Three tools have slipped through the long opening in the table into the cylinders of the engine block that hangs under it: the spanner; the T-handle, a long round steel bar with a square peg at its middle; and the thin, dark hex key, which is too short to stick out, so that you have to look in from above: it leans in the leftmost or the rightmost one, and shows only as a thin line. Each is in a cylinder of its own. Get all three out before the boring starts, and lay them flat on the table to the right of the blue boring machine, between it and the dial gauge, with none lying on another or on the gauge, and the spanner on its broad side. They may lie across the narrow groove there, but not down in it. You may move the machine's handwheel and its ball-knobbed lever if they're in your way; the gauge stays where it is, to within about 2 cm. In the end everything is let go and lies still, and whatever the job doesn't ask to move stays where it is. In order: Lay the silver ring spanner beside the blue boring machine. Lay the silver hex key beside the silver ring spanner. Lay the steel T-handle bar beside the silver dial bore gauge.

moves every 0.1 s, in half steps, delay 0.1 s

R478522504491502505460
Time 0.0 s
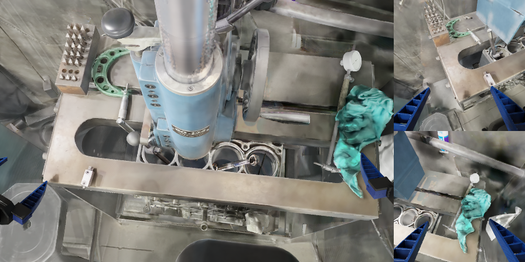C571 R591668297487562578599499517102e623651191 L410697295539557572587502451102e399691194

R457542509479502510460
R453550507477498511460
R455550507477500511466
R453554507475502513479
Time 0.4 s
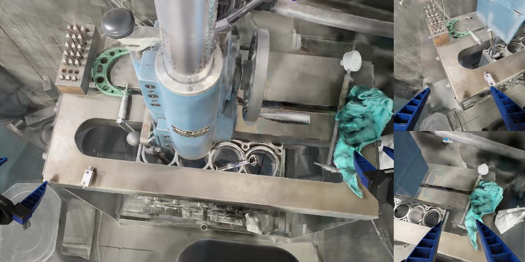C571 R584675299484569570599508515050e624645197 L410697295539557572587502451102e399691194

R457550507477500511492
R459550507477502511500
R453554507475502513500
R457550507477502511500
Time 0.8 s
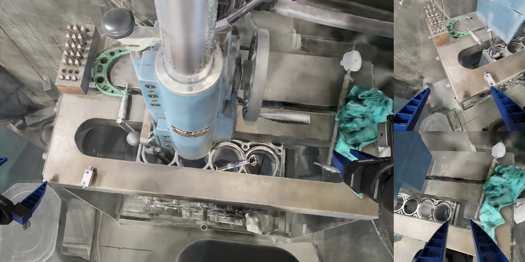C571 R574684301478578559597519511035e625636207 L410697295539557572587502451102e399691194

R459550507475502511500
R455554507475502511500
R460550507477502511500
R458550505477502511500
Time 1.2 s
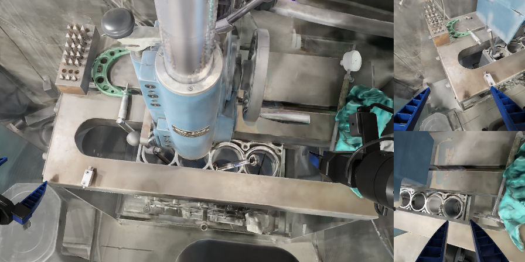C571 R564694303471584545595529506035e622628219 L410697295539557572587502451102e399691194

R457554509475504511500
R460552507477502511500
R460550507477502511500
R459552507475502511500
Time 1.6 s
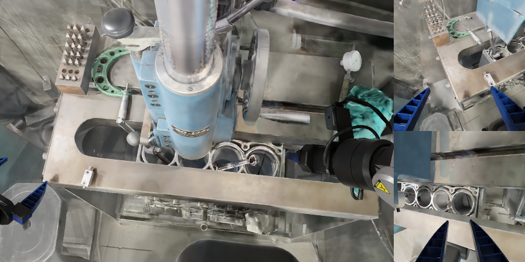C571 R554703305464587532592538499035e618623232 L410697295539557572587502451102e399691194

R463548508479502508500
R480530504488502503500
R484522504491500505500
R478522504489502507500
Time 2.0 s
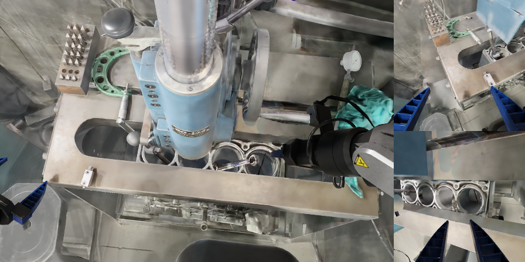C571 R548711305459589521590543493035e613622243 L410697295539557572587502451102e399691194

R479522506491502505500
R481516506492500503500
R485512506494500503500
R488510503496500502500
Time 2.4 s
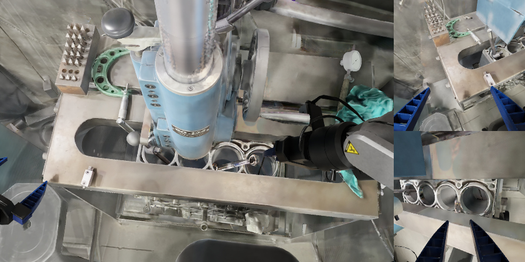C571 R544715306456589516588546489035e611623249 L410697295539557572587502451102e399691194

R490508503496500502500
R488506503
R488506503496500502500
R490506503
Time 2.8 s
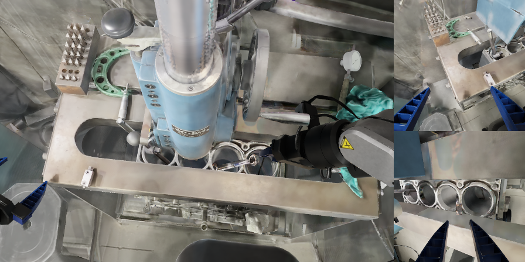C571 R543717307455588513588547487035e610624251 L410697295539557572587502451102e399691194

R492506503498500502500
R492502501
R496500502
R496498502
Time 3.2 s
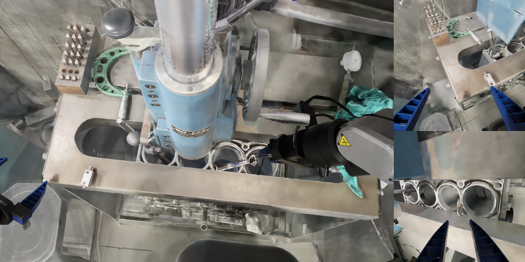C571 R542718307454588512587547486035e609625253 L410697295539557572587502451102e399691194

R496498500
R496498500
R496498500
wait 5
R492520503
R484540504
R484548502
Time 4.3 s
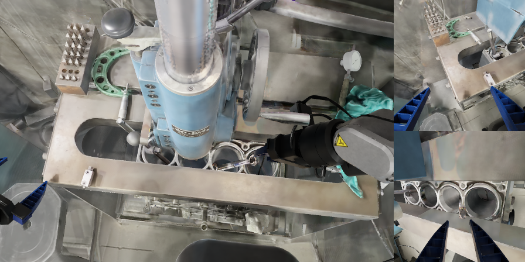C571 R539720308453587513587548487035e608626254 L410697295539557572587502451102e399691194

R492542501
R498536500
R502524500
R502520500
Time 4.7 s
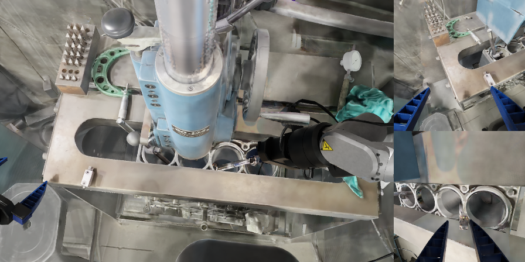C571 R536726308453587513587548488035e606628258 L410697295539557572587502451102e399691194

R502522500
R502522500
R504518500
R504516500
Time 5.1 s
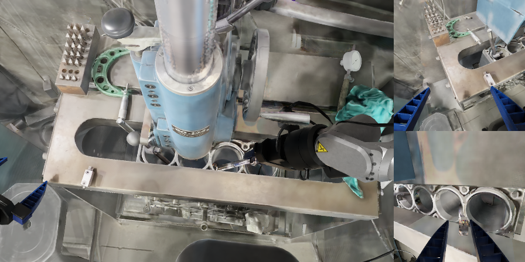C571 R535729308453587513587548487035e605630260 L410697295539557572587502451102e399691194

R506518499
R504518500
R504516500
R506512499
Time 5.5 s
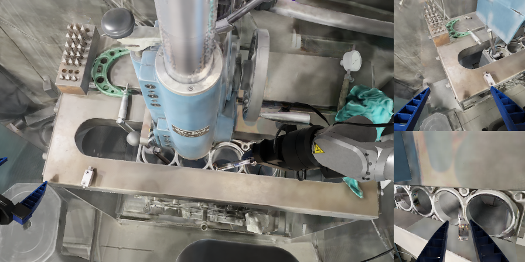C571 R534731309453587513587548487035e604630261 L410697295539557572587502451102e399691194

R508508499
R508506499
R508506499
R508506499
R508506499
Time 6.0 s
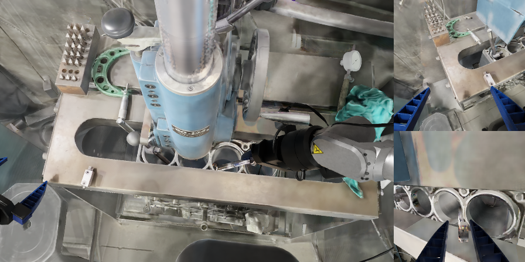C571 R534732309453587512587548487035e604631262 L410697295539557572587502451102e399691194

R506504501
R504502502
hold
hold
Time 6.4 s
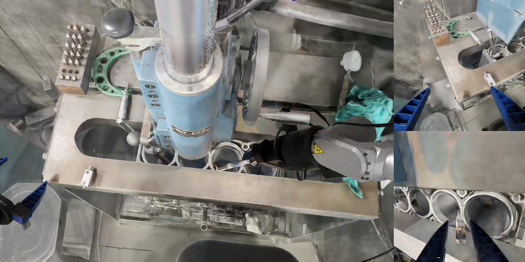C571 R535732309454588513587548487035e604631262 L410697295539557572587502451102e399691194

hold
R500502498498500500465
R500500498498500500465
R498498500500500500480
R500498500500498500489
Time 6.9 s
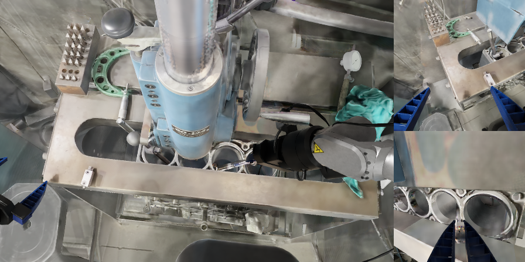C571 R535733308454588512587548486012e604631262 L410697295539557572587502451102e399691194

R500498500500498500489
R500498500500500500489
hold
hold
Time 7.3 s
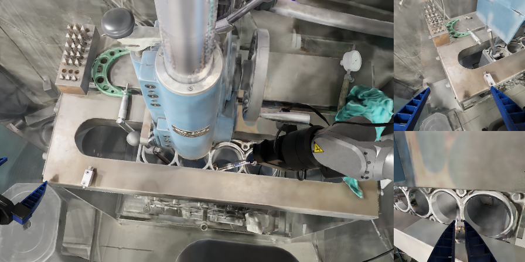C571 R535732308454588512587548486012e604631261 L410697295539557572587502451102e399691194

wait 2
R516470498
R534440494502502502490
R546420495503508506490
R549414492503508508490
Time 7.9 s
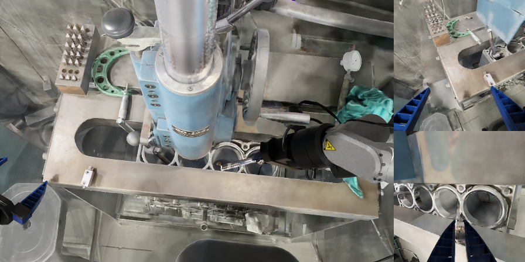C571 R539724307453587513586549486012e608628255 L410697295539557572587502451102e399691194

R551408490505510509490
R553406488508512513490
R551410486510516519490
R547414487511518523490
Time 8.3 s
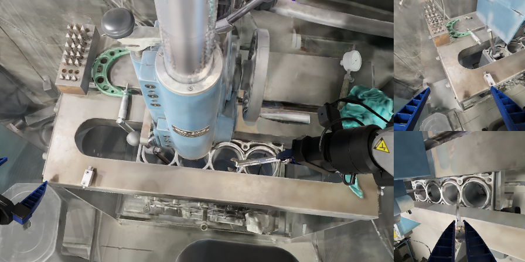C571 R550707304447583518581556481012e617626238 L410697295539557572587502451102e399691194

R549422486513520525490
R549426488513524529490
R542440499517524524490
R538452514520524520490
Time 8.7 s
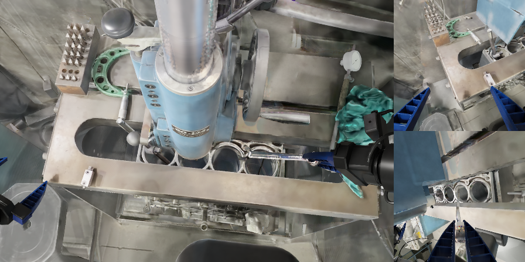C571 R561692301437570533566571475012e623630218 L410697295539557572587502451102e399691194

R517472542524520513490
R506494566525518505490
R492514567522514499490
R485522564520512496490
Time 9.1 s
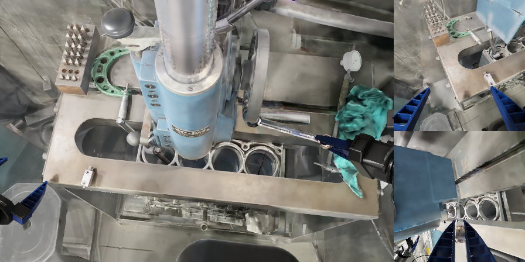C571 R565687311439558554558579481012e624632211 L410697295539557572587502451102e399691194

R483524562517510494490
R487526564519512494490
R489528564521514492490
R489526548515510494490
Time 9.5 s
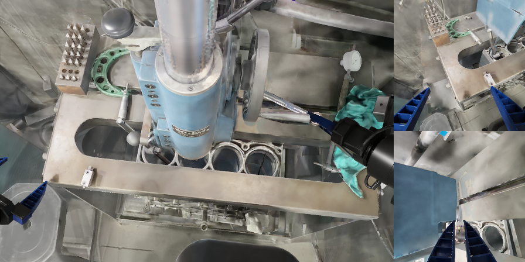C571 R563691325448551568561578488012e623630220 L410697295539557572587502451102e399691194

R489526546519512492490
R492526555525516487490
R482534538521512488490
R477538525515510490490
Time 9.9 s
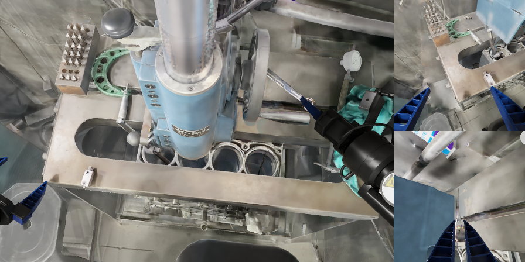C571 R561696336459542581566575495012e621630231 L410697295539557572587502451102e399691194

R466548504507506495490
R457552493
R452556485
R450560482
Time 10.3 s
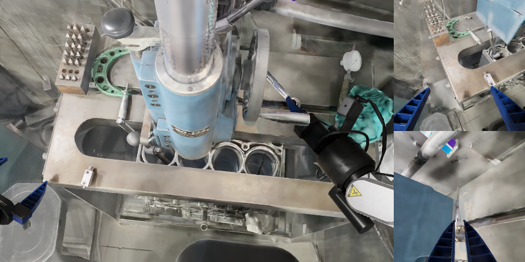C571 R554704339464537586569573498013e617631243 L410697295539557572587502451102e399691194

R468544484e479510543
R472540485e480510537
R474542487
R472546481
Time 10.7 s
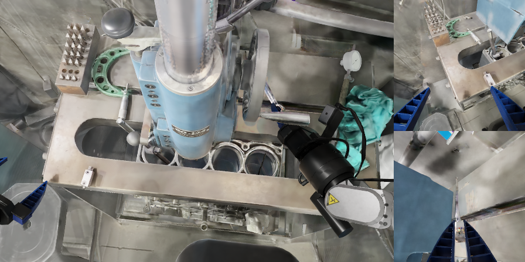C571 R547711337463537585569573498013e613634252 L410697295539557572587502451102e399691194

R484530488
R487526489
R485524492
R485526492
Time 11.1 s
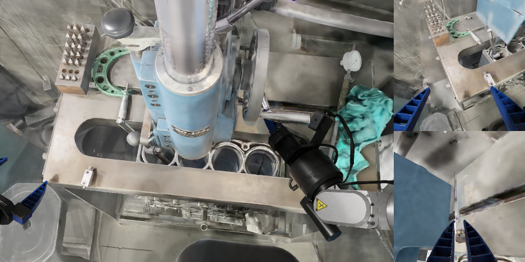C571 R543715335463538585569573498014e611637257 L410697295539557572587502451102e399691194

R489522493
R493518495
R496516496
R496516496
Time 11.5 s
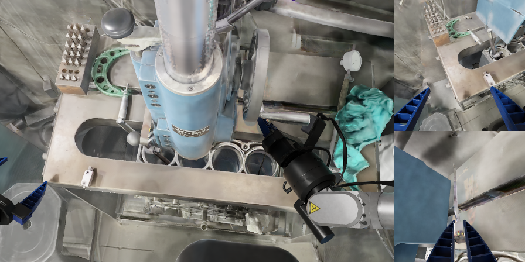C571 R540718334463538585569573498014e609639260 L410697295539557572587502451102e399691194

R496514496
R494514497
R496512496
R500510498
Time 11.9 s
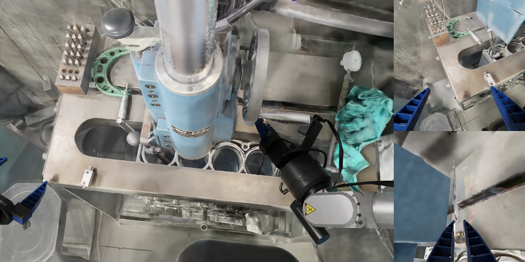C571 R539720334463538585569573498014e608640261 L410697295539557572587502451102e399691194

R504508500
R504506500
R502506500
R502506500
R502504500
R504502500
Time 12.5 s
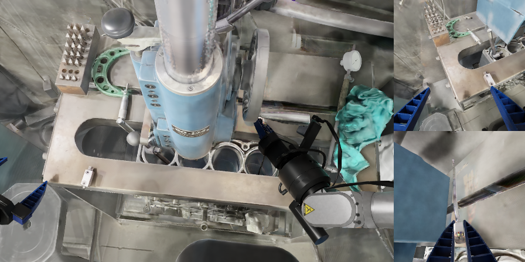C571 R539720334463538585569573497014e607641262 L410697295539557572587502451102e399691194

R502502500
hold
R500500498500502500514
R498498498500502498514
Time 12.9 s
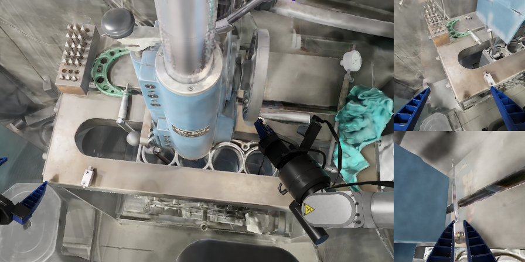C571 R539721334464539585568573496015e607641262 L410697295539557572587502451102e399691194

R492492499502498498510
R490490501
R503478475
R515464452
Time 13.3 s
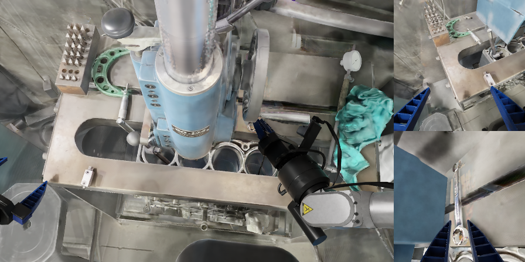C571 R539720332464540585569572495026e608640261 L410697295539557572587502451102e399691194

R519470458
R516480462493498493500
R519486456488496485500
R514488464484494480500
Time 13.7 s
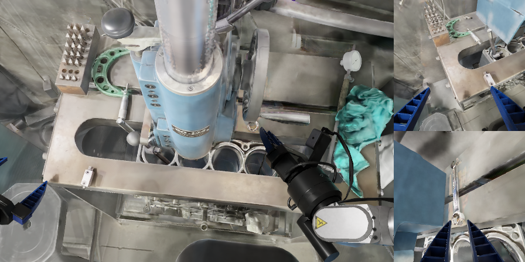C571 R543717323465545582572569492026e612634254 L410697295539557572587502451102e399691194

R513502470477496474500
R504502481481492474500
R500508484481490474500
R501520490479492472500
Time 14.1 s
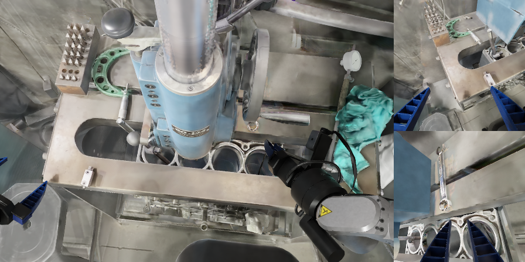C571 R546720316473565571583553483026e607622252 L410697295539557572587502451102e399691194

R500528498478492470500
R498530502481492474500
R499526506485492478500
R501522506488494481500
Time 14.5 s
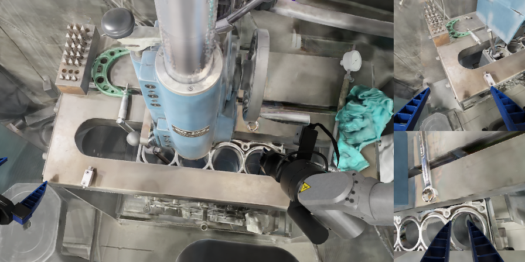C571 R546728313484581557591534478026e591612260 L410697295539557572587502451102e399691194

R501508506495496489500
R501506506497496490500
R500512504495496489500e475498511
R500510504495496491500e479500510
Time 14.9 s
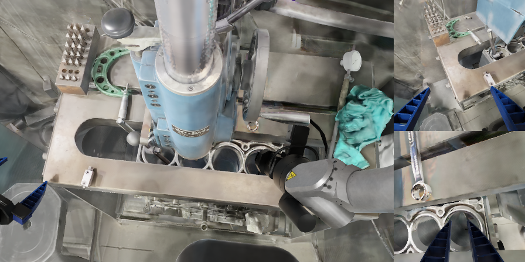C571 R547732313490586551594524477026e581609264 L410697295539557572587502451102e399691194

R493506505495496494500
R494504505497496492500
R501504508497496492500e485500506
R500506504495496493500e493504507
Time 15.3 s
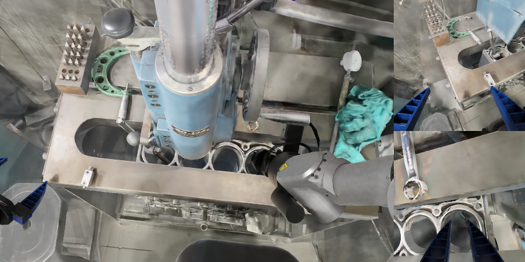C571 R547734313494588546596518477026e575609266 L410697295539557572587502451102e399691194

R494504505
R491500505
R494496505
R495494507
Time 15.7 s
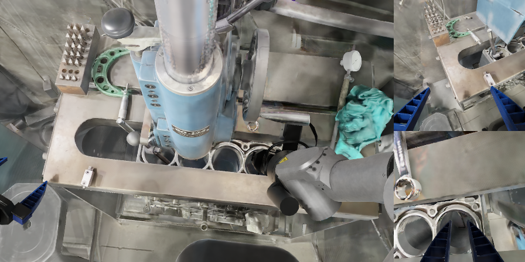C571 R547736313496590544596516477026e575610267 L410697295539557572587502451102e399691194

R495494507
R494494505
R494496505
R498498502
hold
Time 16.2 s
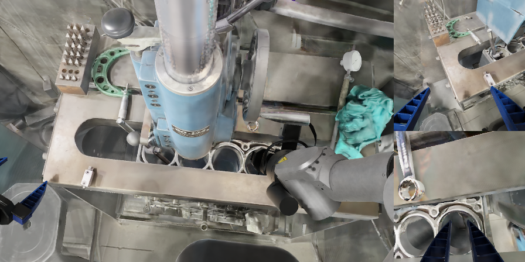C571 R546735313495589545596516478026e574610267 L410697295539557572587502451102e399691194

hold
hold
R500518500487502493487
R500538498475504489487
R507540509479502488493
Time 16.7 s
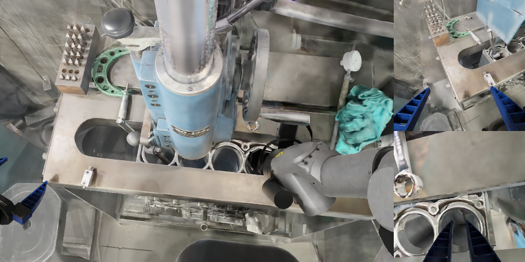C571 R546737312498592539597512477017e570611268 L410697295539557572587502451102e399691194

R500544504477506495500
R496530502486504498500e529544523
R496524504494504501500e530538517
R498524502496502500500
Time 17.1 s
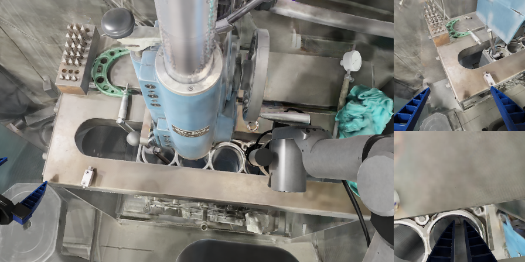C571 R547744313504596527597504474014e571618273 L410697295539557572587502451102e399691194

R500522502496502498500
R500514502e527530509
R500512502e537532506
R500514500496502502500
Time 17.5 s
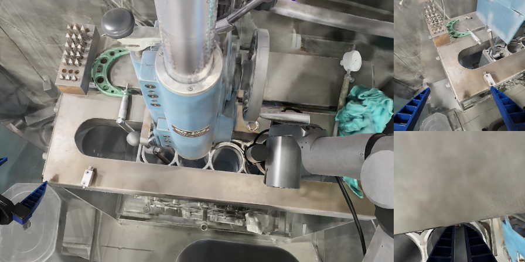C571 R546747314505597526597502474014e574623275 L410697295539557572587502451102e399691194

R502514502
R504512504
R506512503e529532505
R508512503498502498500e535538504
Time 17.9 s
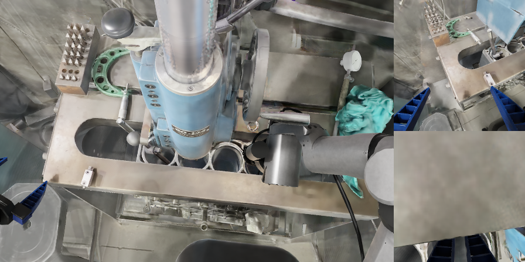C571 R546749314504597524597503475013e577626276 L410697295539557572587502451102e399691194

R508510501
R510506501
R512504501
R512504501
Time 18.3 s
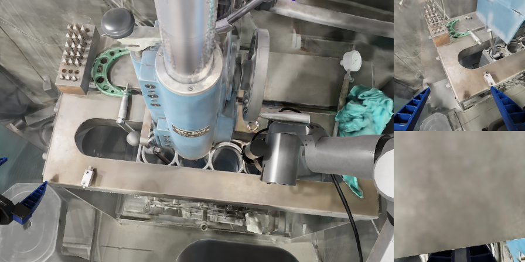C571 R545750315503597524597503474012e580630276 L410697295539557572587502451102e399691194

R512504501
R510504501
R510504501
R510502501
R510502501
R510504501
R510504501
R510502501
R510502501
R508502501500502498488
R504500502500502498488
hold
Re510510499
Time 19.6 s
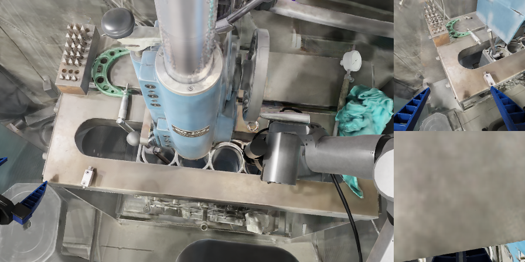C571 R546750315504597523596502473004e580630276 L410697295539557572587502451102e399691194

Re510510499
hold
hold
hold
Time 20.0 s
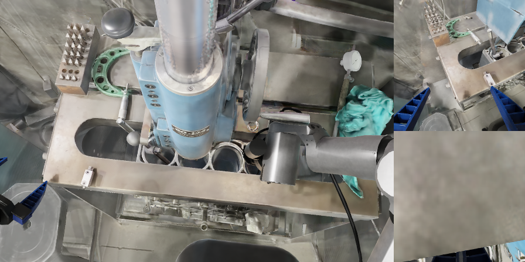C571 R546750315505597523596502473004e582630276 L410697295539557572587502451102e399691194

hold
R500466500514496498498
R502430502528492495498
R506408499530486495498
R507408495526482497498e551456452
R510404497522478501498e567458436
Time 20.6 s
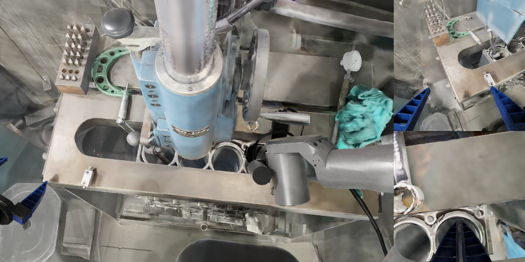C571 R547736316505591541598503480003e586622270 L410697295539557572587502451102e399691194

R500396500521472506498
R505388506521474508498
R514392502519478508498
R521392504521484508498
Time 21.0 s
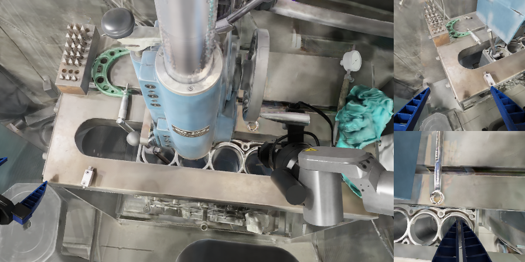C571 R549715317493584554600508500003e600615254 L410697295539557572587502451102e399691194

R523392503521490506498
R519408510523494505498
R518420518527498503498
R513454527528502501498
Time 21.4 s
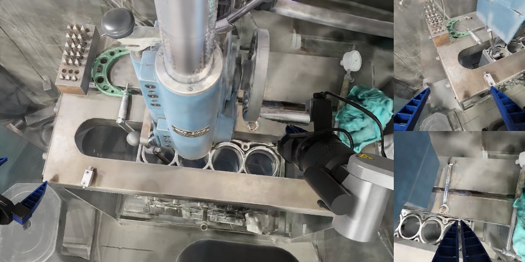C571 R553694319486573567599511509003e611614237 L410697295539557572587502451102e399691194

R504474538530502501498
R498506538530502497498
R497522547532504494498
R489532544530504495498
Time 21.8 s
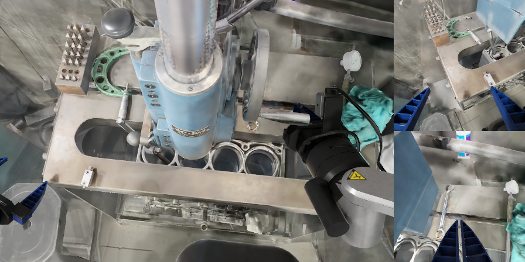C571 R556688330489553584599508508003e612617238 L410697295539557572587502451102e399691194

R489530546530504497498
R491524523514500498498
R497522523512502499498
R494508535524504497498e468530558
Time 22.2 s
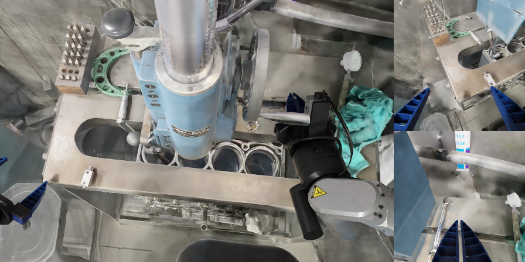C571 R555692338493537593600504506003e608623252 L410697295539557572587502451102e399691194

R493520529520504498498e466534558
R498520514508502497498
R501518512506502497498
R500508516510502499498
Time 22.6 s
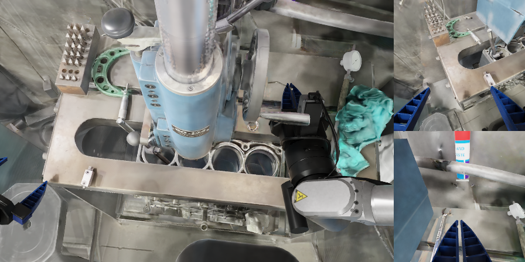C571 R554693344495525597600502504003e603628261 L410697295539557572587502451102e399691194

R498514514508502499498
R497510510508502499498
R497508508506500499498
R497508508504500500498
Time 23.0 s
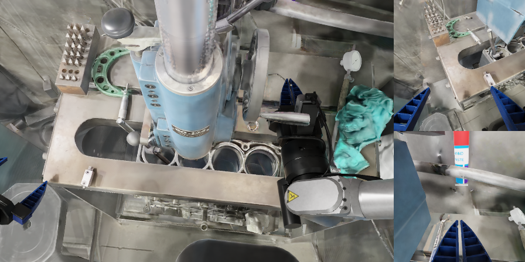C571 R554695347497518598600501503003e601632265 L410697295539557572587502451102e399691194

R499506508506502499498
R497506508
R497506506504500500498
R496502502
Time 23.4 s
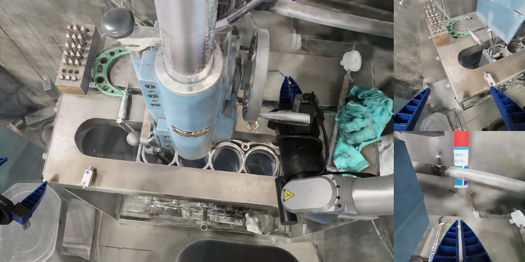C571 R554695349498514599600500502003e599635267 L410697295539557572587502451102e399691194

R498504498
hold
hold
R499526490
R500552482498500500498
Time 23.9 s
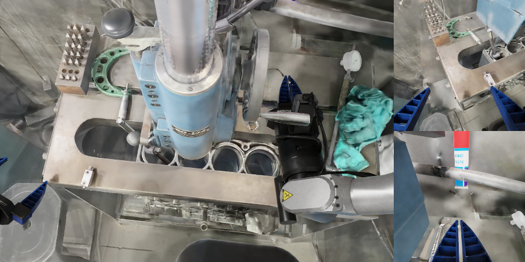C571 R554696349498513599600500502003e599636268 L410697295539557572587502451102e399691194

R502564466492500499498
R503556455490500497498
R500560452486500500498
R501566454482500500498
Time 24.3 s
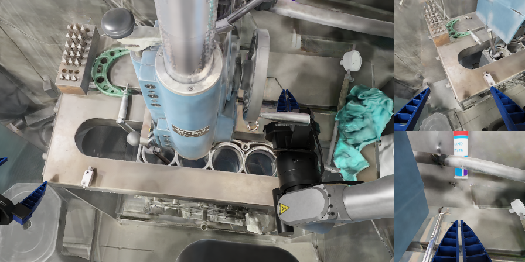C571 R554705343498516599600500502004e598642270 L410697295539557572587502451102e399691194

R501548470486500500498e511524495
R501546476488500497498e513524494
R500544480488500501498
R500542480488500501498
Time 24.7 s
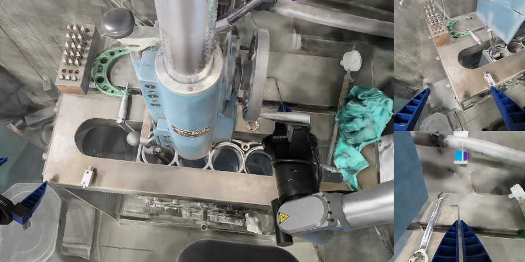C571 R554713338498523597600500502004e599646270 L410697295539557572587502451102e399691194

R498534484490498499498
R498532486490498499498
R501532488490500499498
R501530488490500499498
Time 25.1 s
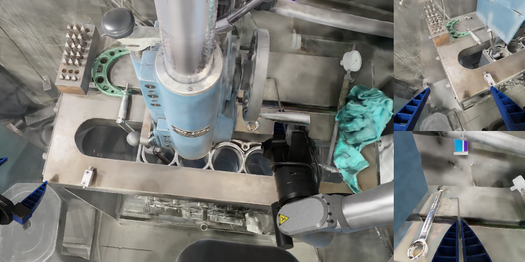C571 R554717336498527596600500502004e600648270 L410697295539557572587502451102e399691194

R501528490492500499498e509514493
R501524490492500499498e511516493
R501520492494500501498
R499516494494500501498
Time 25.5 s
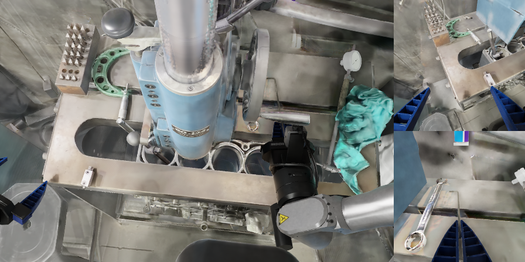C571 R554721335498531595600499502004e601649269 L410697295539557572587502451102e399691194

R500514496
R500508496
R500506498
R500506498
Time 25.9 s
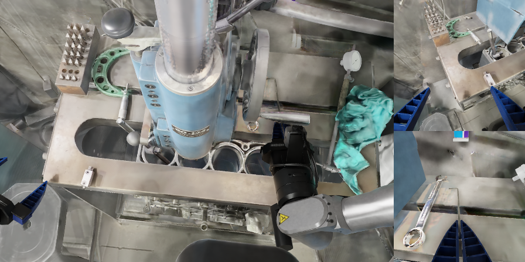C571 R554723335498533594600499502003e601650269 L410697295539557572587502451102e399691194

R500506498
R498504498
R498504498
R500504498
R500504498
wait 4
R500500500500500500528
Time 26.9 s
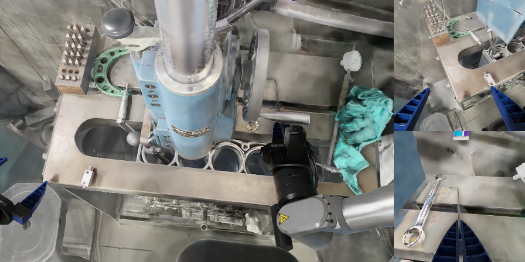C571 R554723334498534594600500502003e601650269 L410697295539557572587502451102e399691194

R500500500500500500528
R498494502502500500518
R498494502
R498496502
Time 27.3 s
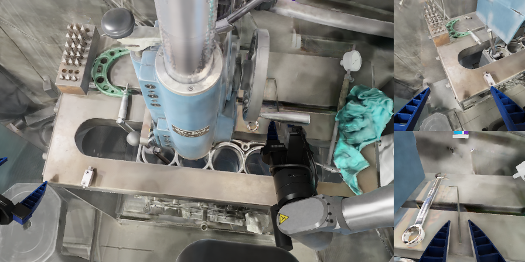C571 R554724334498534594600500502029e601649269 L410697295539557572587502451102e399691194

R498496502
hold
R497468492498494500500
R494440483498488500500
R495438474498484500500
R492454467498478500500
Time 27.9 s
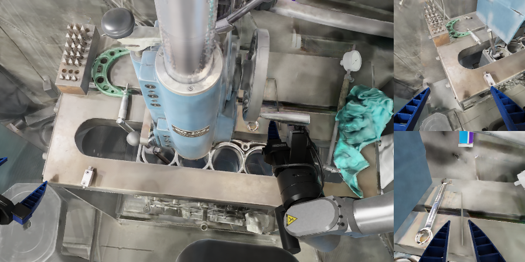C571 R552716332492535593600500509029e605643264 L410697295539557572587502451102e399691194

R489466461498472500500
R491476457498470498500
R493480455498470498500
R491482455498470498500
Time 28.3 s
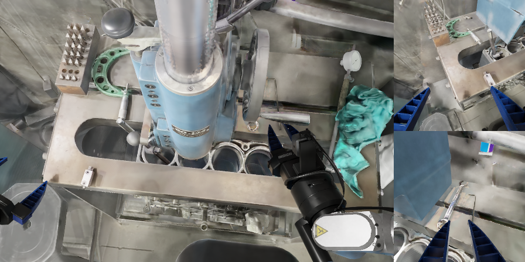C571 R548709324471535589595500531029e614635250 L410697295539557572587502451102e399691194

R491482461498474498500
R494484468498478500500
R495488474500482500500
R505496487500492500500
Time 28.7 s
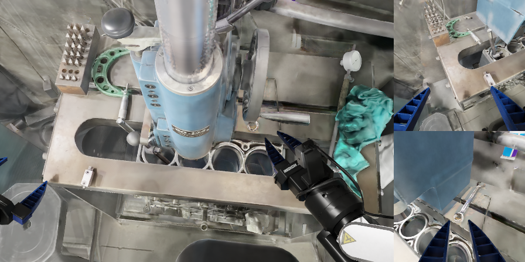C571 R544705316453536581587500550029e621632235 L410697295539557572587502451102e399691194

R503498490498494500500
R500498486498490498500
R501494488500492500500
R501494492500494500500
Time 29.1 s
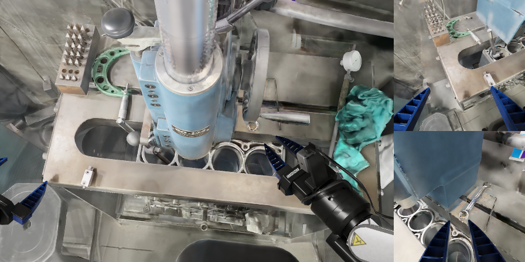C571 R544704313448537577583500556029e622632229 L410697295539557572587502451102e399691194

R499496492498494500500
R500492496500494500500
R500492496502494500500
R499492494502494500500
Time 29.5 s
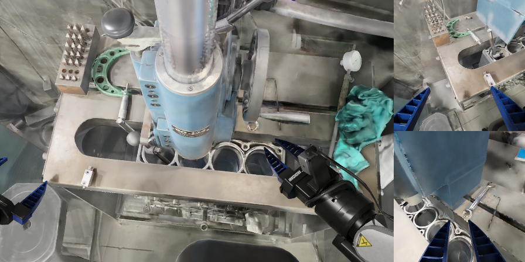C571 R543703311444537574580500561029e623632226 L410697295539557572587502451102e399691194

R502498496
hold
hold
hold
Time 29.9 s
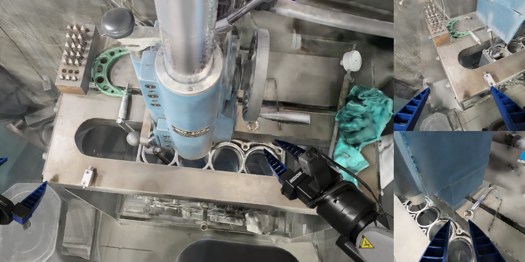C571 R543702310442537573578500562029e624632224 L410697295539557572587502451102e399691194

hold
Le498496500
L496498500496500500500e490488503
L492494503492500499500e479474506
L489490505490500499500e471462509
L485488508486500500500e463450514
L485484510482500500500e458438521
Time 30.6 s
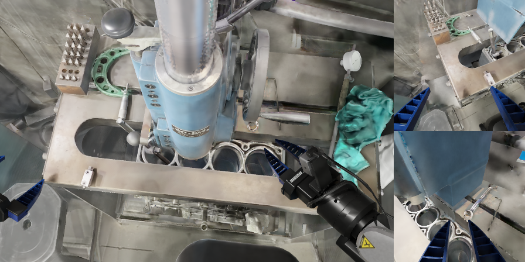C571 R543702310442537573578500562029e624632224 L408695296540561568587498451102e394685196

L487482514480500498500e457428527
L490480519478500499500e458420535
L495478525476498499500e461412547
L501478530474498501500e464408556
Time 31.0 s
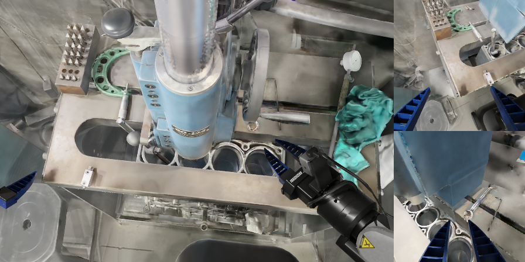C571 R543702310442537573578500562029e624632224 L406691300541570558587489453102e386670202

L510480535472498501500e472406568
L519482540470498499500e481406577
L529486545470498499500e490410586
L540492548470496499500e501418593
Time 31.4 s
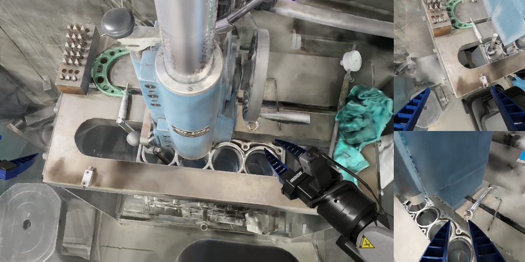C571 R543702310442537573578500562029e624632224 L408687306540580545588480457102e381653214

L550498549470496499500e511426597
L558504548470496499500e520434602
L566512545470498501500e530446603
L571522542470498501500e536458603
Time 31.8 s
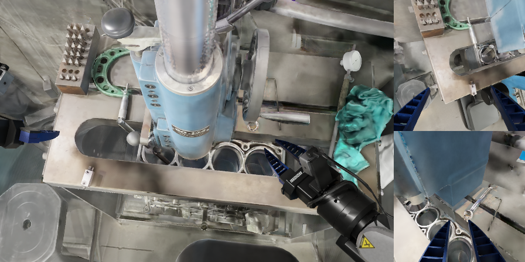C571 R543702310442537573578500562029e624632224 L420686317540588525589469467102e384636237

L577528536470496499500e542470600
L578532529472496499500e545480591
L577536523474498501500e548488583
L573538518476498501500e547496575
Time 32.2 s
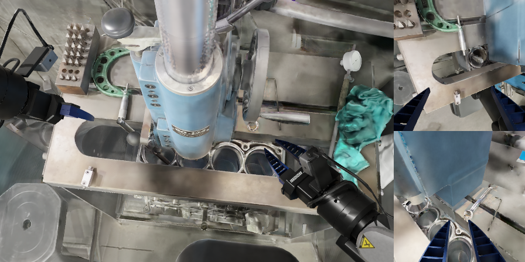C571 R543702310442537573578500562029e624632224 L436692325540591507590463476102e392630257

L568536512480496500500e544502563
L559532509484496500500e538506552
L549526506486500500500e533508543
L535520504490500501500e526506531
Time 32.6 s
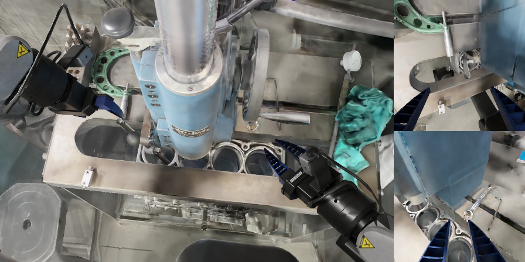C571 R543702310442537573578500562029e624632224 L450698327540592495590460483102e400630269

L520512500494498501500e514504517
L508504499e505502506
hold
hold
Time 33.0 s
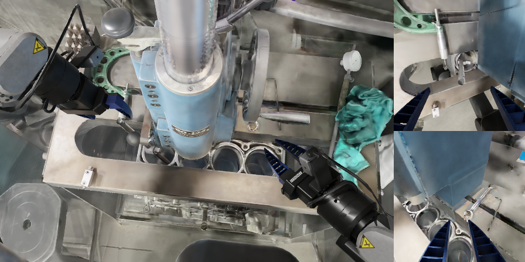C571 R543702310442537573578500562029e624632224 L453700327539592492591460485102e403631273

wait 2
L506510501498502500460
L512520499496502500460
L512526497496502502460
L510526497496502502464
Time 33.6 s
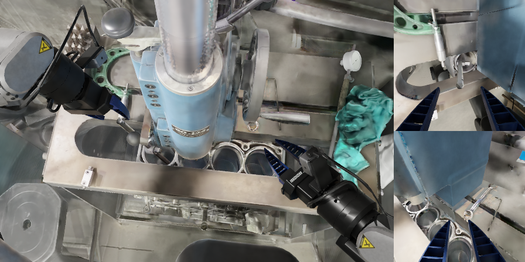C571 R543702310442537573578500562029e624632224 L455703327539592491590460485062e404632275

L509526495496502502476
L509526495498500502491
L509528493
L507528493
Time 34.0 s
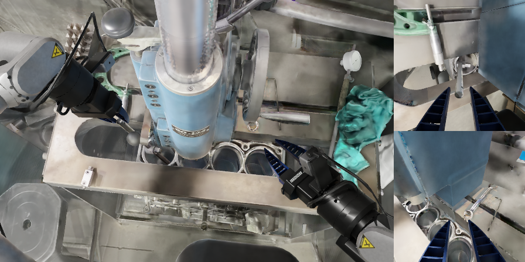C571 R543702310442537573578500562029e624632224 L458708327538592489591461486033e406633276

L504518496e509494505
L504516496e509492505
L506516495
L505516493
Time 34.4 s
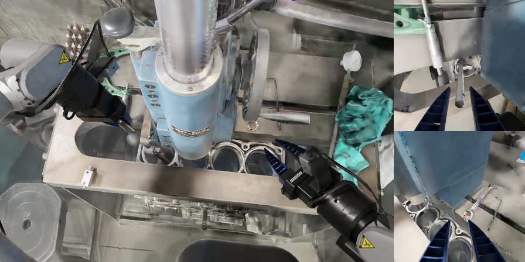C571 R543702310442537573578500562029e624632224 L459712326538592489591461486033e407633277

L506516495
L504518496
L503516494
L502514496
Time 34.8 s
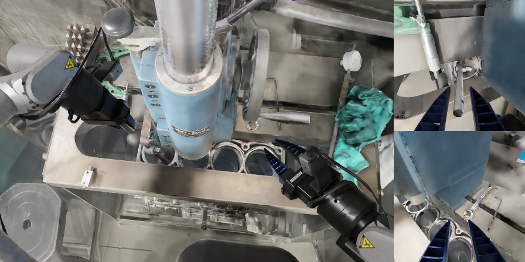C571 R543702310442537573578500562029e624632224 L460714325538592489591461486033e407633277

L502512496
L502512496
L502512496
L502512496
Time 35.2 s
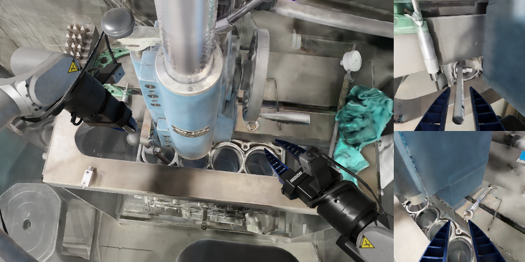C571 R543702310442537573578500562029e624632224 L461717325538592489591461486033e407634277

L502510496
L502510496
L500508498
L500508498
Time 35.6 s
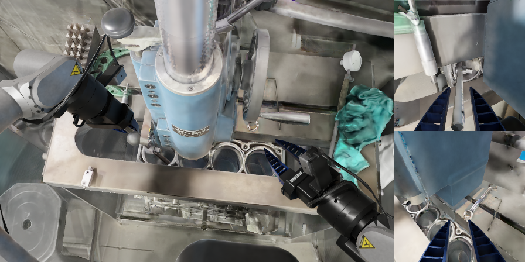C571 R543702310442537573578500562029e624632224 L462718324538592489591461486033e407634278

L500508498
L500508498
L502508496
L502510496
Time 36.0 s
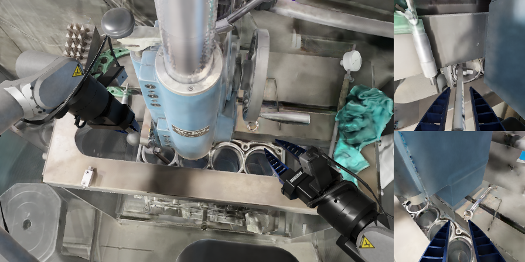C571 R543702310442537573578500562029e624632224 L462719324538592489591461486033e407634278

L502510496
L500510496
L500508498
L500506498
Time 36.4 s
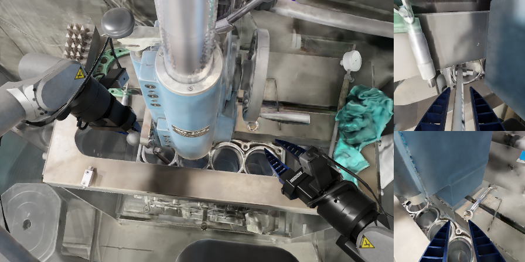C571 R543702310442537573578500562029e624632224 L463721324538592489591461486033e407635278

L500504498
L498502498
L498502498
hold
L498502498
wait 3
L500500500498502500468
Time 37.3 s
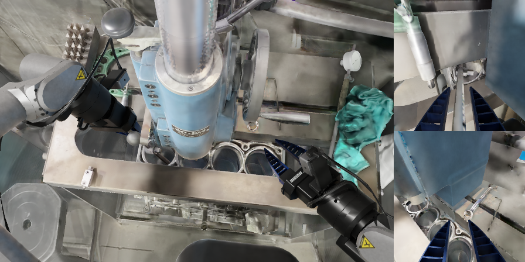C571 R543702310442537573578500562029e624632224 L463721324538592489591461486033e407635278

L500500500498502500468
L500500500500500498483
L500500500500500500486
L500500500500500500486
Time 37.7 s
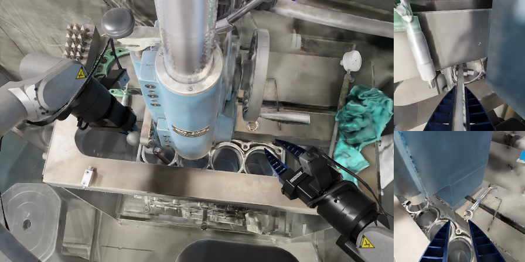C571 R543702310442537573578500562029e624632224 L463721324538592488591461485015e407635279

L500500500500500500486
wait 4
L496496500e496500496
L484484500501496494490e482498484
L466468498503492488490e462496464
L443452498504486485490e447496446
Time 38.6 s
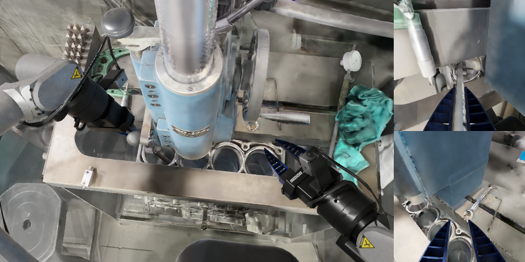C571 R543702310442537573578500562029e624632224 L461719323541591489590458486015e405635276

L433440494506484481490e440496430
L426428486509482477490e436496415
L417422481513480476490e436498399
L412418474515480476490e443500390
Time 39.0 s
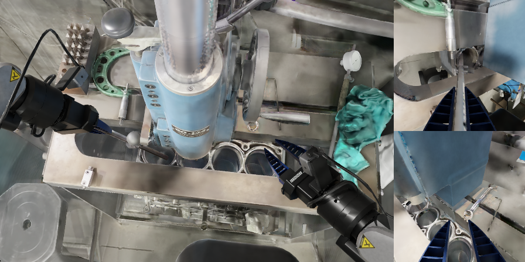C571 R543702310442537573578500562029e624632224 L447707320554584498584446493015e393634261

L414414466518482478490e455502384
L417416457520482480490e464502379
L424420452522482481490e476506380
L434424451522484483490e487508387
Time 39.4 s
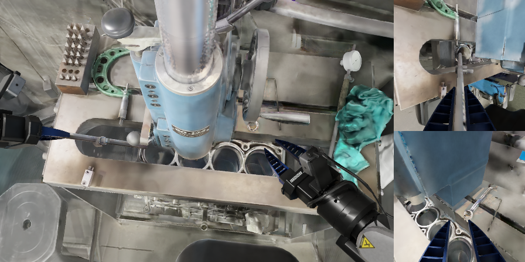C571 R543702310442537573578500562029e624632224 L429691312565574516576435496015e384635238

L446430454522486485490e497508402
L457444459519488490490e503506419
L468460467513492492490e505504441
L484472482509496495490e504502465
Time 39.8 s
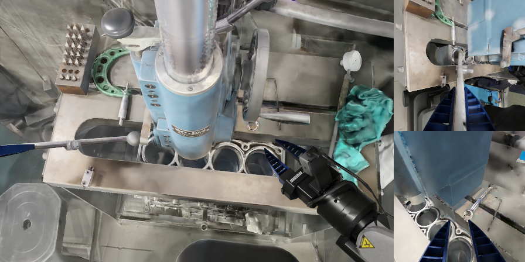C571 R543702310442537573578500562029e624632224 L418679303569566531570429493015e383636219

L493484493e502502484
L500492498
L502494502
L502492502
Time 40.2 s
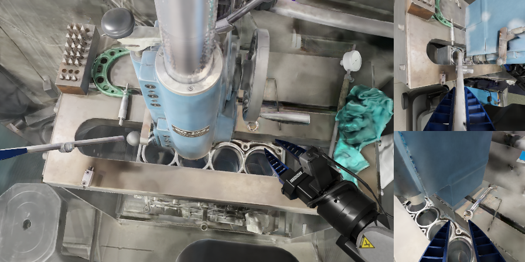C571 R543702310442537573578500562029e624632224 L416677301569564533570429492015e383636215

L500492502
L500492502
L500494502
L500496502
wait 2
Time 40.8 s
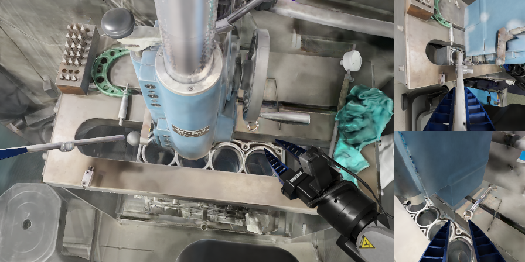C571 R543702310442537573578500562029e624632224 L416677301569564534569428492015e383636215

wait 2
L502500500e500498502
L506500501502506502490e501496506
L514504500505514506490e500490514
L522506499507522507490e501486522
L530510499509528507490e501484528
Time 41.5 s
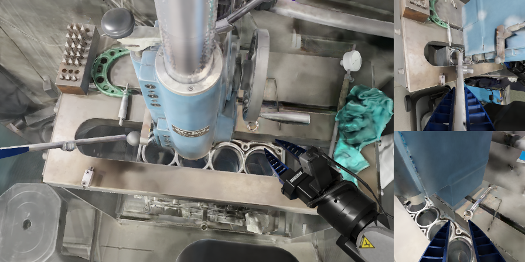C571 R543702310442537573578500562029e624632224 L418676301570564531570431484015e383635217

L536512500511532507490e502484536
L540514499513536505490e503484542
L544518497512542503490e503486548
L548522495514544500490e504490552
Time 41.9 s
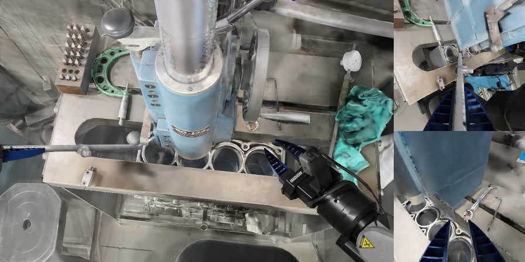C571 R543702310442537573578500562029e624632224 L426678301574564520566437459015e384632224

L554524494516544498490e504494552
L555524492517546494490e504500554
L557526489517546488490e504506556
L557526487517544486490e504512554
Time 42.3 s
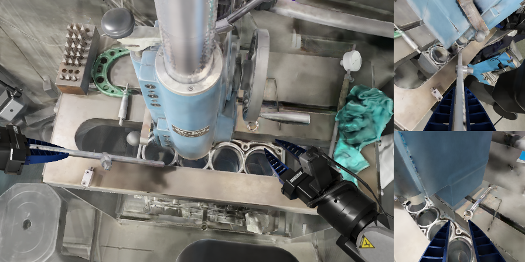C571 R543702310442537573578500562029e624632224 L437682301580560503545444431015e385632235

L556526483518542482490e504518550
L554524482520540478490e503522548
L550524482517534476490e503526544
L548522480517530474490e503530540
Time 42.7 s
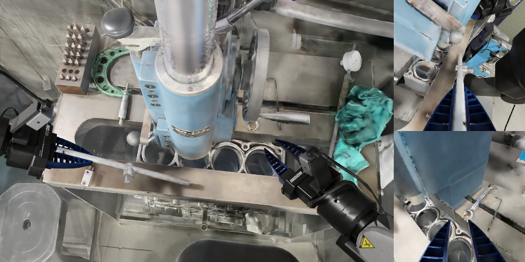C571 R543702310442537573578500562029e624632224 L448687298586549487514453413015e385635245

L542518481517526474490e502532534
L538514482515522476490e501536528
L532512484513518476490e501534524
L526510485512516479490e500532520
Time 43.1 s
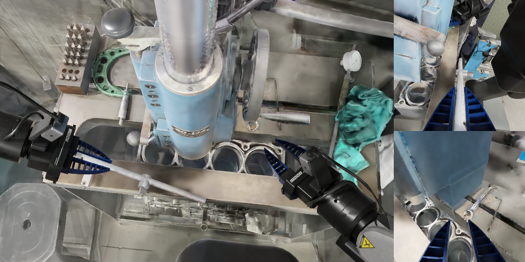C571 R543702310442537573578500562029e624632224 L457689296591536478490467406015e386641251

L521510488508512483490e502526514
L515506490507506487490e501518508
L509504491503504492490e500510504
L505502493e500506504
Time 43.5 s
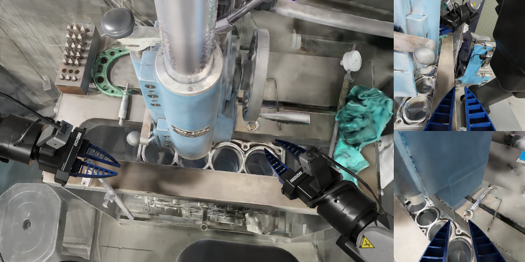C571 R543702310442537573578500562029e624632224 L460691294593528474480476405015e386646254

L504502496
hold
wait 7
R502498500e500500496
R510496499e502500486
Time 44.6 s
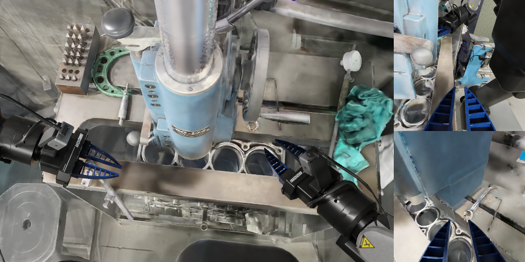C571 R543702310442537573578500562029e624632223 L461691294593526473479476405015e386646254

R520492496e505502471
R532494494502504498500e505506455
R537490492e506512445
R535490486500502502500e507524435
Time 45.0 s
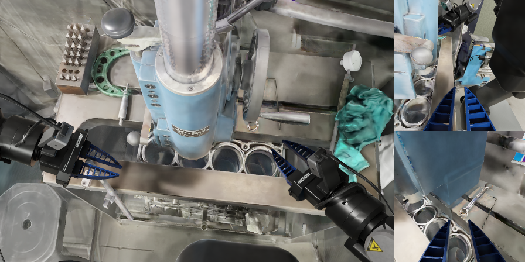C571 R548701309443537574579498562029e624634217 L461691294593526473479476405015e386646254

R532496484500504504500e508542427
R522498485501504508500e506560429
R508504481499502512500e502576433
R492512481498500514500e498592444
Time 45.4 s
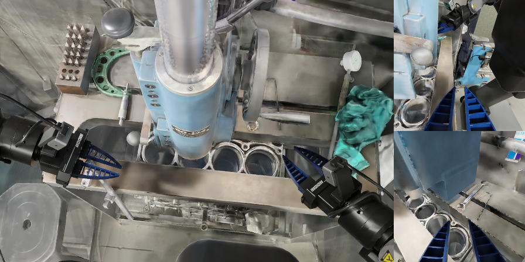C571 R553701305443535574580501560029e625643203 L461691294593526473479476405015e386646254

R465516480496494519500e491608459
R442520483496490519500e485624476
R416518484494486521500e478630499
R389514483495480523500e470630522
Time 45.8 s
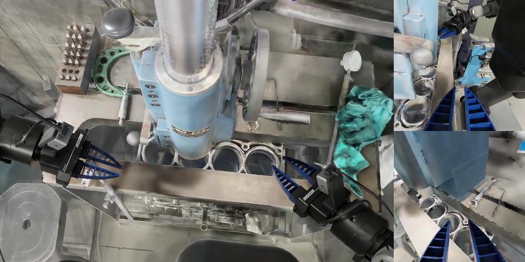C571 R545705301436531570576513564029e623665196 L461691294593526473479476405015e386646254

R369508481496474521500e463628543
R354502476496470517500e455620562
R347492469498466514500e448606574
R349484461501464510500e443590581
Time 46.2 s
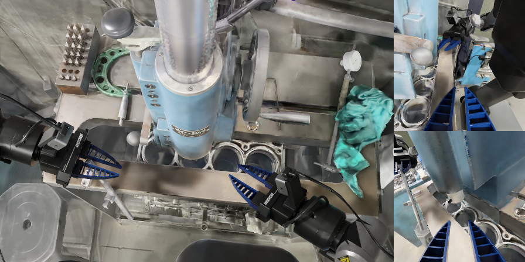C571 R519708296421525555561524576029e615690204 L461691294593526473479476405015e386646254

R358482456503466506500e443572581
R370480453502468504500e442556577
R388482450504470502500e448542570
R410484454504476500500e456528557
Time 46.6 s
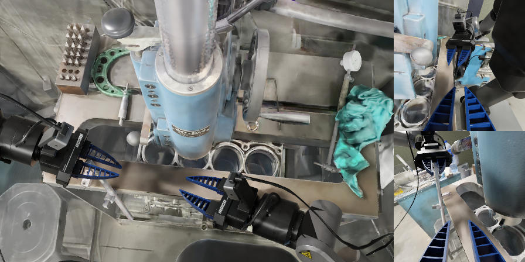C571 R491705288409522536541524588029e604704219 L461691294593526473479476405015e386646254

R435490463502482500500e467518542
R463492476502488500500e481510524
R485498490e491504511
R493500495
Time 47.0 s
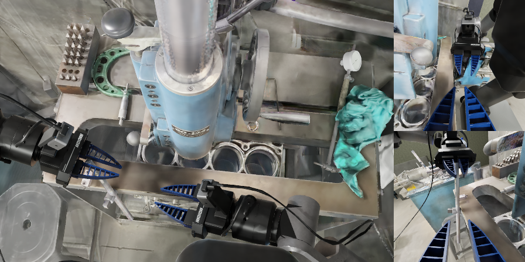C571 R481703282406522527532522592029e598708227 L461691294593526473479476405015e386646254

R497502494
R497502494
R498502496
R498502496
hold
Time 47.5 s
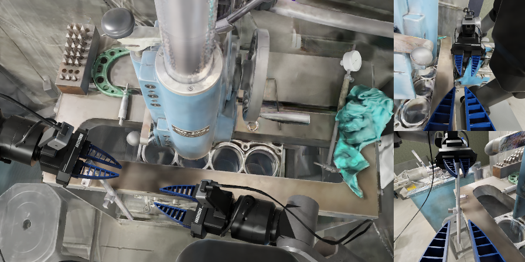C571 R480703282406522527531522592029e597709227 L461691294593526473479476405015e386646254

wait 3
R473508507500500500509
R445518514500500500509
R441516509500498500505
R441516511
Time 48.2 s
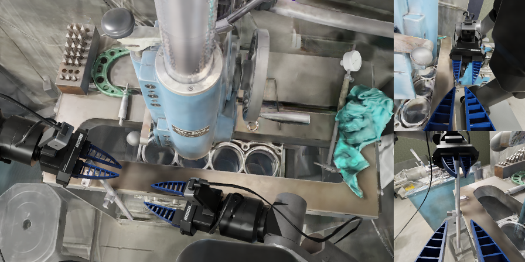C571 R474706283406522527531522592038e591712230 L461691294593526473479476405015e386646254

R435518515
R447514510
R449514510
R447514512
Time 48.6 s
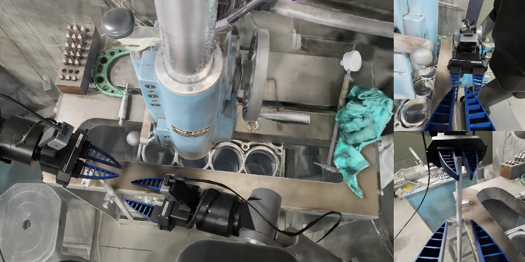C571 R462709286406522526531522593038e580715234 L461691294593526473479476405015e386646254

R462508506
R469504508
R469506510
R469504508e485494524
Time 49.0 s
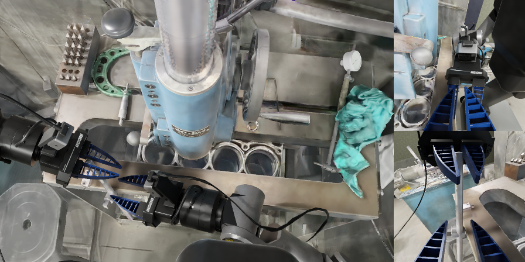C571 R454711288406522526531522592038e574717237 L461691294593526473479476405015e386646254

R482502504e501492522
R486504504
R485506506
R484502504
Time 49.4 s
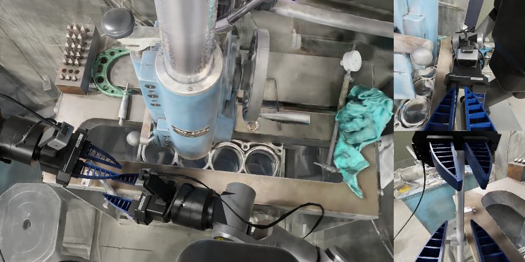C571 R450712289406522526531522592038e572716240 L461691294593526473479476405015e386646254

R486500504e500492518
R488500503e504490522
R490504503
R490504503
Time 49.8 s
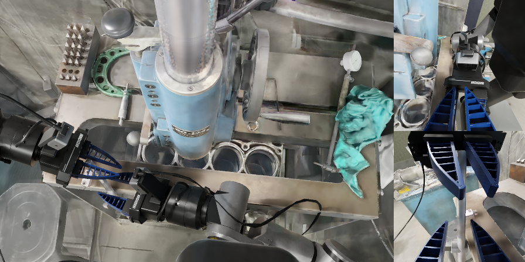C571 R448713290406522526531522593038e570715243 L461691294593526473479476405015e386646254

R490502503
R494498501
Re505494509
Re505494509
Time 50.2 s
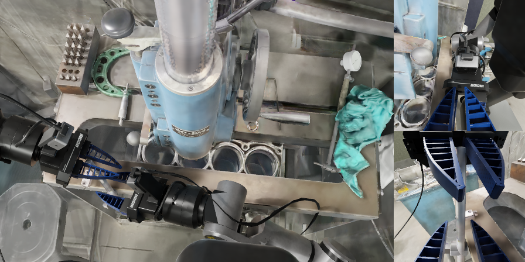C571 R446713290406522526531522592038e570715244 L461691294593526473479476405015e386646254

hold
hold
hold
hold
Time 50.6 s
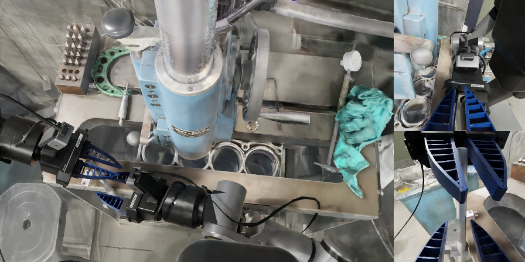C571 R446713290406522526531522593038e570714245 L461691294593526473479476405015e386646254

hold
R500500504498502500462
R501500506498500500462
R500500504500500500478
R500498502502500500488
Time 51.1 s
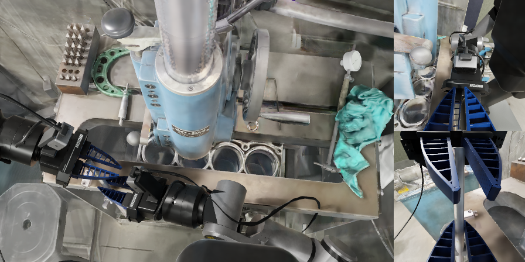C571 R446713291406523526531523592014e570714245 L461691293593526473479475405015e386646254

R500498502500500500488
R500498502500500502488
hold
hold
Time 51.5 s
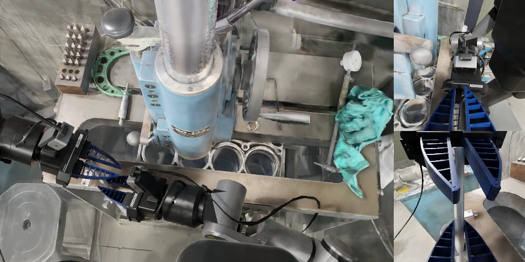C571 R446713291406522526531523592014e570714245 L461691294593526473479476405015e386646254

hold
L498500500500500500536
L498500500500500500536
L498502500500500500527
L500502500500500500508
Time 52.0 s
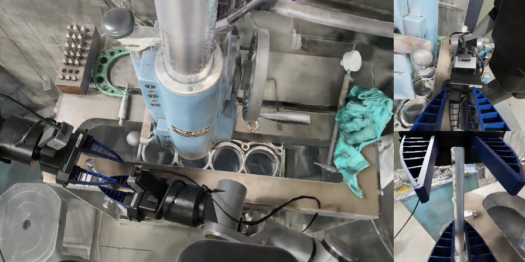C571 R446714291406522526531523592014e571714245 L461691294593526473479476405045e386646254

hold
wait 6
R524490495
R547480489
R561470491
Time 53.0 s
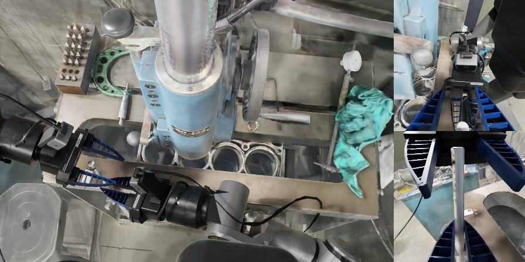C571 R449713289406522525530523592014e573713244 L461691294593526473479476405050e386646255

R566462494
R554468496
R552468496504500498490
R560464493504498496490
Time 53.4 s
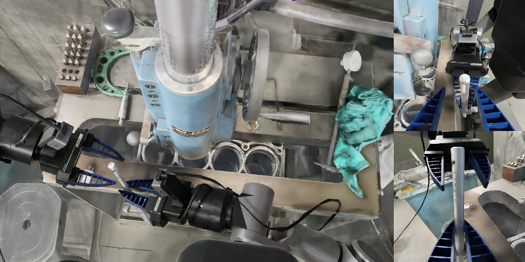C571 R461707287406522525530523593014e584710243 L461691294593526473479476405050e386646255

R564458497506498497490
R578448493507496495490
R594440491511494493490
R598436495515496492490
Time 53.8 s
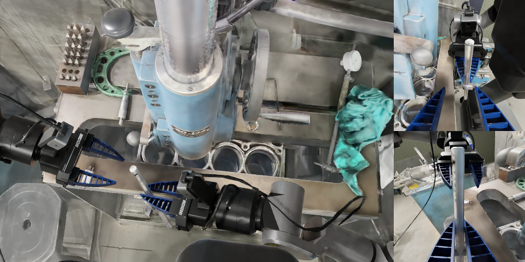C571 R475698284406525522527521594014e598701242 L461691294593526473479476405050e386646255

R598436497513498490490
R596434497511498491490
R597434503513500490490
R597436505511502491490
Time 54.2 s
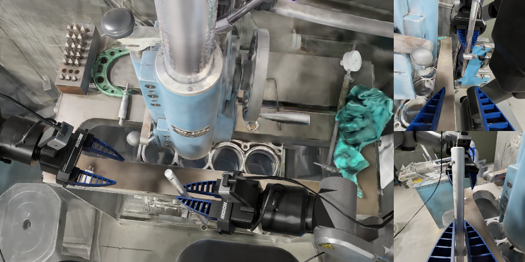C571 R495685281406528520524513596014e616683237 L461691294593526473479476405050e386646255

R599440505511504491490
R588454510509508491490
R578468515505510493490
R572470510503510494490
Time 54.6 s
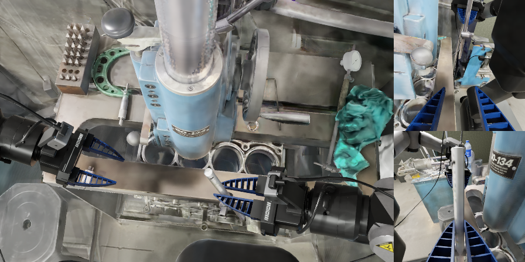C571 R512674280408532523526506596014e624672225 L461691294593526473479476405050e386646255

R544480511502508496490
R546486513504510498490
R562486513502514496490
R575482520502518498490
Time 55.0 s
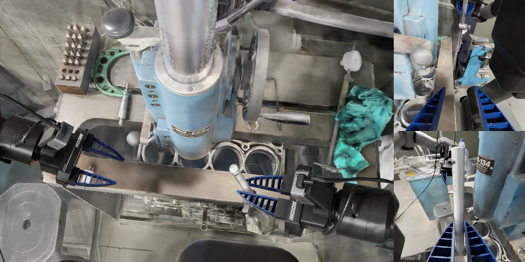C571 R523671282411535528532504595014e624672217 L461691294593526473479476405050e386646255

R546488513502510498490
R546492515502512498490
R562492517502518498490
R575490524502522498490
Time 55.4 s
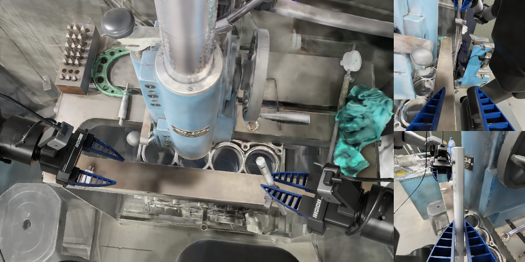C571 R534669284414536537540502592014e624674211 L461691294593526473479476405050e386646255

R550492516500516500490
R550492516500516500490
R565494521500520498490
R573492526502524498490
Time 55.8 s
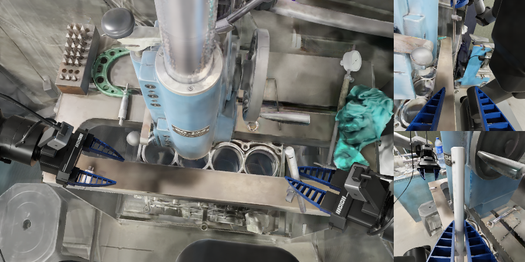C571 R545668288420537547551502586014e622677206 L461691294593526473479476405050e386646255

R570494532502526498490
R567494541502530498490e499490474
R550494533502524500490e500488480
R543496539502524500490
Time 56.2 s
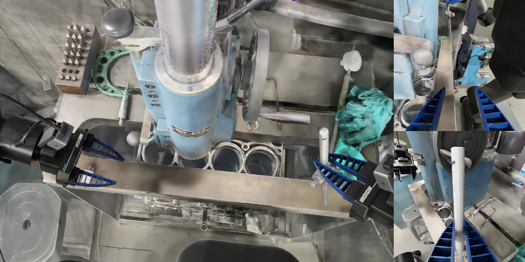C571 R558668294430538561566500575014e622677201 L461691294593526473479476405050e386646255

R543498556502532502490
R527498539500522500490
R514506539500520500490
R519506560502530500490
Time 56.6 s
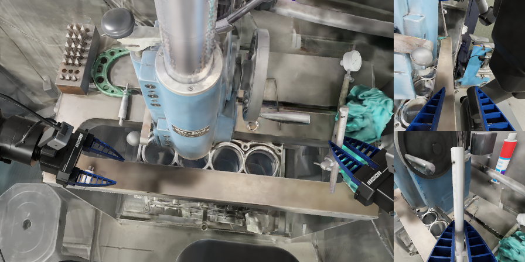C571 R566667304443536574579500561014e622674200 L461691294593526473479476405050e386646255

R509508539500520500490
R503510540498520500490
R509510561500532500490
R499508540500518496490
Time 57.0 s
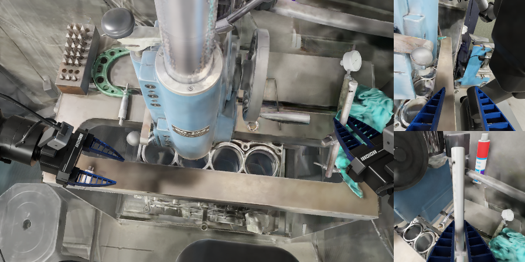C571 R570668316460535585591501542014e624668202 L461691294593526473479476405050e386646255

R492510533500514496490
R503506548502524500490e510466549
R493508541500518498490e506466556
R495504523500510496490
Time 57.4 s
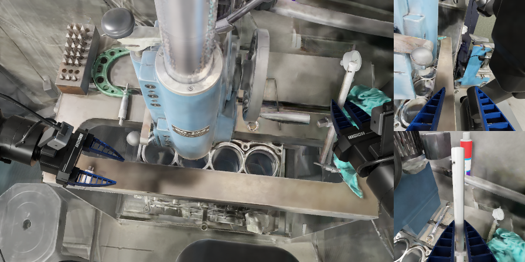C571 R570670325474535590596501527014e627659210 L461691294593526473479476405050e386646255

R498500520502508496490
R501500524500512498490
R501500522500512498490
R502498520502510498490e495536543
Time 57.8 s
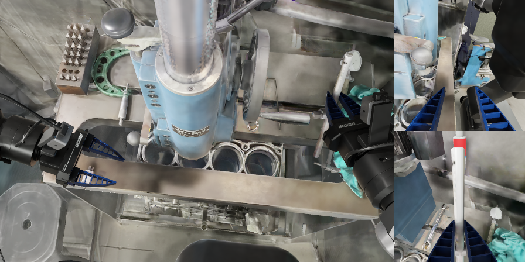C571 R569671329481536591598501520014e627655217 L461691294593526473479476405050e386646255

R502498518502506498490e493558541
R496492517502504502490
R504492516502508500490
R504496514502508500490e488542534
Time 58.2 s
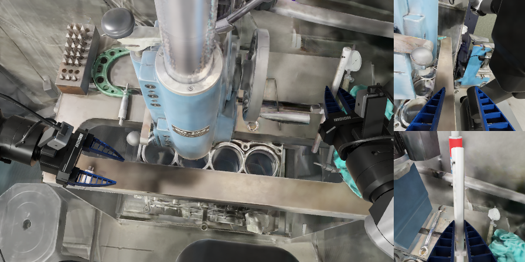C571 R569672332486536592599500515014e626661224 L461691294593526473479476405050e386646255

R501496512502506500490e484554534
R499494512
R503494510
R507494505e495510509
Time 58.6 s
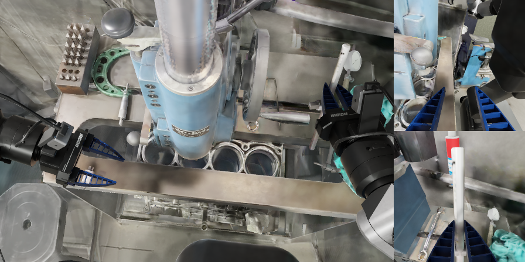C571 R569672334488536593599501512014e624668229 L461691294593526473479476405050e386646255

R506494501e497510506
R506492503
R508490503
R506492503
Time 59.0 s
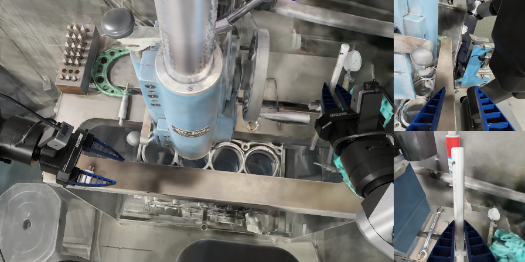C571 R569673334488536592599501512014e624669230 L461691294593526473479476405050e386646255

R506492501
R504494502
hold
hold
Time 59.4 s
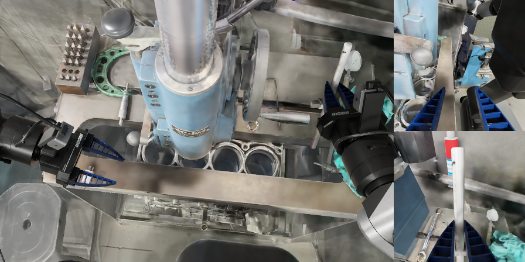C571 R570672334489536593599500512014e623669230 L461691294593526473479476405050e386646255

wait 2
R497528512494506499490
R495556525488510499490
R486564522486508500490
R489558527488506499490e471542544
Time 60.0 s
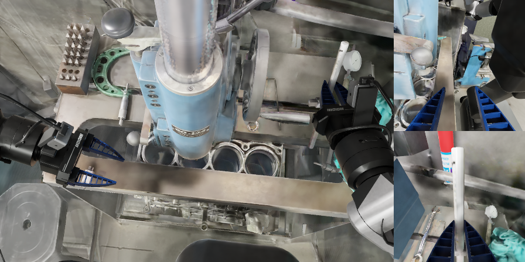C571 R570678337494540591600500506014e621671235 L461691294593526473479476405050e386646255

R490560537490504499490e467546542
R489550529490504501490
R491550529490502501490
R492552539490502499490
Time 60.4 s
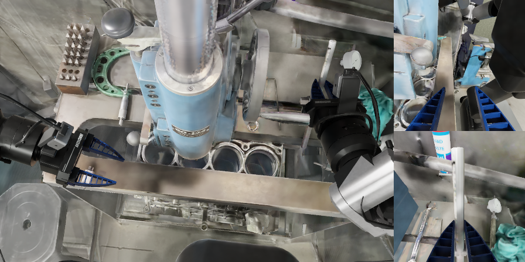C571 R569688344498546589600500502014e616678242 L461691294593526473479476405050e386646255

R495544527492502499490
R493542529494500499490
R494552539492500499490
R496564539488500499490
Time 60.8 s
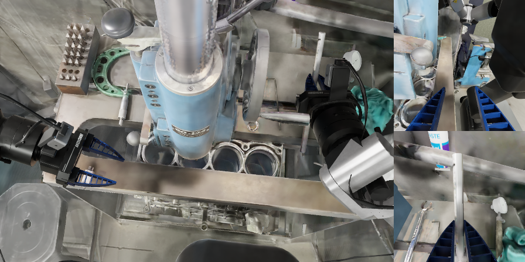C571 R569696351500550586600500500014e612681247 L461691294593526473479476405050e386646255

R494564535488500501490
R495562531490500501490
R493560527490498499490
R495556525492498499490
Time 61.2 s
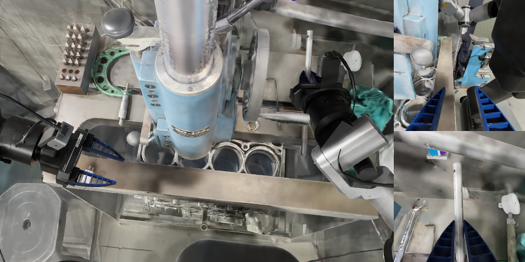C571 R569707359500556583600500500014e608684251 L461691294593526473479476405050e386646255

R495550523492498499490
R495532513
R493526511
R493530513
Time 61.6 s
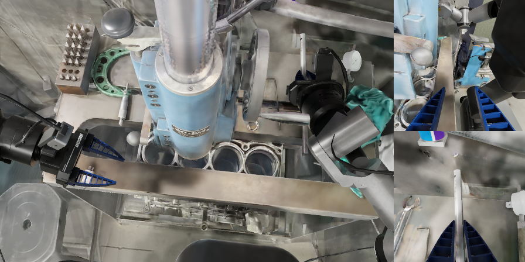C571 R569714363500559581600500500014e605685254 L461691294593526473479476405050e386646255

R493530507
R494526505496500500490
R494526505
R493522505
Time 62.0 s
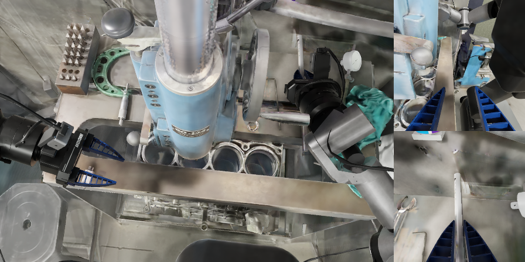C571 R569718365500560580600500499014e603686255 L461691294593526473479476405050e386646255

R492518503
R492516503
R492516501496498498490
R492518501
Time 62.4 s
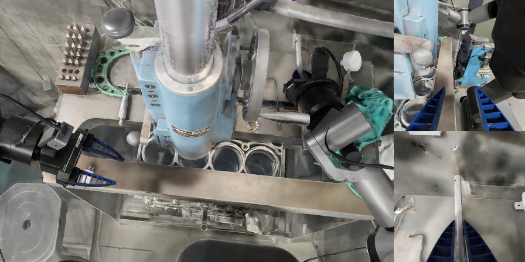C571 R569721367500560580600500499014e602687255 L461691294593526473479476405050e386646255

R494518501
R494520499
R496520496
R495518493
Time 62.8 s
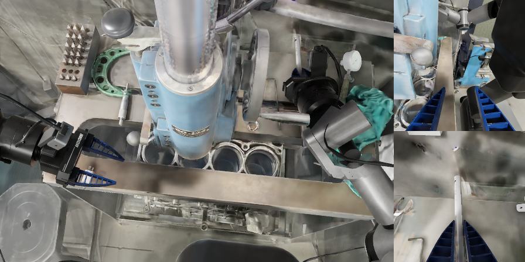C571 R569721368500560580600501500014e602687256 L461691294593526473479476405050e386646255

R495518493
R495518493
R495518493
R495516493
R495516493
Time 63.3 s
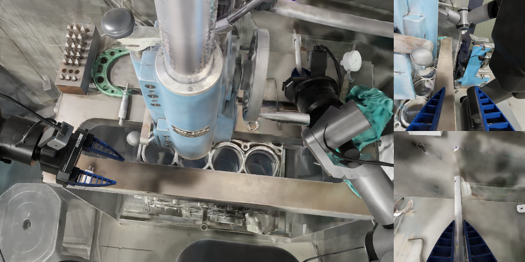C571 R569721368500560580600500500014e602687256 L461691294593526473479476405050e386646255

R495516493
R497512494
R497512494
R497512494
R497512494
R497512494
R497512494
R497512494
R497512494
R497512494
R497512494
R498506496498498500516
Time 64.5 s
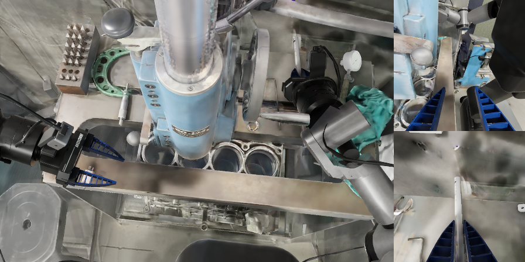C571 R569721368500560580600500500014e602687256 L461691294593526473479476405050e386646255

R500500500498498500516
R504468498498500500511
R507436495
R511414495
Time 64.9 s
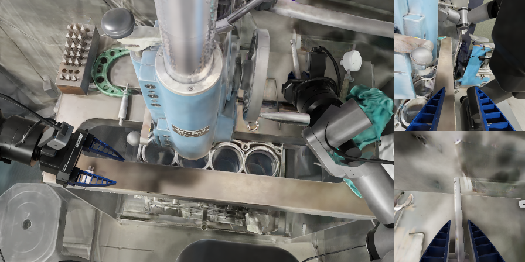C571 R568721366499563578600500501028e602685257 L461691294593526473479476405050e386646255

R519412492
R529412487
R534412482
R523442491
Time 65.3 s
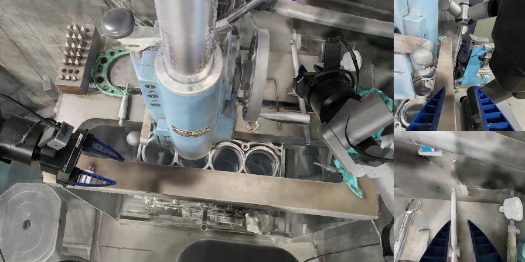C571 R572706362499563578600500501028e606679257 L461691294593526473479476405050e386646255

R510470501
R502488502e506490497
R502488502
R500492502
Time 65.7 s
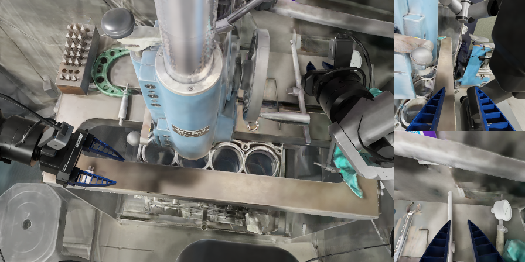C571 R574702362499562578600500501028e609676256 L461691294593526473479476405050e386646255

R498494502
R500494502
R500494502
R500496500
hold
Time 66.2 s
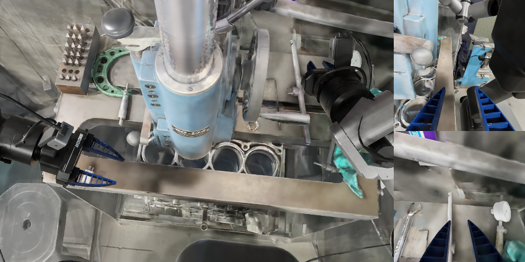C571 R574701362499562579600500501028e609675256 L461691294593526473479476405050e386646255

hold
hold
hold
hold
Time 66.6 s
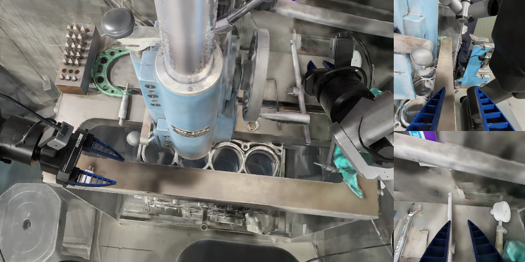C571 R574701362499561579600500501028e609675256 L461691294593526473479476405050e386646255

hold
hold
hold
hold
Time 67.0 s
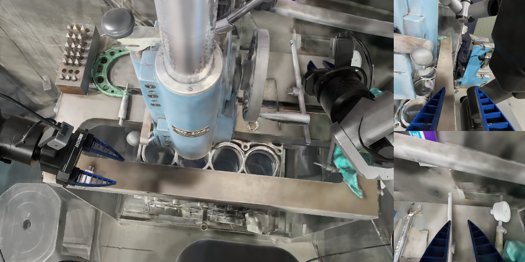C571 R574701362499561579600500501028e609675256 L461691294593526473479476405050e386646255

hold
hold
hold
hold
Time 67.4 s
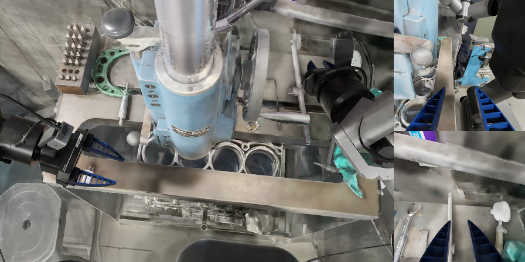C571 R574701362499561579600500501028e609675256 L461691294593526473479476405050e386646255

done
